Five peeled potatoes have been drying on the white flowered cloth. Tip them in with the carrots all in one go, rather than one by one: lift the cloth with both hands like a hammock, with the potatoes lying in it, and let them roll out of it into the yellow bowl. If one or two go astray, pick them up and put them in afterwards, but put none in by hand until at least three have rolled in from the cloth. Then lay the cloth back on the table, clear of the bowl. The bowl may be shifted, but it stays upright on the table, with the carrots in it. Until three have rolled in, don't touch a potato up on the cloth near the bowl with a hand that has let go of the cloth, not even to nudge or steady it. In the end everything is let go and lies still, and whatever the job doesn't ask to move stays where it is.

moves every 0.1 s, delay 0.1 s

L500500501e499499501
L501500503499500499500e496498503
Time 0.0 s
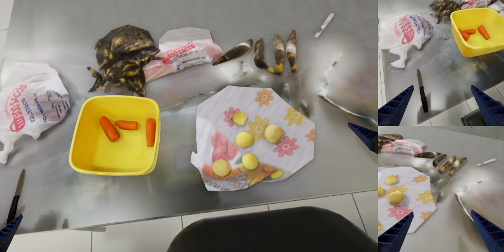C566 R599628314459557572586497551104e629600201 L401634262523561576596498472104e413590151

L502499506497500499500e491496507
L502499509496501499500e487494511
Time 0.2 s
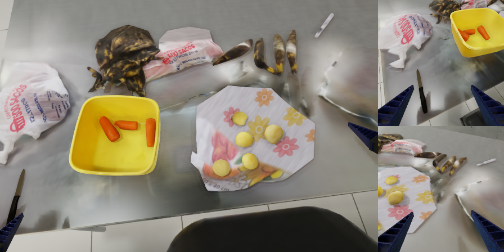C566 R599628314459557572586497551104e629600201 L401634263524561575596496473104e412589152

L504498513495501498500e484491515
L505498515494500498500e481489519
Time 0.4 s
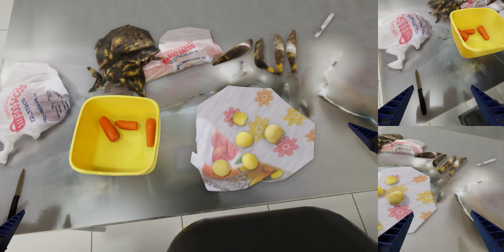C566 R599628314459557572586497551104e629600201 L402634265526564572596493472104e408587155

L507497518493501498500e479488523
L509496521493501498500e478487528
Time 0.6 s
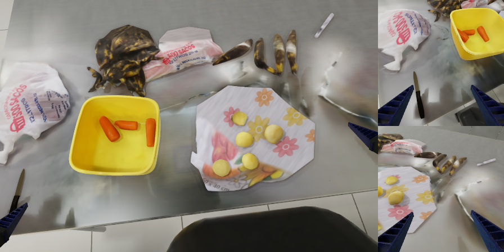C566 R599628314459557572586497551104e629600201 L403633268527566570596490473104e405585158

L511495524492500498500e478485533
L514495526492500499500e478483537
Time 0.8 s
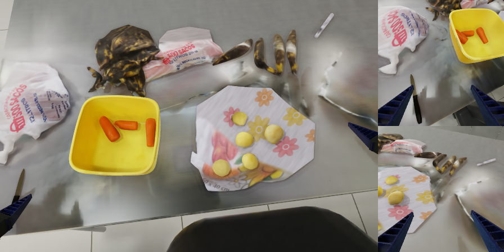C566 R599628314459557572586497551104e629600201 L406632274529571565595486474104e399581166

L517495529492500499500e480482541
L521495531491500499500e482482546
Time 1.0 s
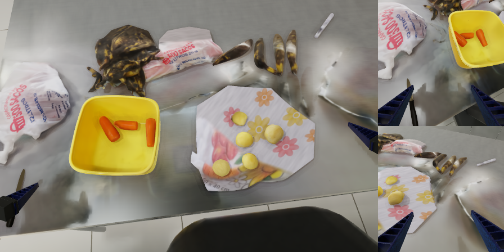C566 R599628314459557572586497551104e629600201 L409632280529574560595483475104e395578174

L525494532491500500500e485481550
L529493532492499500500e490481551
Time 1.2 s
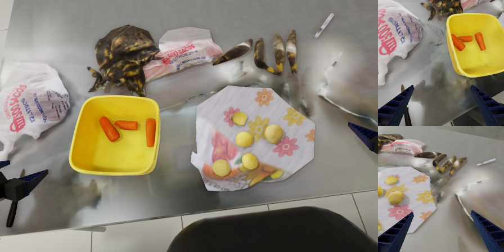C566 R599628314459557572586497551104e629600201 L414631286530578555595480477104e391574184

L534494532492498500500e494482553
L539495531492498500500e499482555
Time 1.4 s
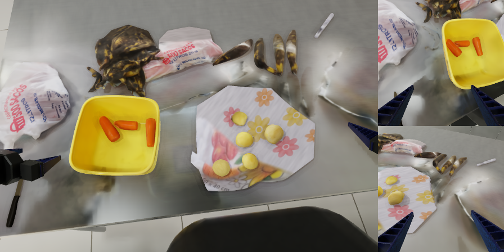C566 R599628314459557572586497551104e629600201 L421630293529581551596478480104e389570195

L543495530493498501500e504482556
L546496527494498501500e509484556
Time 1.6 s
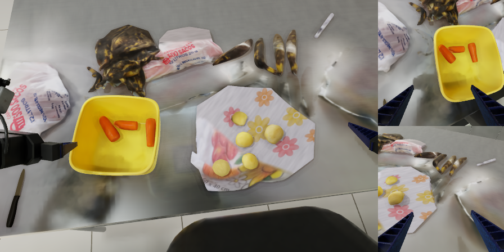C566 R599628314459557572586497551104e629600201 L429629300528584547596477484104e389566207

L551498524494498501500e514485555
L554498521494498501500e520486554
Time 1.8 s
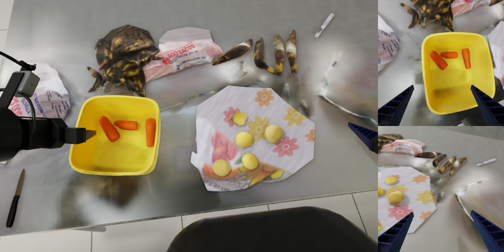C566 R599628314459557572586497551104e629600201 L440629305527586543596476487104e392563219

L557499517495498501500e524487552
L557500514496497500500e527489548
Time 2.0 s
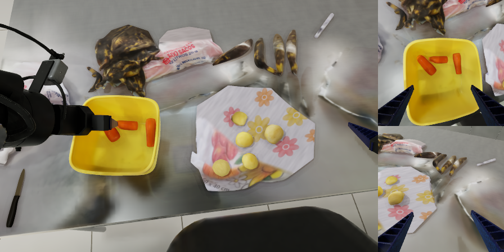C566 R599628314459557572586497551104e629600201 L449629308526587541596476489104e395561227

L559502509496498500500e531491545
L558503505496498501500e533493541
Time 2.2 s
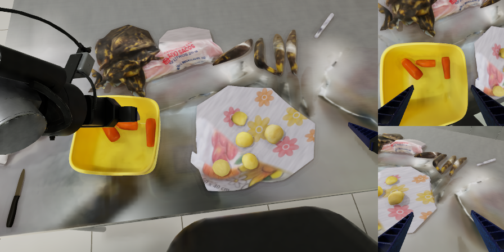C566 R599628314459557572586497551104e629600201 L464629311525589538597475493104e402559239

L556504501497498501500e534495537
L554505498497497500500e534496532
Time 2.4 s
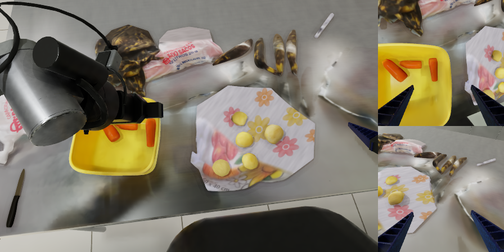C566 R599628314459557572586497551104e629600201 L472630312524590536597476495104e407558246

L551506494497498499500e534497527
L547505492497498499500e532498523
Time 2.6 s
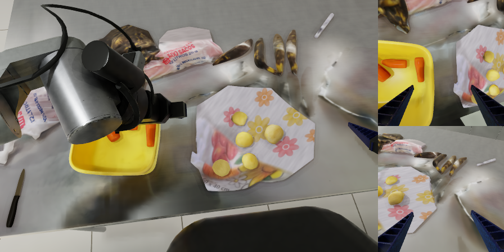C566 R599628314459557572586497551104e629600201 L486632311524591534597475498104e415557254

L542505491498498500500e530500520
L537505491498499500500e528500516
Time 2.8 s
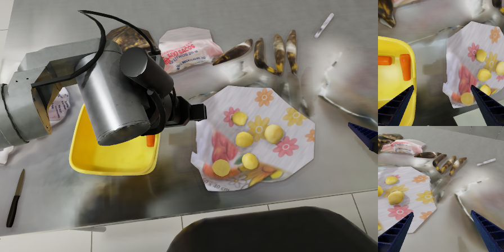C566 R599628314459557572586497551104e629600201 L495633309524592533597475501104e421557258

L531505491498499500500e523500512
L524504493e518501509
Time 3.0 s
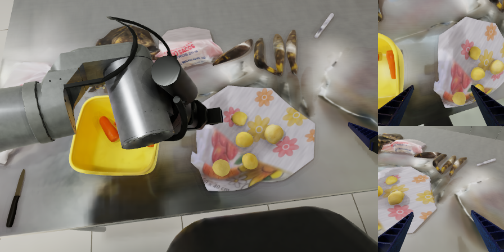C566 R599628314459557572586497551104e629600201 L500634308524592531597475501104e425557260

L518502494500499500500e513501506
L510501496e507500503
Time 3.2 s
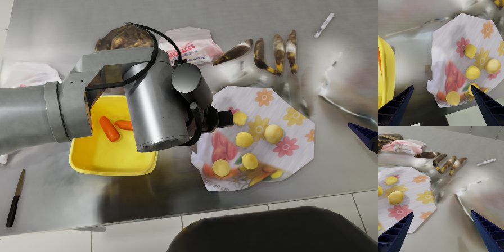C566 R599628314459557572586497551104e629600201 L505635306523592531597475503104e429557263

L504500499e502500501
hold
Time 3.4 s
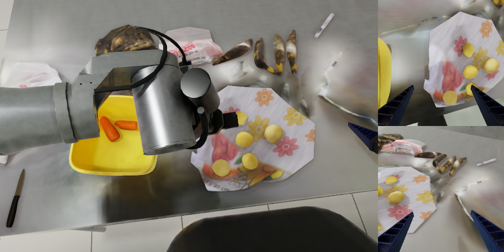C566 R599628314459557572586497551104e629600201 L506636306523592531597475503104e430557263

hold
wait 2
R497505500494504500460 L500504500499500500460
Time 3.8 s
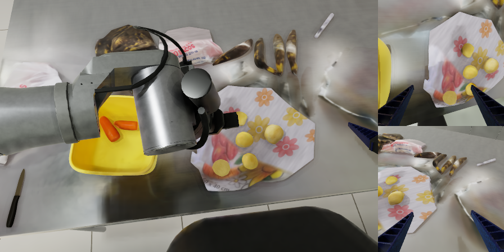C566 R599628314459557572586497551104e629599202 L506635306523592531597475503104e430557263

R494510501488509501460 L500507500499500499460
R494507501492505500460 L500506500500500499460
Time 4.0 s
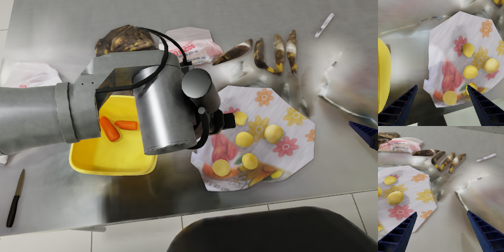C566 R598630314464563569589502545072e630596203 L507637306524592531597474503071e430558263

R494508500492505499472 L499507500500500500473
R494511500488509500484 L499508500500500500485
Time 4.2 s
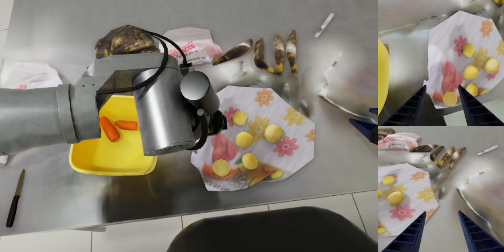C566 R597631315466566567591504541049e631592206 L507638306524592531596474503049e430559264

R493507500492505500495 L499507500
R495508500492505500500 L500507499
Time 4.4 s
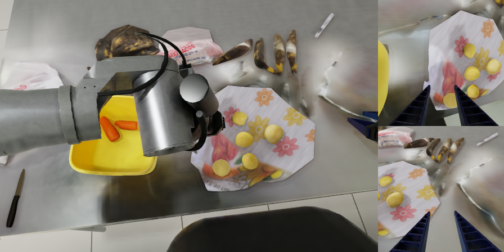C566 R596633315469570564592506538045e632589209 L506639306524592531596474503044e430559264

R494511500488509500500 L500509499
R495508500491505499500 L499507498
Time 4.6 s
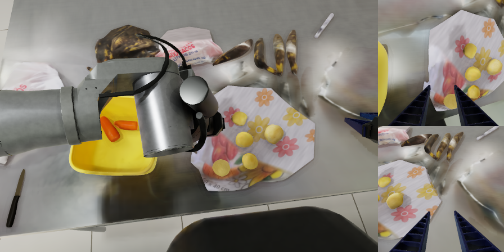C566 R594635315473576560595510530044e632585213 L506640306524592531596474503044e430559264

R496508500491505500500 L499507499
R495512500488509501500 L500509500
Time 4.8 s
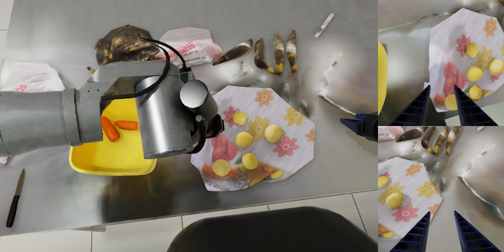C566 R594636315475579556596511526044e632581217 L506641306524592531596474503044e430560264

R495508500492506500500 L500507499
R496509499491506500500 L500507498
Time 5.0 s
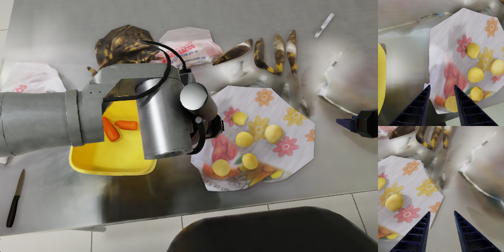C566 R592638315477582553597513521044e632578221 L506643306524592531596474503044e430560265

R495512499487509500500 L500508499
R496508500491506500500 L499508498
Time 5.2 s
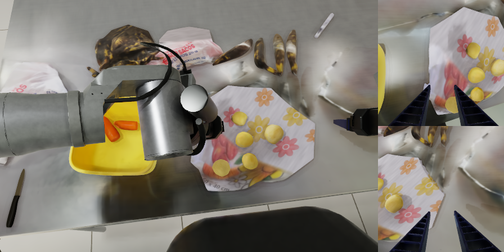C566 R591640315481587546598515513044e631574226 L506644306524592531596474503044e430561265

R496508500491506500500 L499507499
R494511499488509501500 L500509499
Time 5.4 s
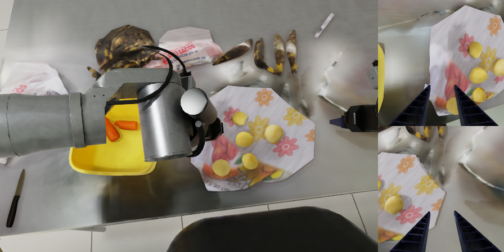C566 R590642315483589541598515508044e630571231 L506645306524592531596474503044e430562265

R494512500486510500500 L500511499
R496513500485511500500 L499511498
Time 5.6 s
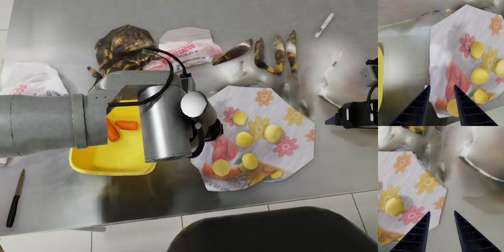C566 R588644314485593533599516499044e627567237 L506647306524592531596474503044e430562266

R496513501485511500500 L499510499
R497512500485511500500 L500510498
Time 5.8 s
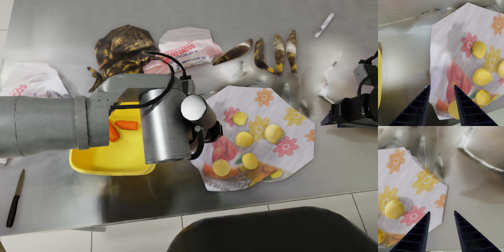C566 R587646314487596526598516493044e624564243 L506649306524592531596474503044e430563266

R497513500488509500500 L500510499
R497514501491507500500 L499511499
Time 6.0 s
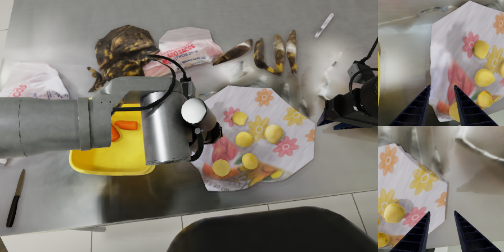C566 R586649314489598516597514483044e620561250 L506651306524592531596474503044e430564267

R498511500494505500500 L499510499
R499511501498502500500 L500510498
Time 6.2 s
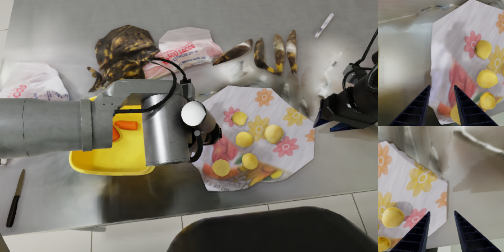C566 R585651314490599512597513478044e618560253 L506653306524592531596474503044e431565267

R499512500 L500510498
R499513499 L499511498
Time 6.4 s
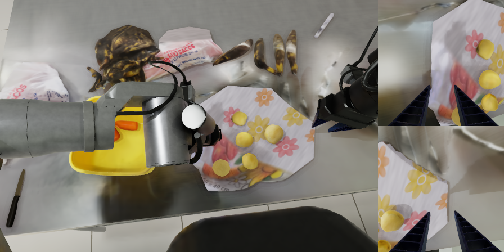C566 R585653315489599512597513478044e617560254 L506654306524592531596474503044e431565267

R499512499 L499510499
R499511499 L500509499
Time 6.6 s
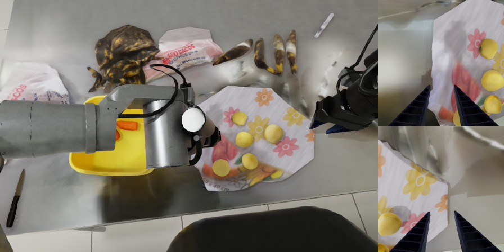C566 R585655315489599512597513478044e617560255 L506656306524592531596474503044e431566268

R499508499 L500506499
R500507499 L500506499
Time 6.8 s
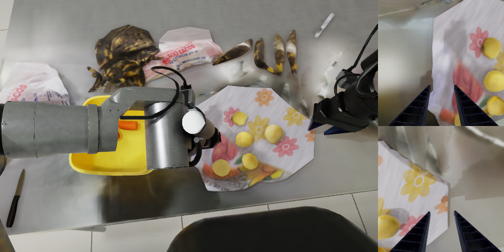C566 R584658314489599512597513478044e616561256 L506657306524592531596474503044e431567268

R500507500 L500506500
R500508499 L499507499
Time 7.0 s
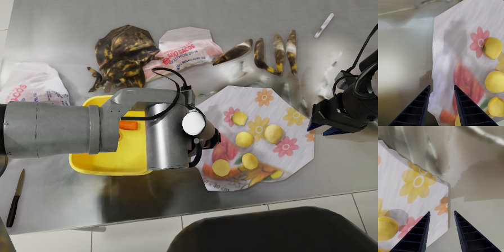C566 R584659315489599512597513478044e616561256 L507658306524592531596474503044e431567268

R501507500 L499506500
R501507499 L499506499
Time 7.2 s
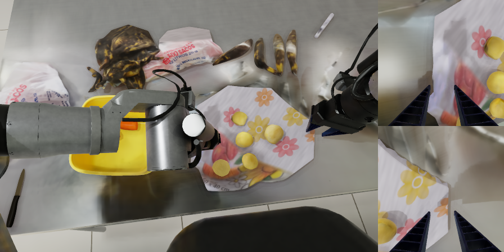C566 R584660314489599512597513478044e616561257 L506660306524592531596474503044e431568269

R500506500 L500505499
R500505500 L500505499e499508502
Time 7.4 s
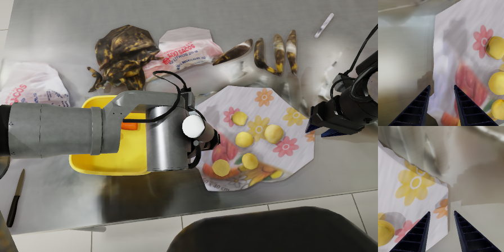C566 R584661314489599512597513478044e616561257 L506660306524592531596474503044e431569269

R500505500 L500504499e498508502
R501504500 L500503499
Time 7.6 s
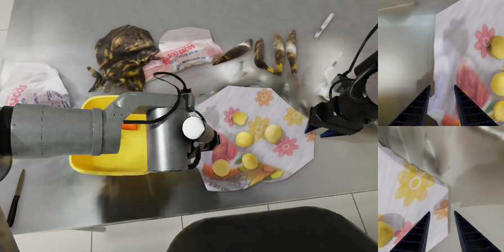C566 R584662314489599512597513478044e616562257 L506661306524592531596474503044e431570269

R501504499 L500503500
R501504500 L500503500
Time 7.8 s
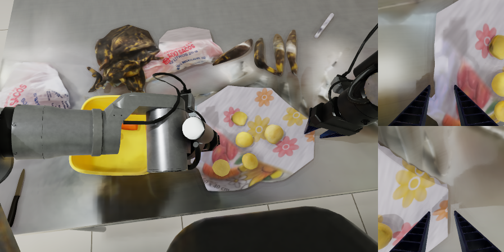C566 R584663314489599512597513478044e616562258 L506662306524592531596474503044e431570269

R500504500 L500503500
R500503500 L500503500
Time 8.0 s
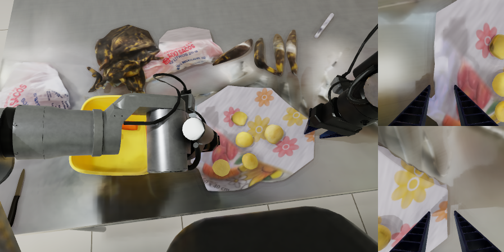C566 R584664314489599511597513478044e616562258 L506662306524592531596474503044e431571269

R501503500 L500503500
R501504500 L500503500
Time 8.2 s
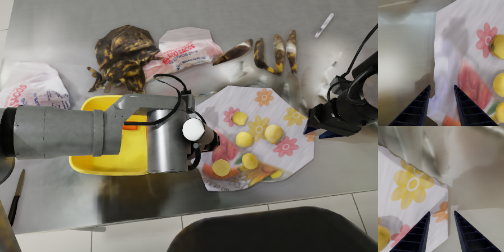C566 R584664314489599511597513478044e616562258 L506663306524592531596474503044e431571269

R501504500 L500503500
R501504500 L499504500
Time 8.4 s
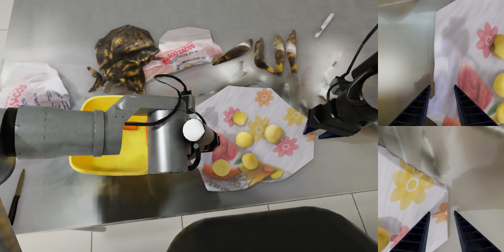C566 R584665314489599511597513478044e615562258 L507663306524592531596474503044e431571270

R501504499 L499504500
R501505499 L499504500
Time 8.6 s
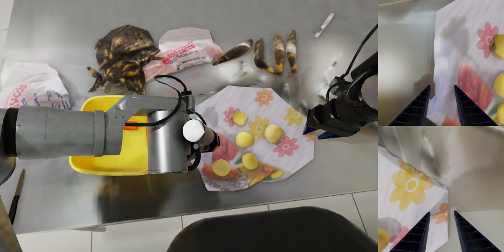C566 R584665315489599512597513478044e615562258 L507663306524592531596473503044e431571270

R501504499 L499503499
R501502499499500500460 L499503499499499500460
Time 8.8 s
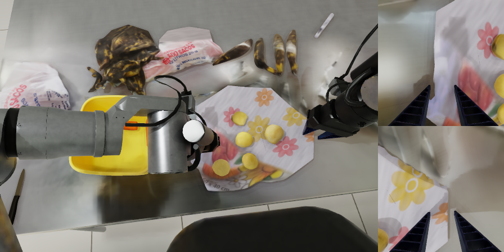C566 R584665315489599512597513478044e615562259 L507663306524592531596473503044e431572270

R501502499499500500460 L499503499499500500460e499506501
R502502499499500499469 L498503499499500501470
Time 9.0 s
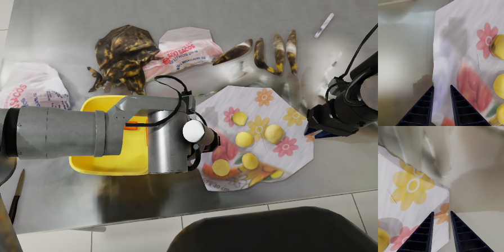C566 R584665315489599512597514478024e615562259 L507664306525592531596473503021e431572270

R500502498500500500485 L498502499499499501490
R499502499500500500489 L498501500500499500491
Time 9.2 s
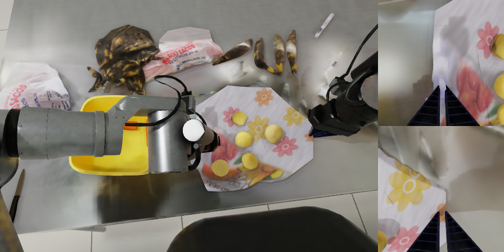C566 R585666315490599511597513478011e615562259 L507664306524592531596473503010e431573270

R499502499500500500490 L498501500500500500492
R499502499500500500490 L499502499500500500492
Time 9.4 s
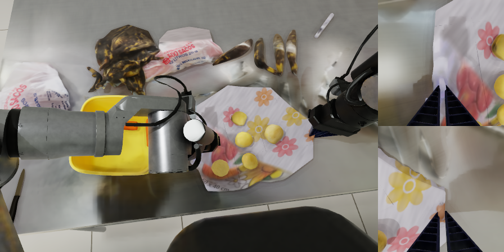C566 R585666315490599512597513478011e615562259 L507664306525592531596473503010e431573270

R499502498 L499502499
R499502498 L498501499
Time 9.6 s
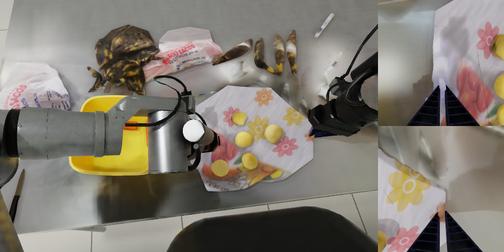C566 R585666315490599512597513478011e615562259 L507664306525592531596473503010e431573270

R499502499 L499501499
R499502499
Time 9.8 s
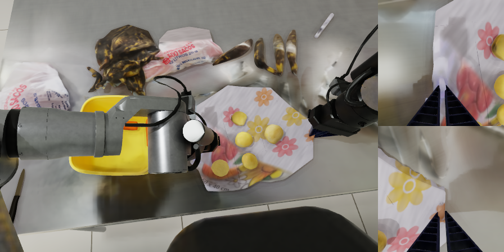C566 R585666315490599512597513478011e615562259 L507664306525592531596473503010e431573270

R499502499
R499502498 L499501500
R499502498 L499501500
R499502499 L499501499
R499499499 L500499500
R499496500501500500490 L501496500499500499492
R497490500502500499490 L503490500
R496485500503499499490 L504486501499500498492
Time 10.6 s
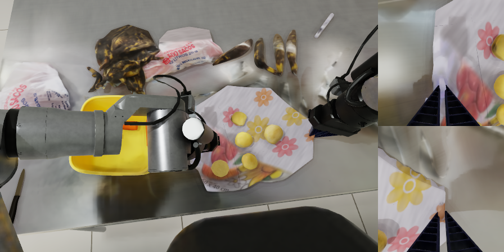C566 R585665315490599513597513478011e616562258 L507663306525592530596473504010e431572270

R494482500503499500490 L507481502500500497492
R492480500504499500490 L508478503500500497492
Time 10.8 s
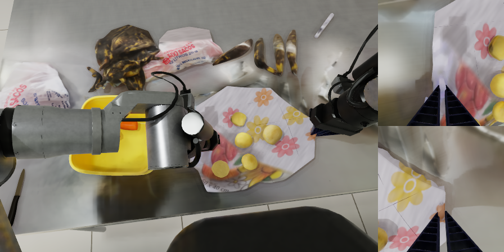C566 R584661314491599515597512478011e617561255 L507660306525592529596472505010e430571269

R488479501504498500490 L509477502
R485478501504498501490 L509477502500500498492
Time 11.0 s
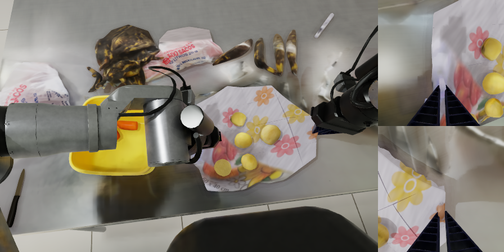C566 R583657314491598517597512479011e618560254 L508656306526592528596472505010e430570269

R484479500504498502490 L509478501
R485480500504498502490 L508479501
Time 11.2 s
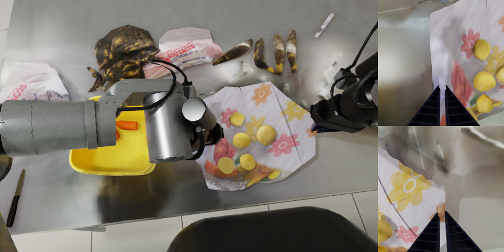C566 R580653314490598519597514481011e618560252 L509652306527592528595471506010e431568268

R485481500503498502490 L506480501
R484482500503499501490 L505481501
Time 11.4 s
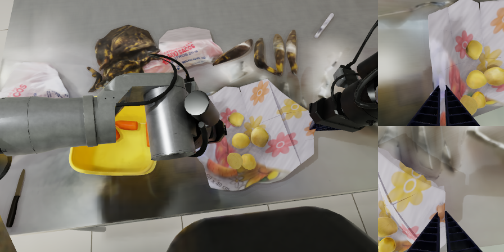C566 R577649314489597521597515482011e619559251 L510649306527592528595471506010e431567268

R482482500503499502490 L504480501500500498492
R481481501503498503490 L503480502
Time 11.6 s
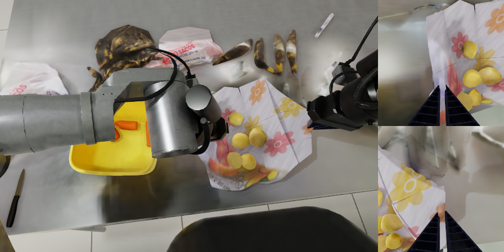C566 R574646313487597523597517483011e619559250 L510646306527592527595470506010e431565267

R481481500503498503490 L502479503500499497492
R480481500503498503490 L502479501
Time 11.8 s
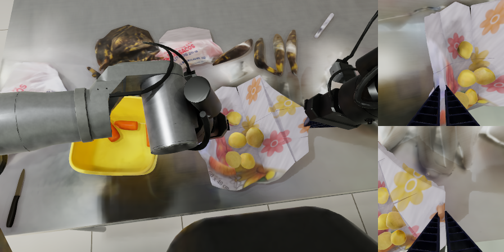C566 R570642313485596524597519485011e619558249 L510643306528592527595469506010e430564267

R478482501503498503490 L499480502
R478482502503498503490 L497480502501500498492
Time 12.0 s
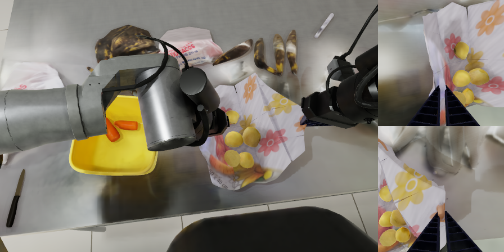C566 R566639312483595525597521486011e619557249 L510639306529592527595468507010e429563266

R478483502502498502490 L492481503
R478483503502499502490 L490481503500500498492
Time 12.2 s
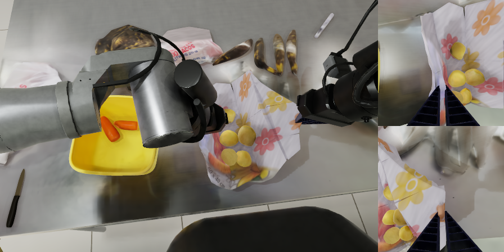C566 R561636312481595526597523488011e617556250 L508636307530592527594467507010e427562264

R477483505 L488482502
R477483505502499501490 L487481504501500498492
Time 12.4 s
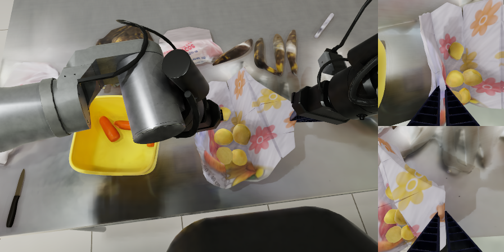C566 R557633313480594526596524488011e616554251 L505633307530592526594467507010e425561263

R474481506502498502490 L483479504501499498492
R471479507501498502490 L480478504501498498492e483489485
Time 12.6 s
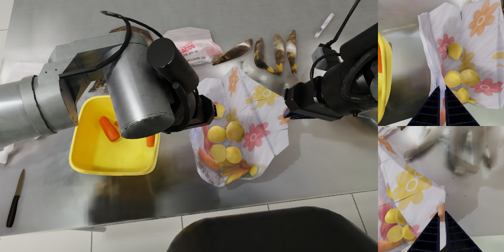C566 R552629313479594527596525490011e613552253 L501629307531591527594466508010e422560260

R469478508501498502490 L478478505e484489484
R470478508502498502490 L477478505501499498492
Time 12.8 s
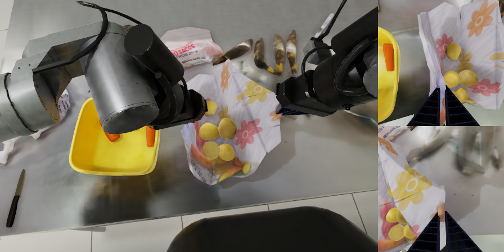C566 R545625314477594526596526491011e609550255 L497625308531591527593465509010e419559257

R470479508502498502490 L476478505
R470478508 L476477505501498498492
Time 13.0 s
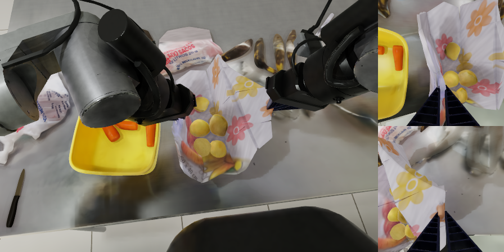C566 R540622315476593527596527493011e605547258 L491621309532591527593465509010e415558254

R470478508501499502490 L476478505
R470478509501498502490 L475478506501498499492
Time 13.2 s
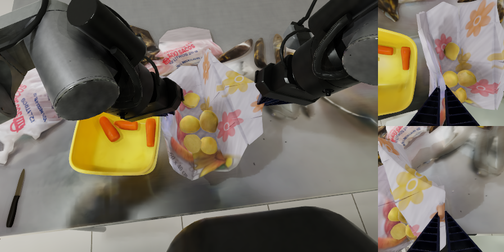C566 R533617316474593526596528494011e601545260 L486618309532591528593464511010e412557252

R470479509 L475478506
R469479509502498502490 L475477506
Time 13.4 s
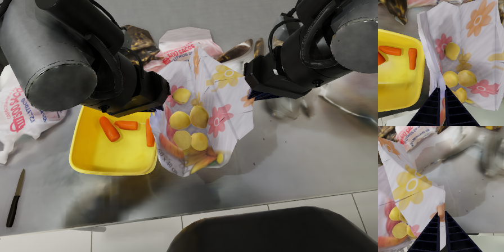C566 R527614317474593526596528495011e597543262 L480614310531591528593464512010e410557249

R469479508502498502490 L475477506501498498492e491493485
R470478508 L475477506501498498492e492492485
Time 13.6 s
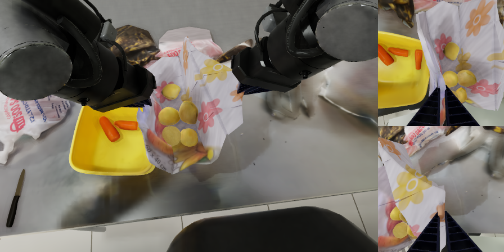C566 R521610318472592526595530496011e592542263 L475610310532590528592464512010e408556246

R469478508501499502490 L474478506
R469478508501498502490 L474478506501498499492
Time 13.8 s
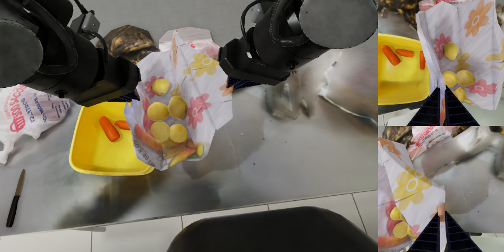C566 R517607319472592526595530497011e588541264 L470607311532590529592464513010e407555244

R471480508 L476479505501498498492
R473481507501499502490 L478480505
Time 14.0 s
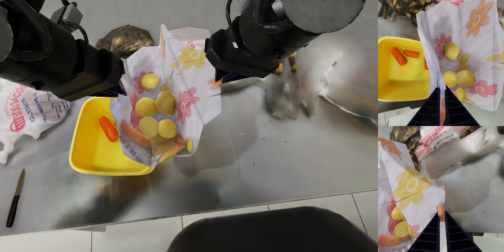C566 R509603320471592526595530499011e581539266 L463603312532590529592463514010e406555243

R478484506 L483483504
R482486505 L487485504501499499492
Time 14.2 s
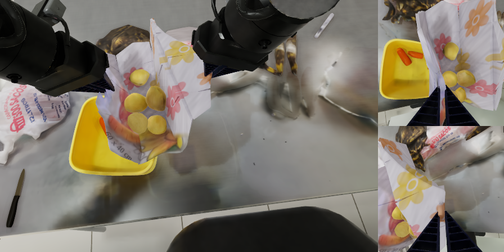C566 R505600321470592526595532499011e577539267 L459600313532590529592463515010e405555242

R488490504501499501490 L493489502
R491493503 L496491501
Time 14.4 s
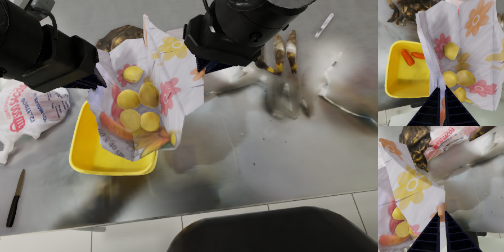C566 R503598322469592526595532500011e575539267 L457599313532590529591463516010e405555241

R495496501 L500494501
R497498500 L501495501
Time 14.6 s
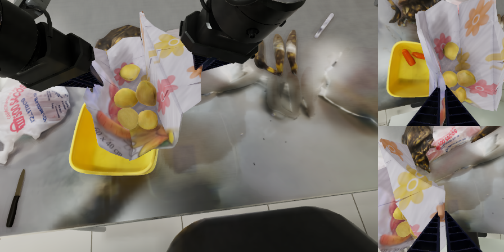C566 R502597322469592526595532500011e574539268 L456598313532590529591463516010e405555241

R499498500 L502496500
R499498500 L502496500
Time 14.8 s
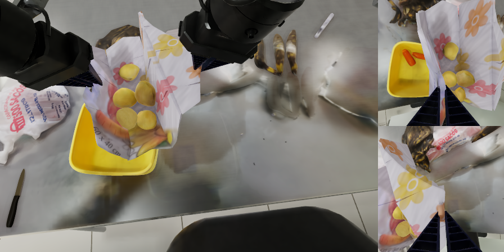C566 R502597322469592526595532500011e574539268 L456598313532590529591463516010e405555241

R498498501 L502496500
R498498501 L502496500
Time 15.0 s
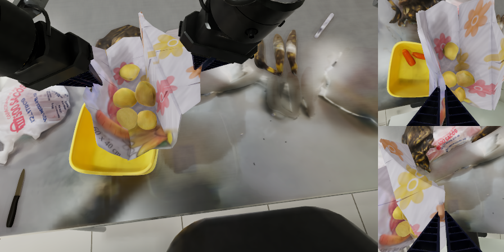C566 R502597322469591526595532500011e574539268 L456598313532590529591462515010e405555241

R499498500 L501498500
hold
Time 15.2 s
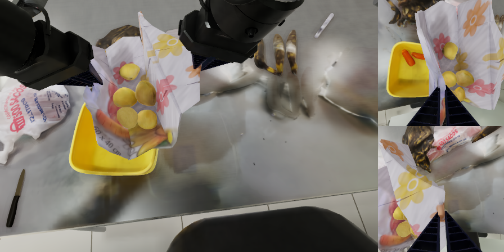C566 R502597322469591526595532500011e574539268 L456597313532590530591462515010e405555241

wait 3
R499501501 L499501501
R498502502 L497503502
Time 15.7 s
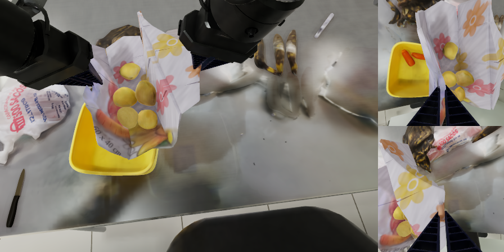C566 R501597322469591526595532500011e574539268 L457597313532590530591462515010e405555241

R495504503501500501490 L493504504
R493505505501500502490 L491505505
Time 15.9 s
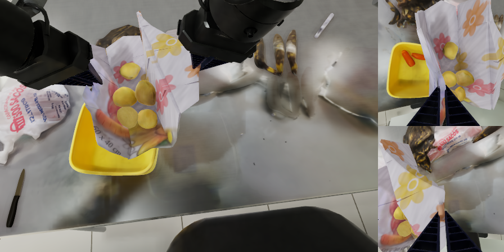C566 R500597322468591527594533501011e574539268 L456598314533590530591462514010e405555241

R491506506501500502490 L489506507501499500492
R489507507502499502490 L488507507
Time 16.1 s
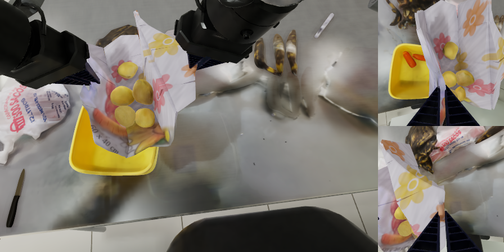C566 R498598323466590527594535501011e573539268 L454598315533589531591462514010e404556241

R489506507502499503490 L487507507502499500492
R490507507502500503490 L487507507
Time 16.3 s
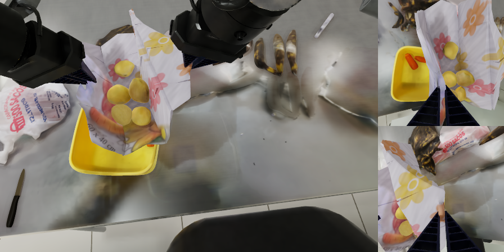C566 R496599325464589529593537502011e573540269 L452599316533589532591461514010e404556240

R489507507502500502490 L488508507501499501492
R489508506502499502490 L488508507501499501492
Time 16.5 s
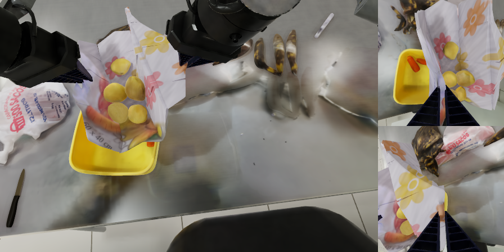C566 R493600326462588530592539503011e572540270 L449601317532589533591462513010e403557240

R490507507502499502490 L487507507502499501492
R490507507501500502490 L487507507
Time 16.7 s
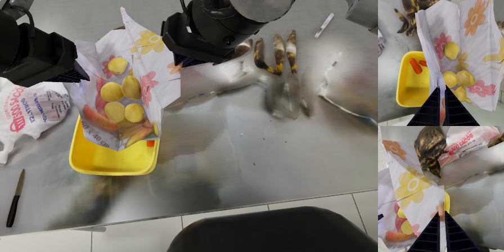C566 R491602327460586531591541504011e571541271 L447602319532588535592462513010e402558239

R489507507502500503490e499508508 L488507507501500500492
R489507508502499503491e500508507 L487507507502500500492
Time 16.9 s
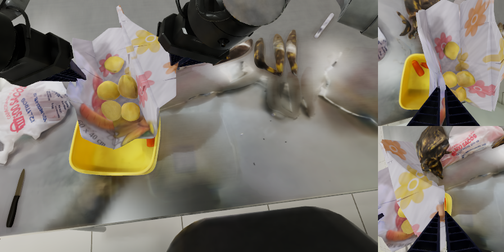C566 R489603329459585532591542504011e571542272 L445603320532588536592462512010e402558239

R489507506502499503491 L487507507
R489506507502500503491 L487508507502499501492
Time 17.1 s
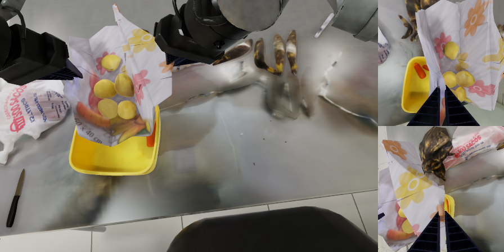C566 R486604330456584533589545506011e571543273 L442604321532587537592462511010e401559239

R491507507502500503491 L488508507
R490508507502499503491 L488508506502499501492
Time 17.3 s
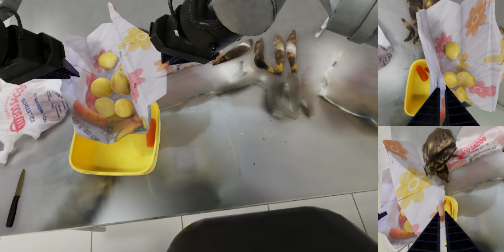C566 R484605331454582534588547507011e570544273 L440605323531587539592462511010e400559238

R490508507503499503491 L488508507503499501492
R490508508504499503491 L487508507503500501492
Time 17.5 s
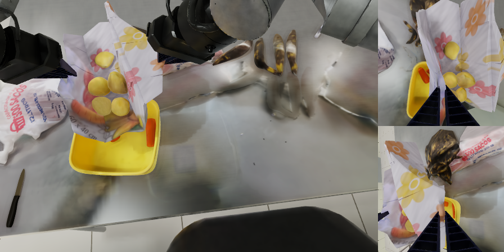C566 R482605332452580535587549508010e570545274 L439606324531586540592462511010e400560238

R492508508505500501491 L488508507504500501492
R493510506505501499492 L489507509506499501492
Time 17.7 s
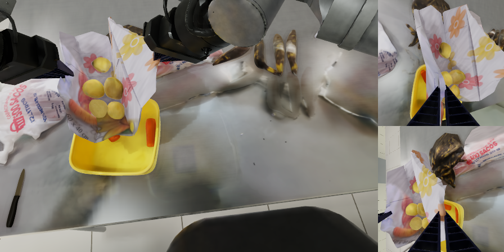C566 R479606335450577539586551511009e570545274 L436607325531585543592462509010e399561236

R495507505506501498492 L491505507507499502492
R498506503507500498492e500499499 L495505505507500502492
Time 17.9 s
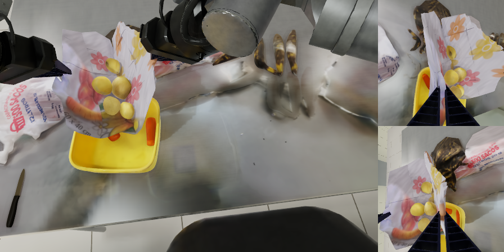C566 R478607336450576543586550512009e569545274 L435608327529583548593463507010e397561234

R501505502507500498492e503498498 L497503503507500502492
R501505501507500499492 L497503502507499502492
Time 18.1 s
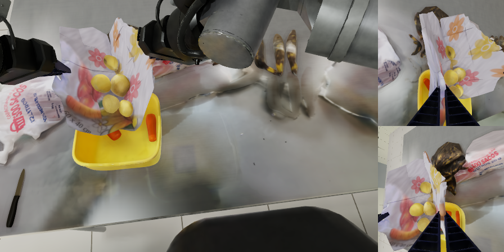C566 R478608337451574546586549514009e569544274 L434608328529581551593463505010e396562233

R502504500507501499492 L498503501508499502492
R503504499507501499492 L498503500508500502492
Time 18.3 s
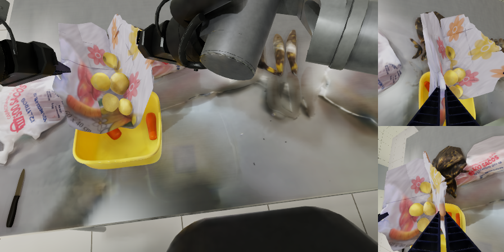C566 R477608337451570551586548517009e569542272 L434608328527578557594465503010e395562229

R503503498507501498492 L498503498507500502492
R504503497507501498492 L497502497507500501492
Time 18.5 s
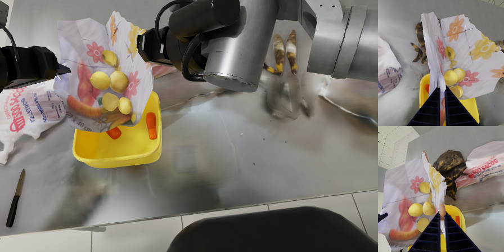C566 R478608337451568555586547518009e568540270 L434608328526575561594466501010e393563226

R504502496507501499492e500493493 L498502496507500501492
R505503496507501499492e502495494 L498502495507499502492
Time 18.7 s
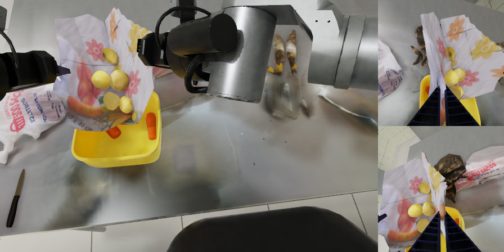C566 R478608336452565559586546520009e568538268 L434608327526571565594466499009e392563223

R504503495507501500492 L499502495507500502492
R504502494507500500492 L498502494508500502492
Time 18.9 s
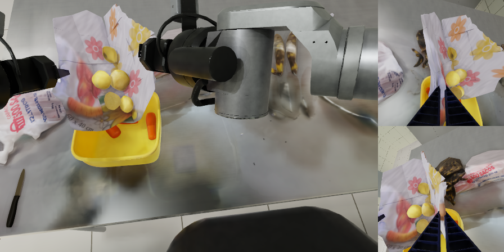C566 R478608336451561563586546522009e569537267 L434608326525568569595468497009e391563219

R505503494507500499492 L498502493507500502492
R505502494507500500492e511505504 L499502493507500502492
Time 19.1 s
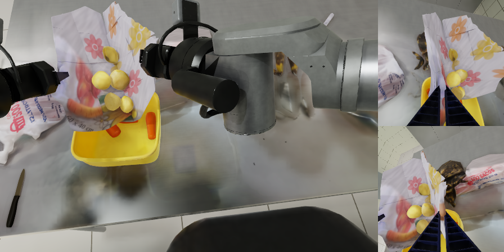C566 R479608334451557566586545524009e569536266 L434608325524564573595470496009e391564215

R506502493508500500492e514509508 L499502493507500501492
R505503493507500501492 L499502492507500501492
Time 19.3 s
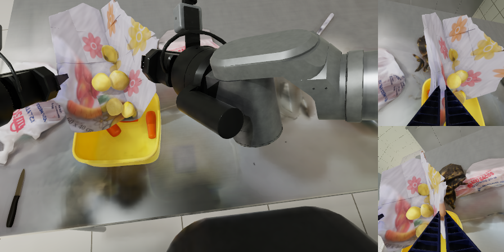C566 R480607334451552569585544527009e571537267 L434607324523560576595471494009e390564212

R502503494504500500492 L498503494504500501492
R503503496503501500492 L499502495504500501492
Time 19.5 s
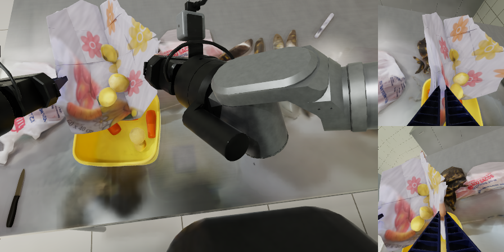C566 R480608332450550571585544529009e573538268 L434607323523558578596472493009e390565209

R503501496505501501492 L498501495505499502492
R504502496504500501492e508509507 L499502495504500501492
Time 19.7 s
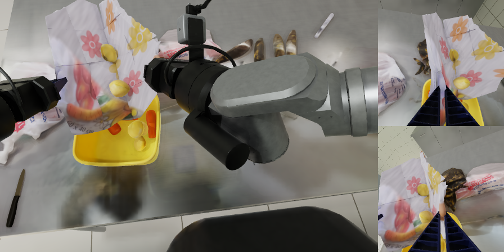C566 R480607331450547573585544530009e574539269 L433607322522555581596473492009e390565207

R504503496504500500492e507509507 L499502495504500501492
R504502496504501500492 L498502495504500501492
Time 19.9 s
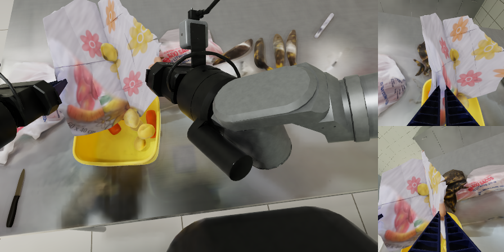C566 R481607331449545574584544531009e574540269 L434607321522553582596474491009e389565205

R503502495503500501492 L499503495503500501492
R502501497503500501492 L498503496503499501492
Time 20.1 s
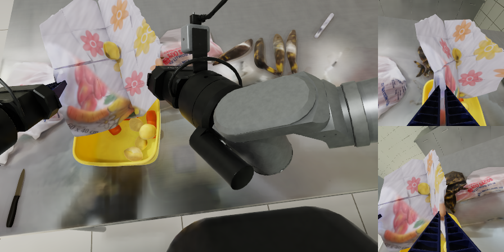C566 R481607329449542575584544533009e575542270 L434607320521550584596475490010e389566203

R503502498503501500492 L499502496
R503502497503500500492 L499502496502500501492
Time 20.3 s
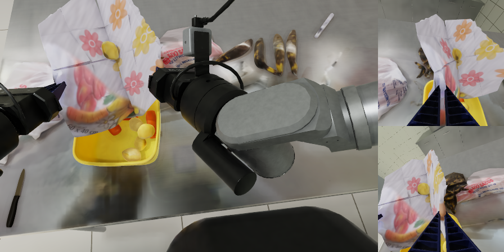C566 R482607329449540576584543533009e576542271 L434607319521549585596476490010e389566202

R503502497503500500492 L498502497503500501492
R503502498503501500492 L498503496503500500492
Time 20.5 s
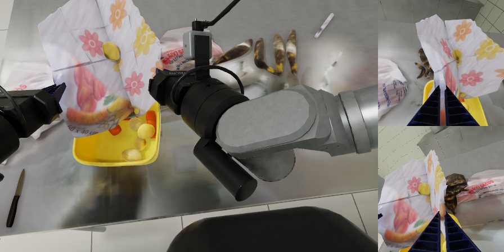C566 R482607329448539577583543535009e576542271 L434607319521547586597477490010e389566201

R502501497 L498502496502500500492
R502501498502500500492e504507506 L498502497
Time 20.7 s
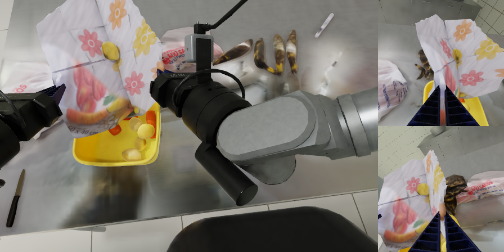C566 R482607328449537577583543535009e576543272 L434607318521545587597477489010e389566199

R502501499502500501492e504509507 L499502498502500501492
R503502498502501501492 L499502498503499501492
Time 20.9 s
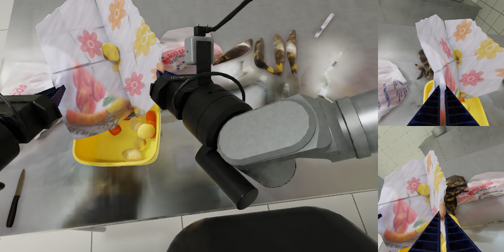C566 R482607328448535578583542536009e576544273 L434606318521544588597478488010e390567198

R503501497503501500492 L499503496502499500492
R502501497503500500492 L499501496502500500492
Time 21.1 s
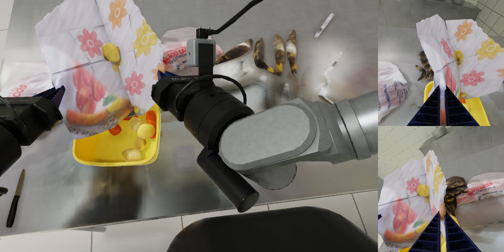C566 R483607327448533579583542536009e576545273 L434607317520542588597478488010e390567197

R502501498503500500492 L498501496503500501492
R503502499 L499501497
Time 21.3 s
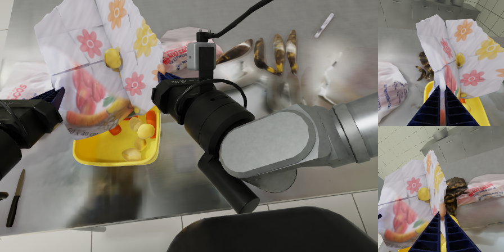C566 R483607326448531579583542538009e576545273 L433606316520540589597479488010e390567196

R502502499 L499502499
R502501500e501505503 L499502500
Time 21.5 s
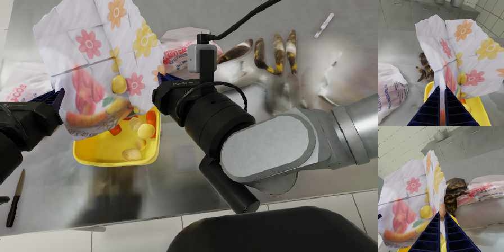C566 R483607326448531579583541538009e576546274 L434607316520540589597479487010e390567195

R502501501e501505503 L498502500
R502501501 L498501500
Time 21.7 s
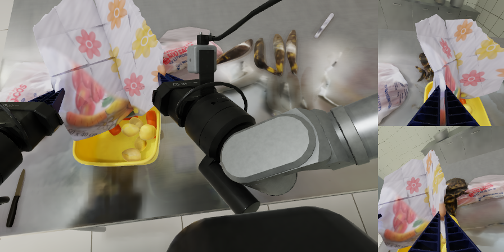C566 R483607326448531579583541538009e577546274 L434607316520540589597479488010e390567195

R502501501
hold
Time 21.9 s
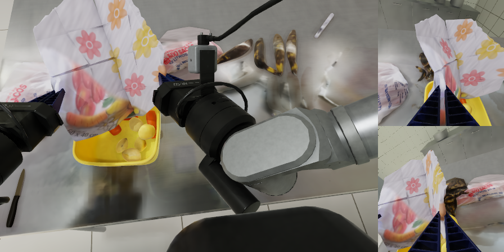C566 R483607326448531579583541538009e577546274 L434607316520540589597479488010e390567195

hold
hold
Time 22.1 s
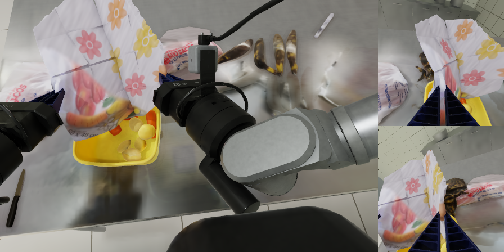C566 R483607326448531580583541537009e577546274 L433607316520540589597479488010e390567195

hold
hold
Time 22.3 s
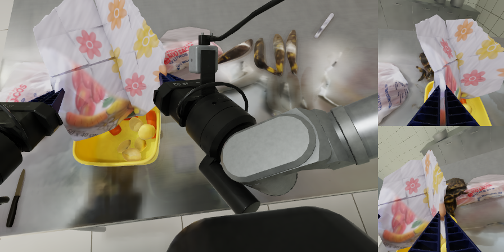C566 R483607326448531580583541537009e577547274 L433607316520540589597479488010e390567195

hold
R503485498493500500492 L506485500492500500492
R507470497486499499492 L512470500485499500492
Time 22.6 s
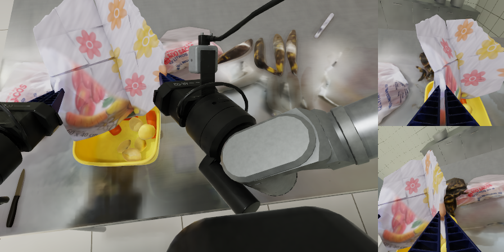C566 R484607326449534579583542536009e578545273 L433607316519542588597479489010e390567196

R506467498490499501492 L519467501488500500492
R508481499494500502492 L519478501494501500492
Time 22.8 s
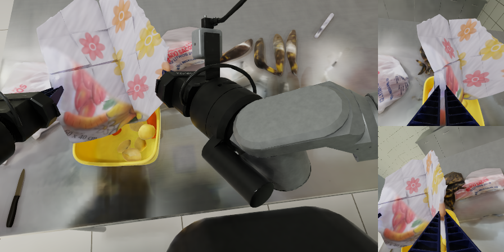C566 R486601325449542575584544533009e582541268 L436602316519552584597477492010e390565200

R512494498494500500492 L515492499494500500492
R512493499495500500492 L514492499494500499492
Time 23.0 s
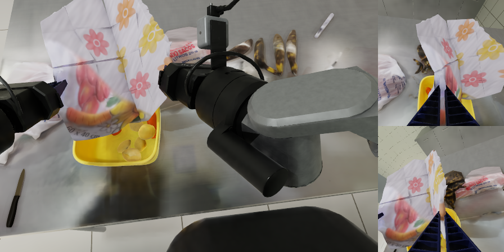C566 R488599324448546572584545531009e586540264 L439599315519557580597476494010e390564206

R511492499495501500492 L515491499495501499492
R511493498495501500492 L514492499495500500492
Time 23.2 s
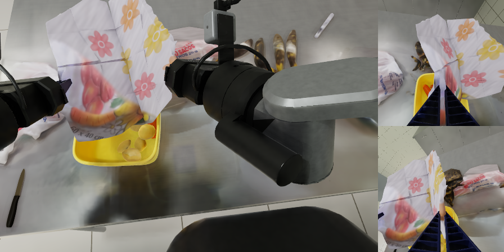C566 R491598324449550570584546528009e589539262 L442598315520560578597475495010e390563210

R511495498494500500492 L515495499494500500492
R513498498493501499492 L516498499494501500492
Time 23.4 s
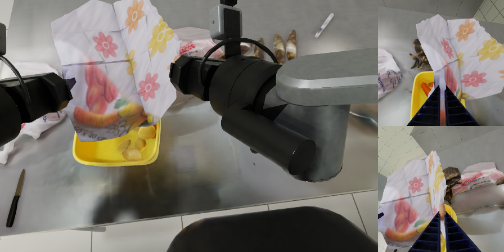C566 R492597323449552569584546527009e590539261 L444597315519563576597475496010e391562212

R513498499493502499492 L516499499494501499492
R513498498493501499492 L516498498494501499492
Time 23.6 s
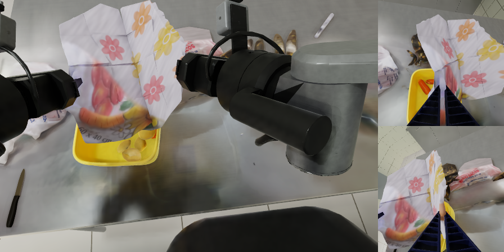C566 R495597323450556566585546524009e592539260 L447597315520566572597475496010e392561216

R514499498493501499492 L516498498493500500492
R514499498494502499492 L516499499494500500492e510488515
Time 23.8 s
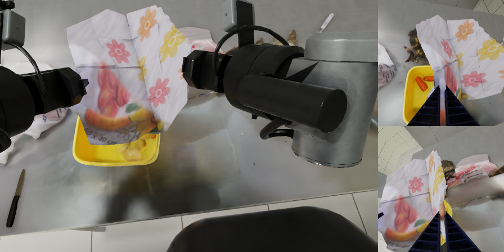C566 R499597322452561563586546521009e594539259 L451597314520571568596474498009e394559221

R513500498495502499492 L516500499495501499492e510488511
R513501498495501499492 L514501498495500500492
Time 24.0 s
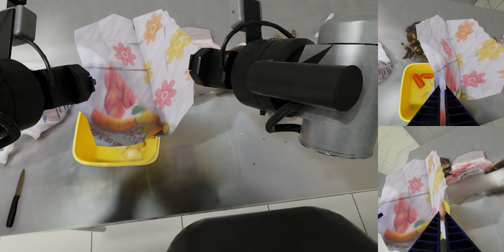C566 R501598322453564562587546519009e595540258 L454597314521572566596473498009e395558223

R513501498494501499492 L515501498495500500492
R513501498494501499492 L515502498495501500492
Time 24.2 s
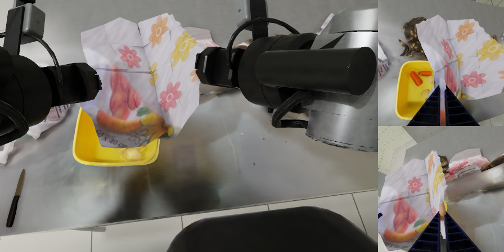C566 R504598321455566559588545517009e597540258 L456598314521575563596473500009e397556226

R513501498495501499492 L514502498495500500492
R511501499496501500492 L513501498496500500492
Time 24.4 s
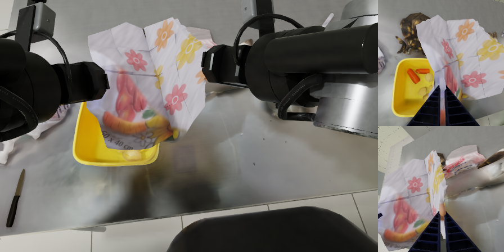C566 R507599321456570556589544514009e599541258 L460599313521578559596473501009e399555229

R511502499496501500492 L513501498496501499492
R512503498495501499492 L514502498495501499492
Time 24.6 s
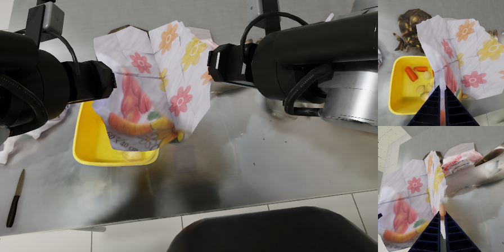C566 R510599321457572554589544512009e600542257 L462599313522579557596472501009e400554231

R513503498494501499492 L515503498495500500492
R513503498495501499492 L515504498495500500492
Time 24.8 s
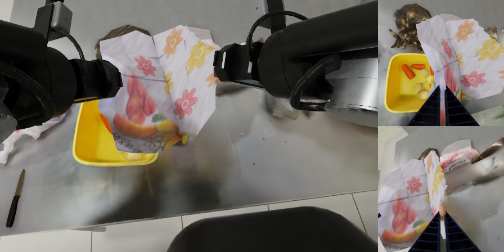C566 R512600320458575552590543510009e601543257 L465600313523581554596472502009e402553234

R513504498495501499492 L515504498495501500492
R513504497495501499492 L514504497495500500492
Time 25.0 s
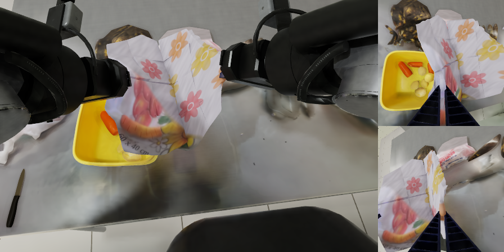C566 R514601320459576550590543509009e602543257 L467600313523582552596472503010e403553236

R513503498495502499492 L514503497495500500492
R513504498495501499492 L514504498495501500492
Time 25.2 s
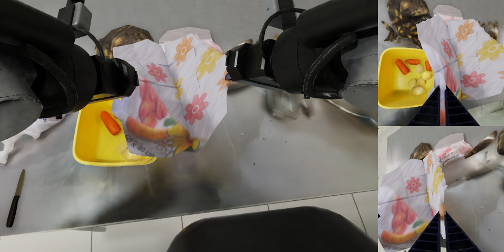C566 R517602319460579547591542507009e603544257 L470601312523584549596471504010e405552238

R512505498495501500492 L514506498496500500492
R513506498495501500492 L513507498496500500492
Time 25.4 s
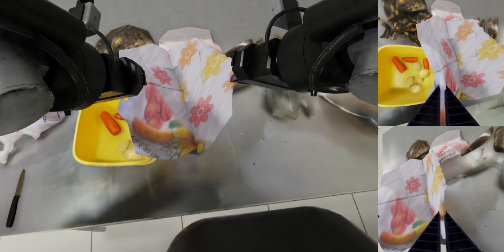C566 R520603319461581545591541505009e603545257 L473602312524586546596471504010e407551241

R513506498495501499492 L513507497495501500492
R513506498495502499492 L513507498495500499492
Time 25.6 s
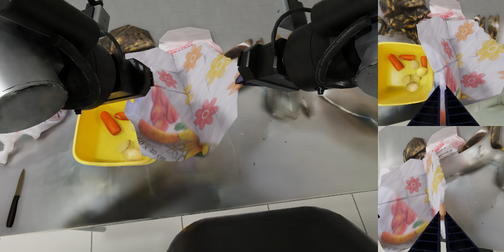C566 R523604318462583542592540503009e605546257 L476603311524587543596471505010e410551243

R513506498496501499492 L513507498495500500492
R513506498496501499492 L513507497495500500492
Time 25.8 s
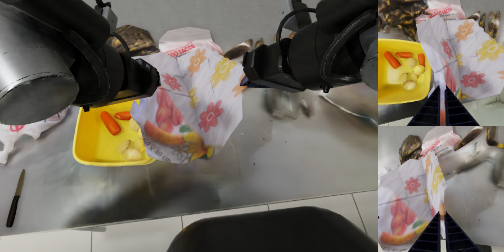C566 R526605318464584540592539501009e605546257 L479605311524588540595471506010e412551245

R508504499497501500492 L509505498
R508505499 L508506498
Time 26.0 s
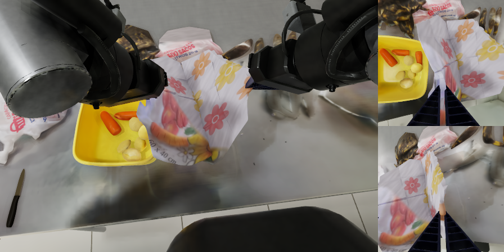C566 R528606317464585538592539500009e606547256 L481606311525589538595471507010e413551247

R510507498499501500492 L510508498
R512509498 L512510497
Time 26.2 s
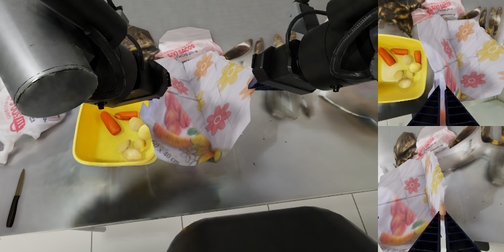C566 R530608317465586538592539499009e607548256 L483607311525589538595470508010e414551248

R512508498498501499492 L512510497499501500492
R512509497 L512509497
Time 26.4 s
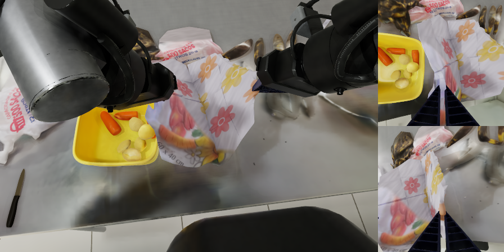C566 R532609317466586537593538498009e609549255 L485609311525589537595470507010e415551249

R512509497 L512509497
R512509497499501499492 L512510497499501501492
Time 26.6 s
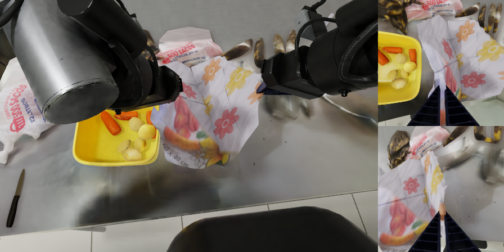C566 R534610317466587537593537498009e610549255 L487610310525589537595470507010e416551250

R510508498 L512509497
R510509498 L511509497
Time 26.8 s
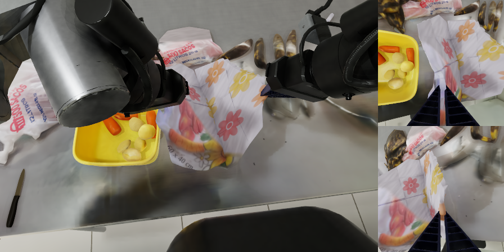C566 R537612316467587536593537497009e612551253 L490612310525590536595471507010e418551251

R511510498499501499492 L510510497499501500492
R511510497 L510511497
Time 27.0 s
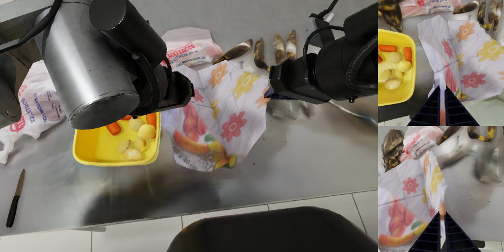C566 R539614316468587536593536496009e613552253 L492614310525590536595470507010e419551252

R511510498 L511512497
R511511498498500500492 L511511497
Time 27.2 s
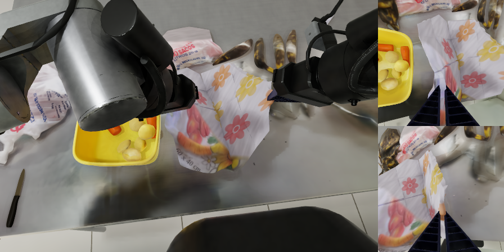C566 R541616316468588536593535496009e614552252 L493615310525590536595470507010e420551253

R510510498 L510511497499501500492
R510510498499501499492 L510511497
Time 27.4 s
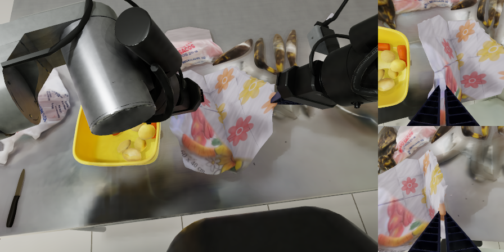C566 R544618315468588535594535496009e615554251 L496618309526590535595470507010e421552254

R510510497 L510511497
R509510497499501500492 L510511496499501501492
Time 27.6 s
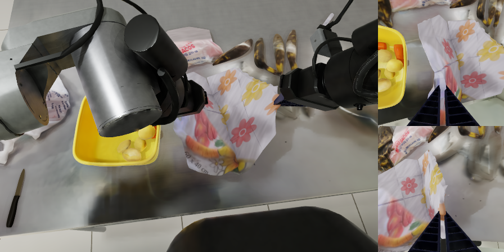C566 R546620315470589535594534495009e616555250 L498620309526590535595470507010e423552256

R510510498498501500492 L509511497
R510511498 L509512498499501500492
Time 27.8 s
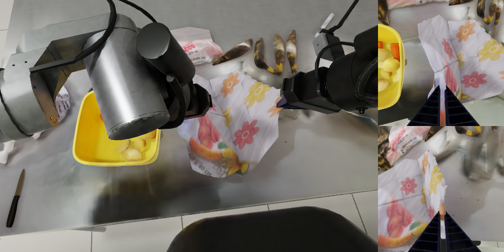C566 R548622314470589534594534495009e617556250 L500622309526590534595471506010e424552257

R510511499499501499492 L509512498
R510511498 L509512497498501500492
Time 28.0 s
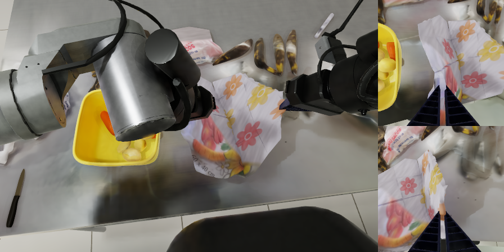C566 R550624314471589534594533494009e618556249 L501623309526590534595470506010e425553258

R510510498499501499492 L509511496
R510511498 L508511497
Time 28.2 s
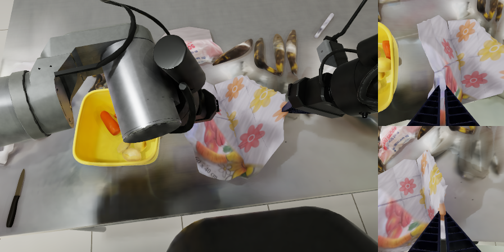C566 R553626314472590533594532493009e619557248 L503626308526591533595470506010e426553259

R509510498 L508511497
R510510498499501500492 L508512497
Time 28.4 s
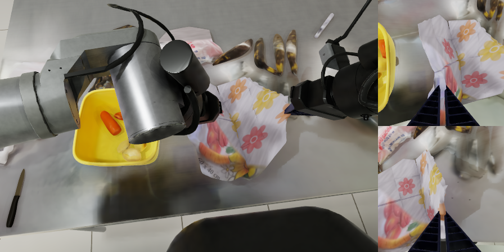C566 R554628314472590533595532493009e620558248 L505627308526591533595470506010e427554260

R510510499498501499492 L507512497
R510511499 L506512497499501500492
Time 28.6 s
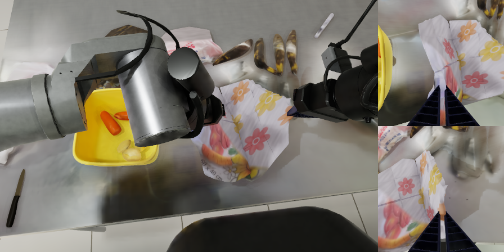C566 R557630313473591533595531492009e620559247 L507630308527591533595470506010e429555261

R510511499 L506512497
R510511499499501500492 L507512497
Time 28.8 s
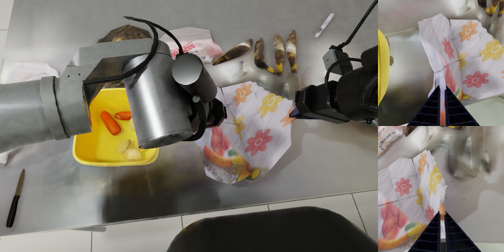C566 R559632313474591532595530492009e621560247 L508632308527591532595470506010e430555262

R510511498498501499492 L507512497499501501492
R510511498 L507512496
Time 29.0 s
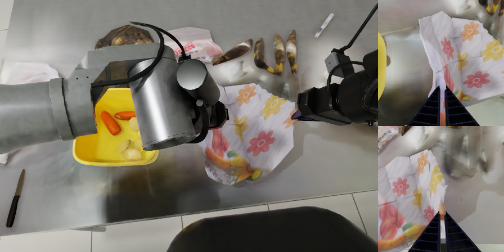C566 R560634313474591532595530491009e622560246 L509633308527591532595470506010e431556262

R507507499 L505508498
R507508500499502499492 L502508498
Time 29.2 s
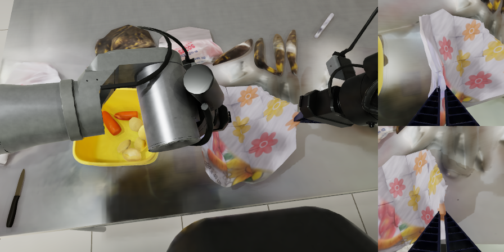C566 R563636313475592531595529490009e622561246 L510636307526591531595470505010e432556263

R508510501 L501510498
R509511500498501499492 L501513497
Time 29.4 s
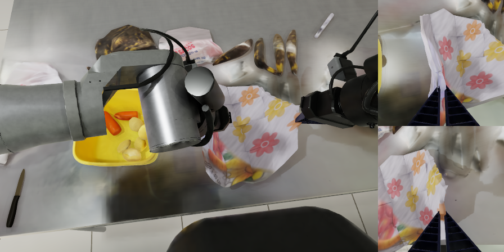C566 R564638313476592531595528490009e622561246 L510637308527591532595470506010e432557264

R510511500498501499492 L502513496
R510511500498502499492 L502513496499501500492
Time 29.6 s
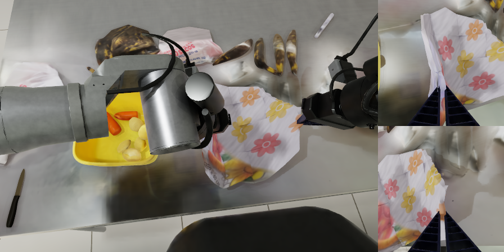C566 R566640313478593529596527488009e622561246 L510639308526591532595470506010e432558264

R510511500 L502513496
R507509501499501499492 L501510497
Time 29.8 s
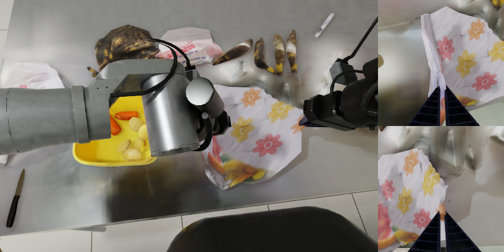C566 R568642313479593529596526487009e622562246 L510642308527591531595470506010e432559265

R507509501498501499492 L500510497
R508510502498501499492 L499511497
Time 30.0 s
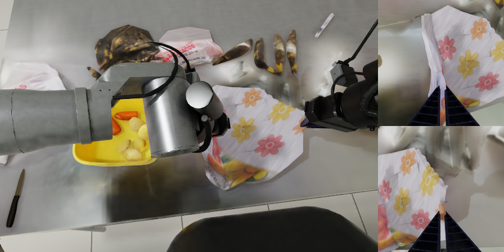C566 R570644313480594528596524487009e622562246 L510643308527591532595470506010e432559265

R509512501498502499492 L498514496
R509512501 L498513497
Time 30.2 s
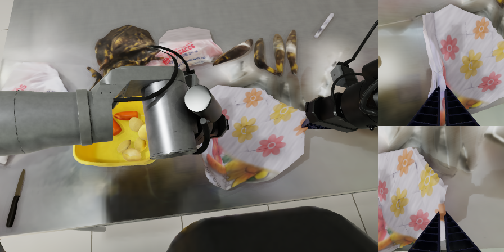C566 R572647313481595526596523485009e622562247 L510645308527591532595470506010e432560265

R509512501498502499492 L498513497499502500492
R509512502498502499492 L499513496
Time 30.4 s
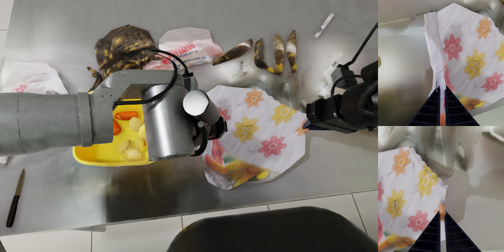C566 R574649313482595525596522484009e622562248 L509648308527591531595470505010e432561266

R506508502 L499510496
R506508501499501500492 L499510496
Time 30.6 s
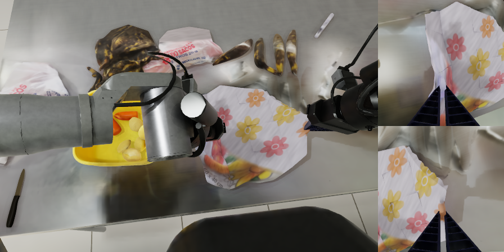C566 R575650313483595525596522483009e622562248 L509649308527591531595470505010e432562266

R506510502498501500492 L499513496
R507512501 L498515495
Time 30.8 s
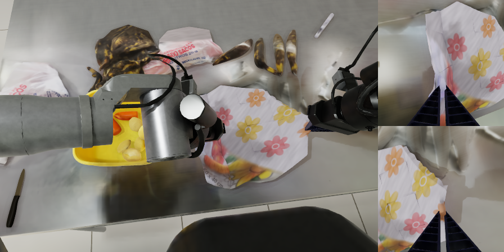C566 R576653314483596524596521483009e622563249 L509650308528591532595469505010e431562266

R507512501498501500492 L499515494
R506511500 L499516494
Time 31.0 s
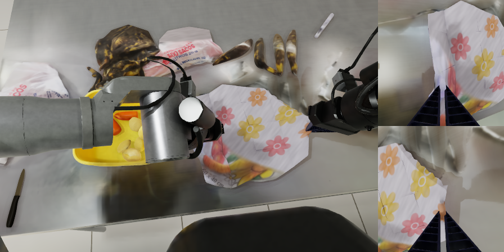C566 R578654314484596523596521482009e621563249 L508651308528591532595469505009e431563267

R504509500498501500492 L500515493
R503507501 L501509495
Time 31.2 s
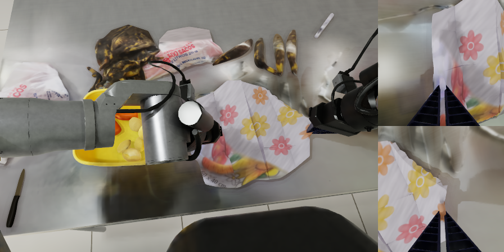C566 R579657314484596521596520481009e621563250 L508655308527591531595470505010e431564267

R503506502499501500492 L501507496
R503506502 L501508496e499509503
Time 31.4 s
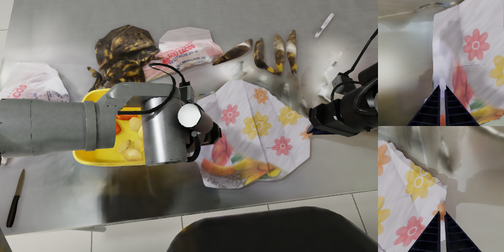C566 R580658314485597520596519481009e621563251 L508656308527591531595470505010e431565267

R503506502499501500492 L501508496e498509503
R503506501 L502506495
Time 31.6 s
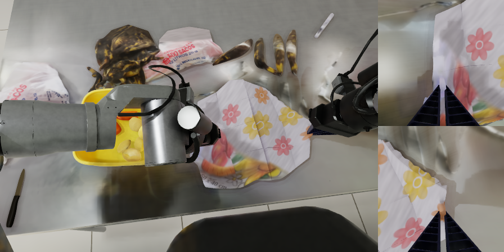C566 R581660314485597520596519480009e620563252 L507658308527591531595470505010e431567268

R502505501 L502504496
R502504501499500500492 L502504496
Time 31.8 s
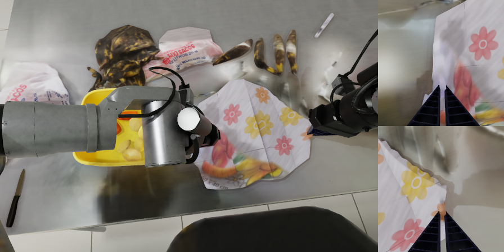C566 R581661314485597519596519480009e620564252 L507658307527591531595470505010e431567268

R502504502 L501505496
R502504502 L501505496
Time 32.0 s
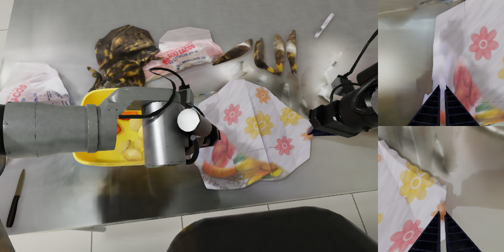C566 R582661314485597518596518481009e620564253 L507659307527591531595470505010e431568268

R502503501 L501505497
R501503501499501500492 L501504497
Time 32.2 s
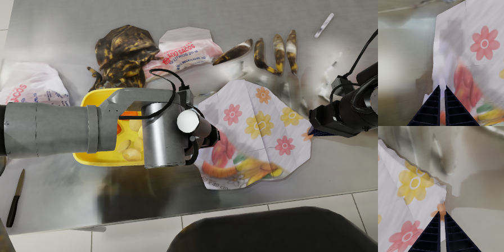C566 R582662314486597518596518480009e620564253 L507659307527591531595470505010e431568268

R501503501 L501504497
R501503501 L501504497
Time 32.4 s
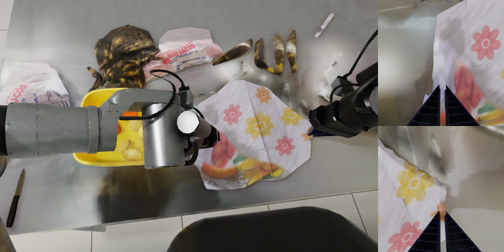C566 R582663314486597517596518480009e619564253 L507660307527591531595470505010e431568268

R502503501 L501504497
R501503502 L501504497e498507502
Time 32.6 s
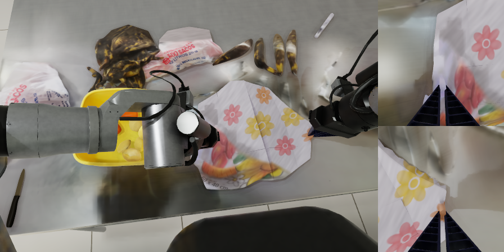C566 R583663314486597517596517480009e619564254 L507661307527591531595470505010e430569268

R501503501 L501504497e498508502
R501503501499501501492 L502504497
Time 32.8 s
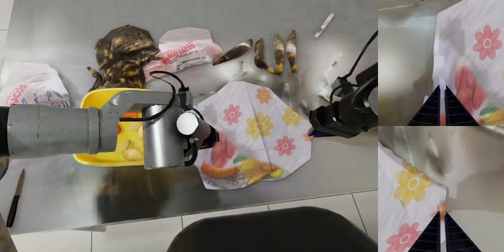C566 R583664314486597517596517480009e619564254 L507661307527591531595470505010e430570269

R502503501 L502503497
R502503502 L502503497
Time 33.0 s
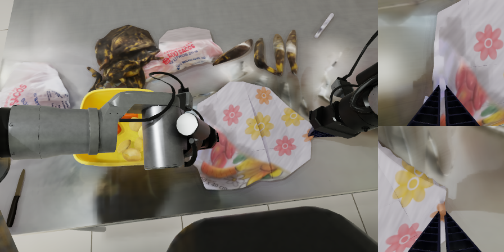C566 R583664315485598517596518479009e619564254 L507662307527591531595470505010e430571269

R501502501 L502503497
R501502501 L502502497
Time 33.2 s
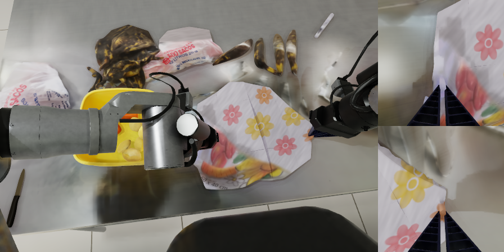C566 R584664315485598516596518479009e619564254 L507662307527591531595470505010e430571269

L502501497
L502501497
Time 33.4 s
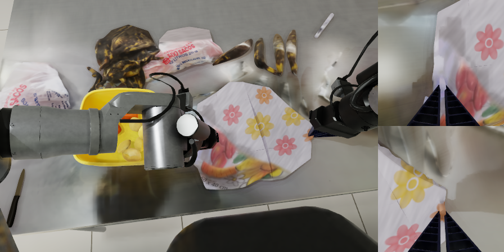C566 R584665315485598516596518479009e619564255 L507662307527591531595470505010e430571269

L502501497
L501501497
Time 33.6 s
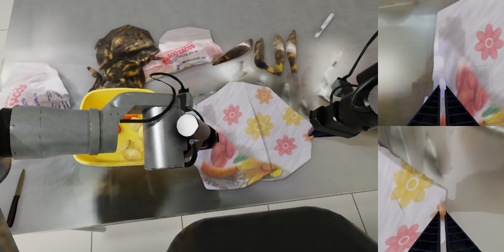C566 R584665315485598516596518479009e619564255 L507662307527591531595470505010e430571269

L501501498
L501501498
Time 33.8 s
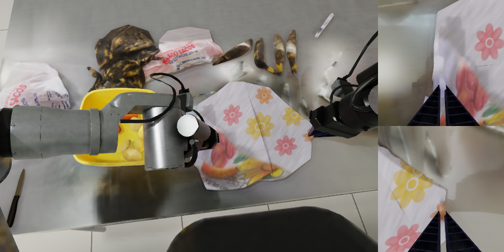C566 R584665315485598516596518479009e619564255 L507662307527591531595470504010e430571269

hold
hold
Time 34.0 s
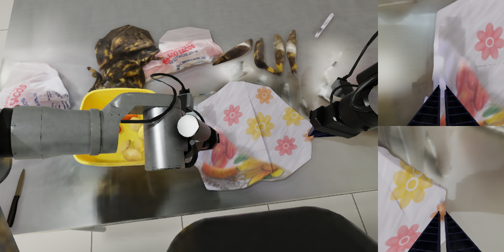C566 R584665315485598516596518479009e619564255 L507663307527591531595470504010e430571269

hold
R500501500500501500526 L499500501500500500526
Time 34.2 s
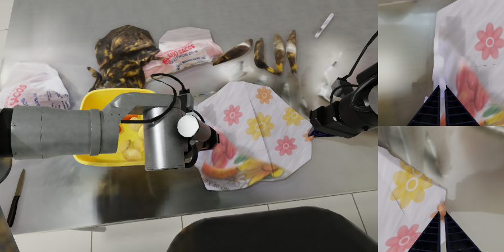C566 R584665315485598516596518479009e619564255 L507663307527591530595470504010e430571269

R500502500500500500526 L498500503500499500526
R500487500500500500527 L498485504500499500527
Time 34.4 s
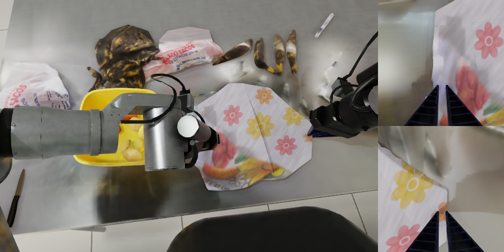C566 R584665315485598517596518479022e619564254 L507663306528591530595470504023e430571269

R500471500500500500511 L498469504501499500511
R499453501501500501515 L498451505502499500515
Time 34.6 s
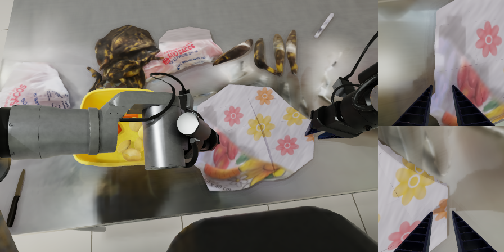C566 R584662314486598516596517479038e619564253 L507660306527592529595470504039e430569268

R501446499501500501511 L497445501501499500511
R506444498502500501517 L494442499502499499516
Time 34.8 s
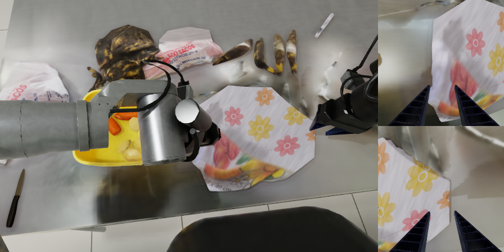C566 R585649313486598515596517479050e621562249 L507647305527592529595470505051e428563265

R509445496502500500512 L490443497502499499511
R511454495501500500507 L488452494501500500506
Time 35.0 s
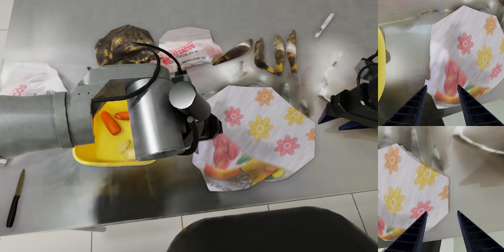C566 R586641313486598516596518479058e622562247 L505639304527592530595470505059e426560263

R512461494 L487459493
R508479496 L491477497
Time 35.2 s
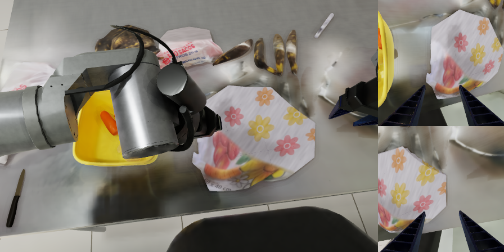C566 R590631311486598516596517479062e623562244 L502628302527592529595470505062e423556259

R502492500 L497491501
L498499502
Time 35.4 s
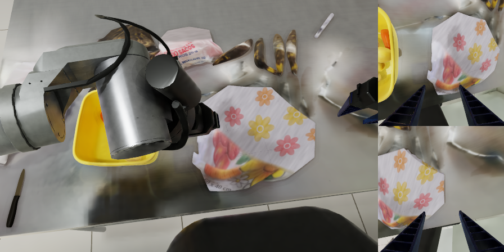C566 R590629311486598517596518479062e624562243 L502626301528591530595470504062e422555258

L498499502
L498498502
L498498502
L499499502
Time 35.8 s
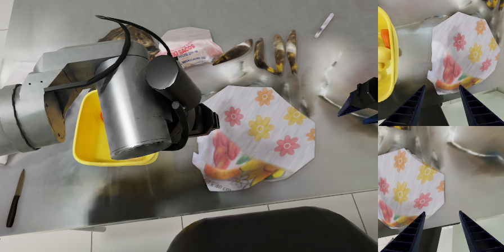C566 R590629311486598517596518479062e624562243 L502626301528591530595470504062e422555258

L500499502
L500499502
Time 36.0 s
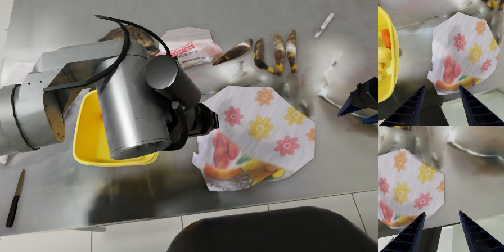C566 R590629311486598517596518479062e624562243 L501626302527591530595470504062e422555258

hold
hold
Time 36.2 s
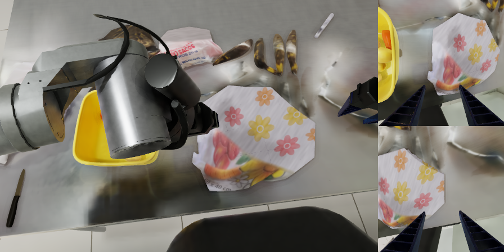C566 R590629311485598517596518479062e624562243 L501626302527591530595470505062e422555258

hold
hold
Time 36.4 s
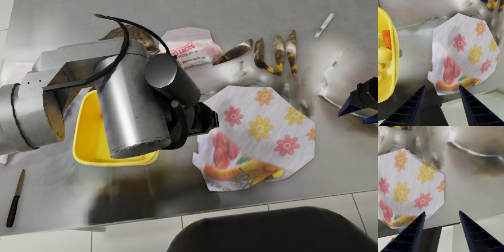C566 R590629311485598517596518479062e624562243 L501626302527591530595470505062e422555258

hold
hold
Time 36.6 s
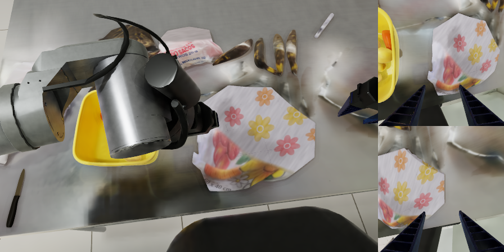C566 R590629311485598517596518479062e624562243 L501626302527591530595470505062e422555258

hold
hold
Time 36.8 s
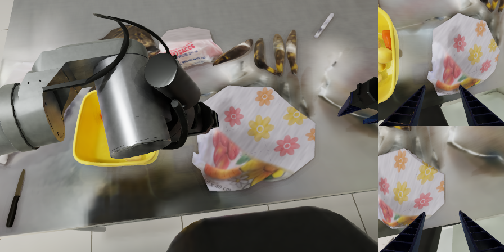C566 R590629311485598517596518479062e624562243 L501626302527591530595470505062e422555258

hold
hold
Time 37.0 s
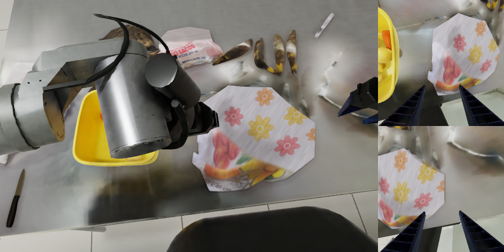C566 R590629311485598517596518479062e624562243 L501626302527591530595470505062e422555258

hold
hold
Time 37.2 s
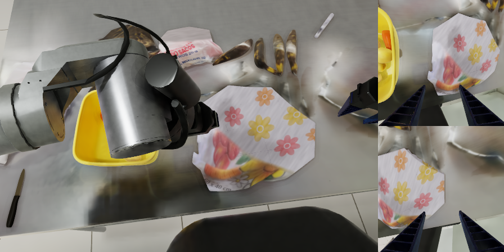C566 R590629311485598517596518479062e624562243 L501626302527591530595470505062e422555258

hold
hold
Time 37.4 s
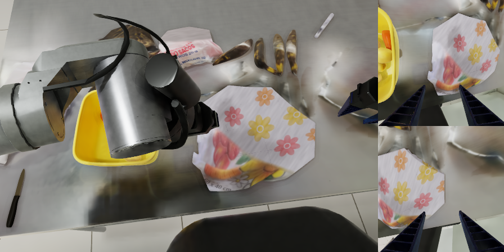C566 R590629311485598517596518479062e624562243 L501626302527591530595470505062e422555258

done
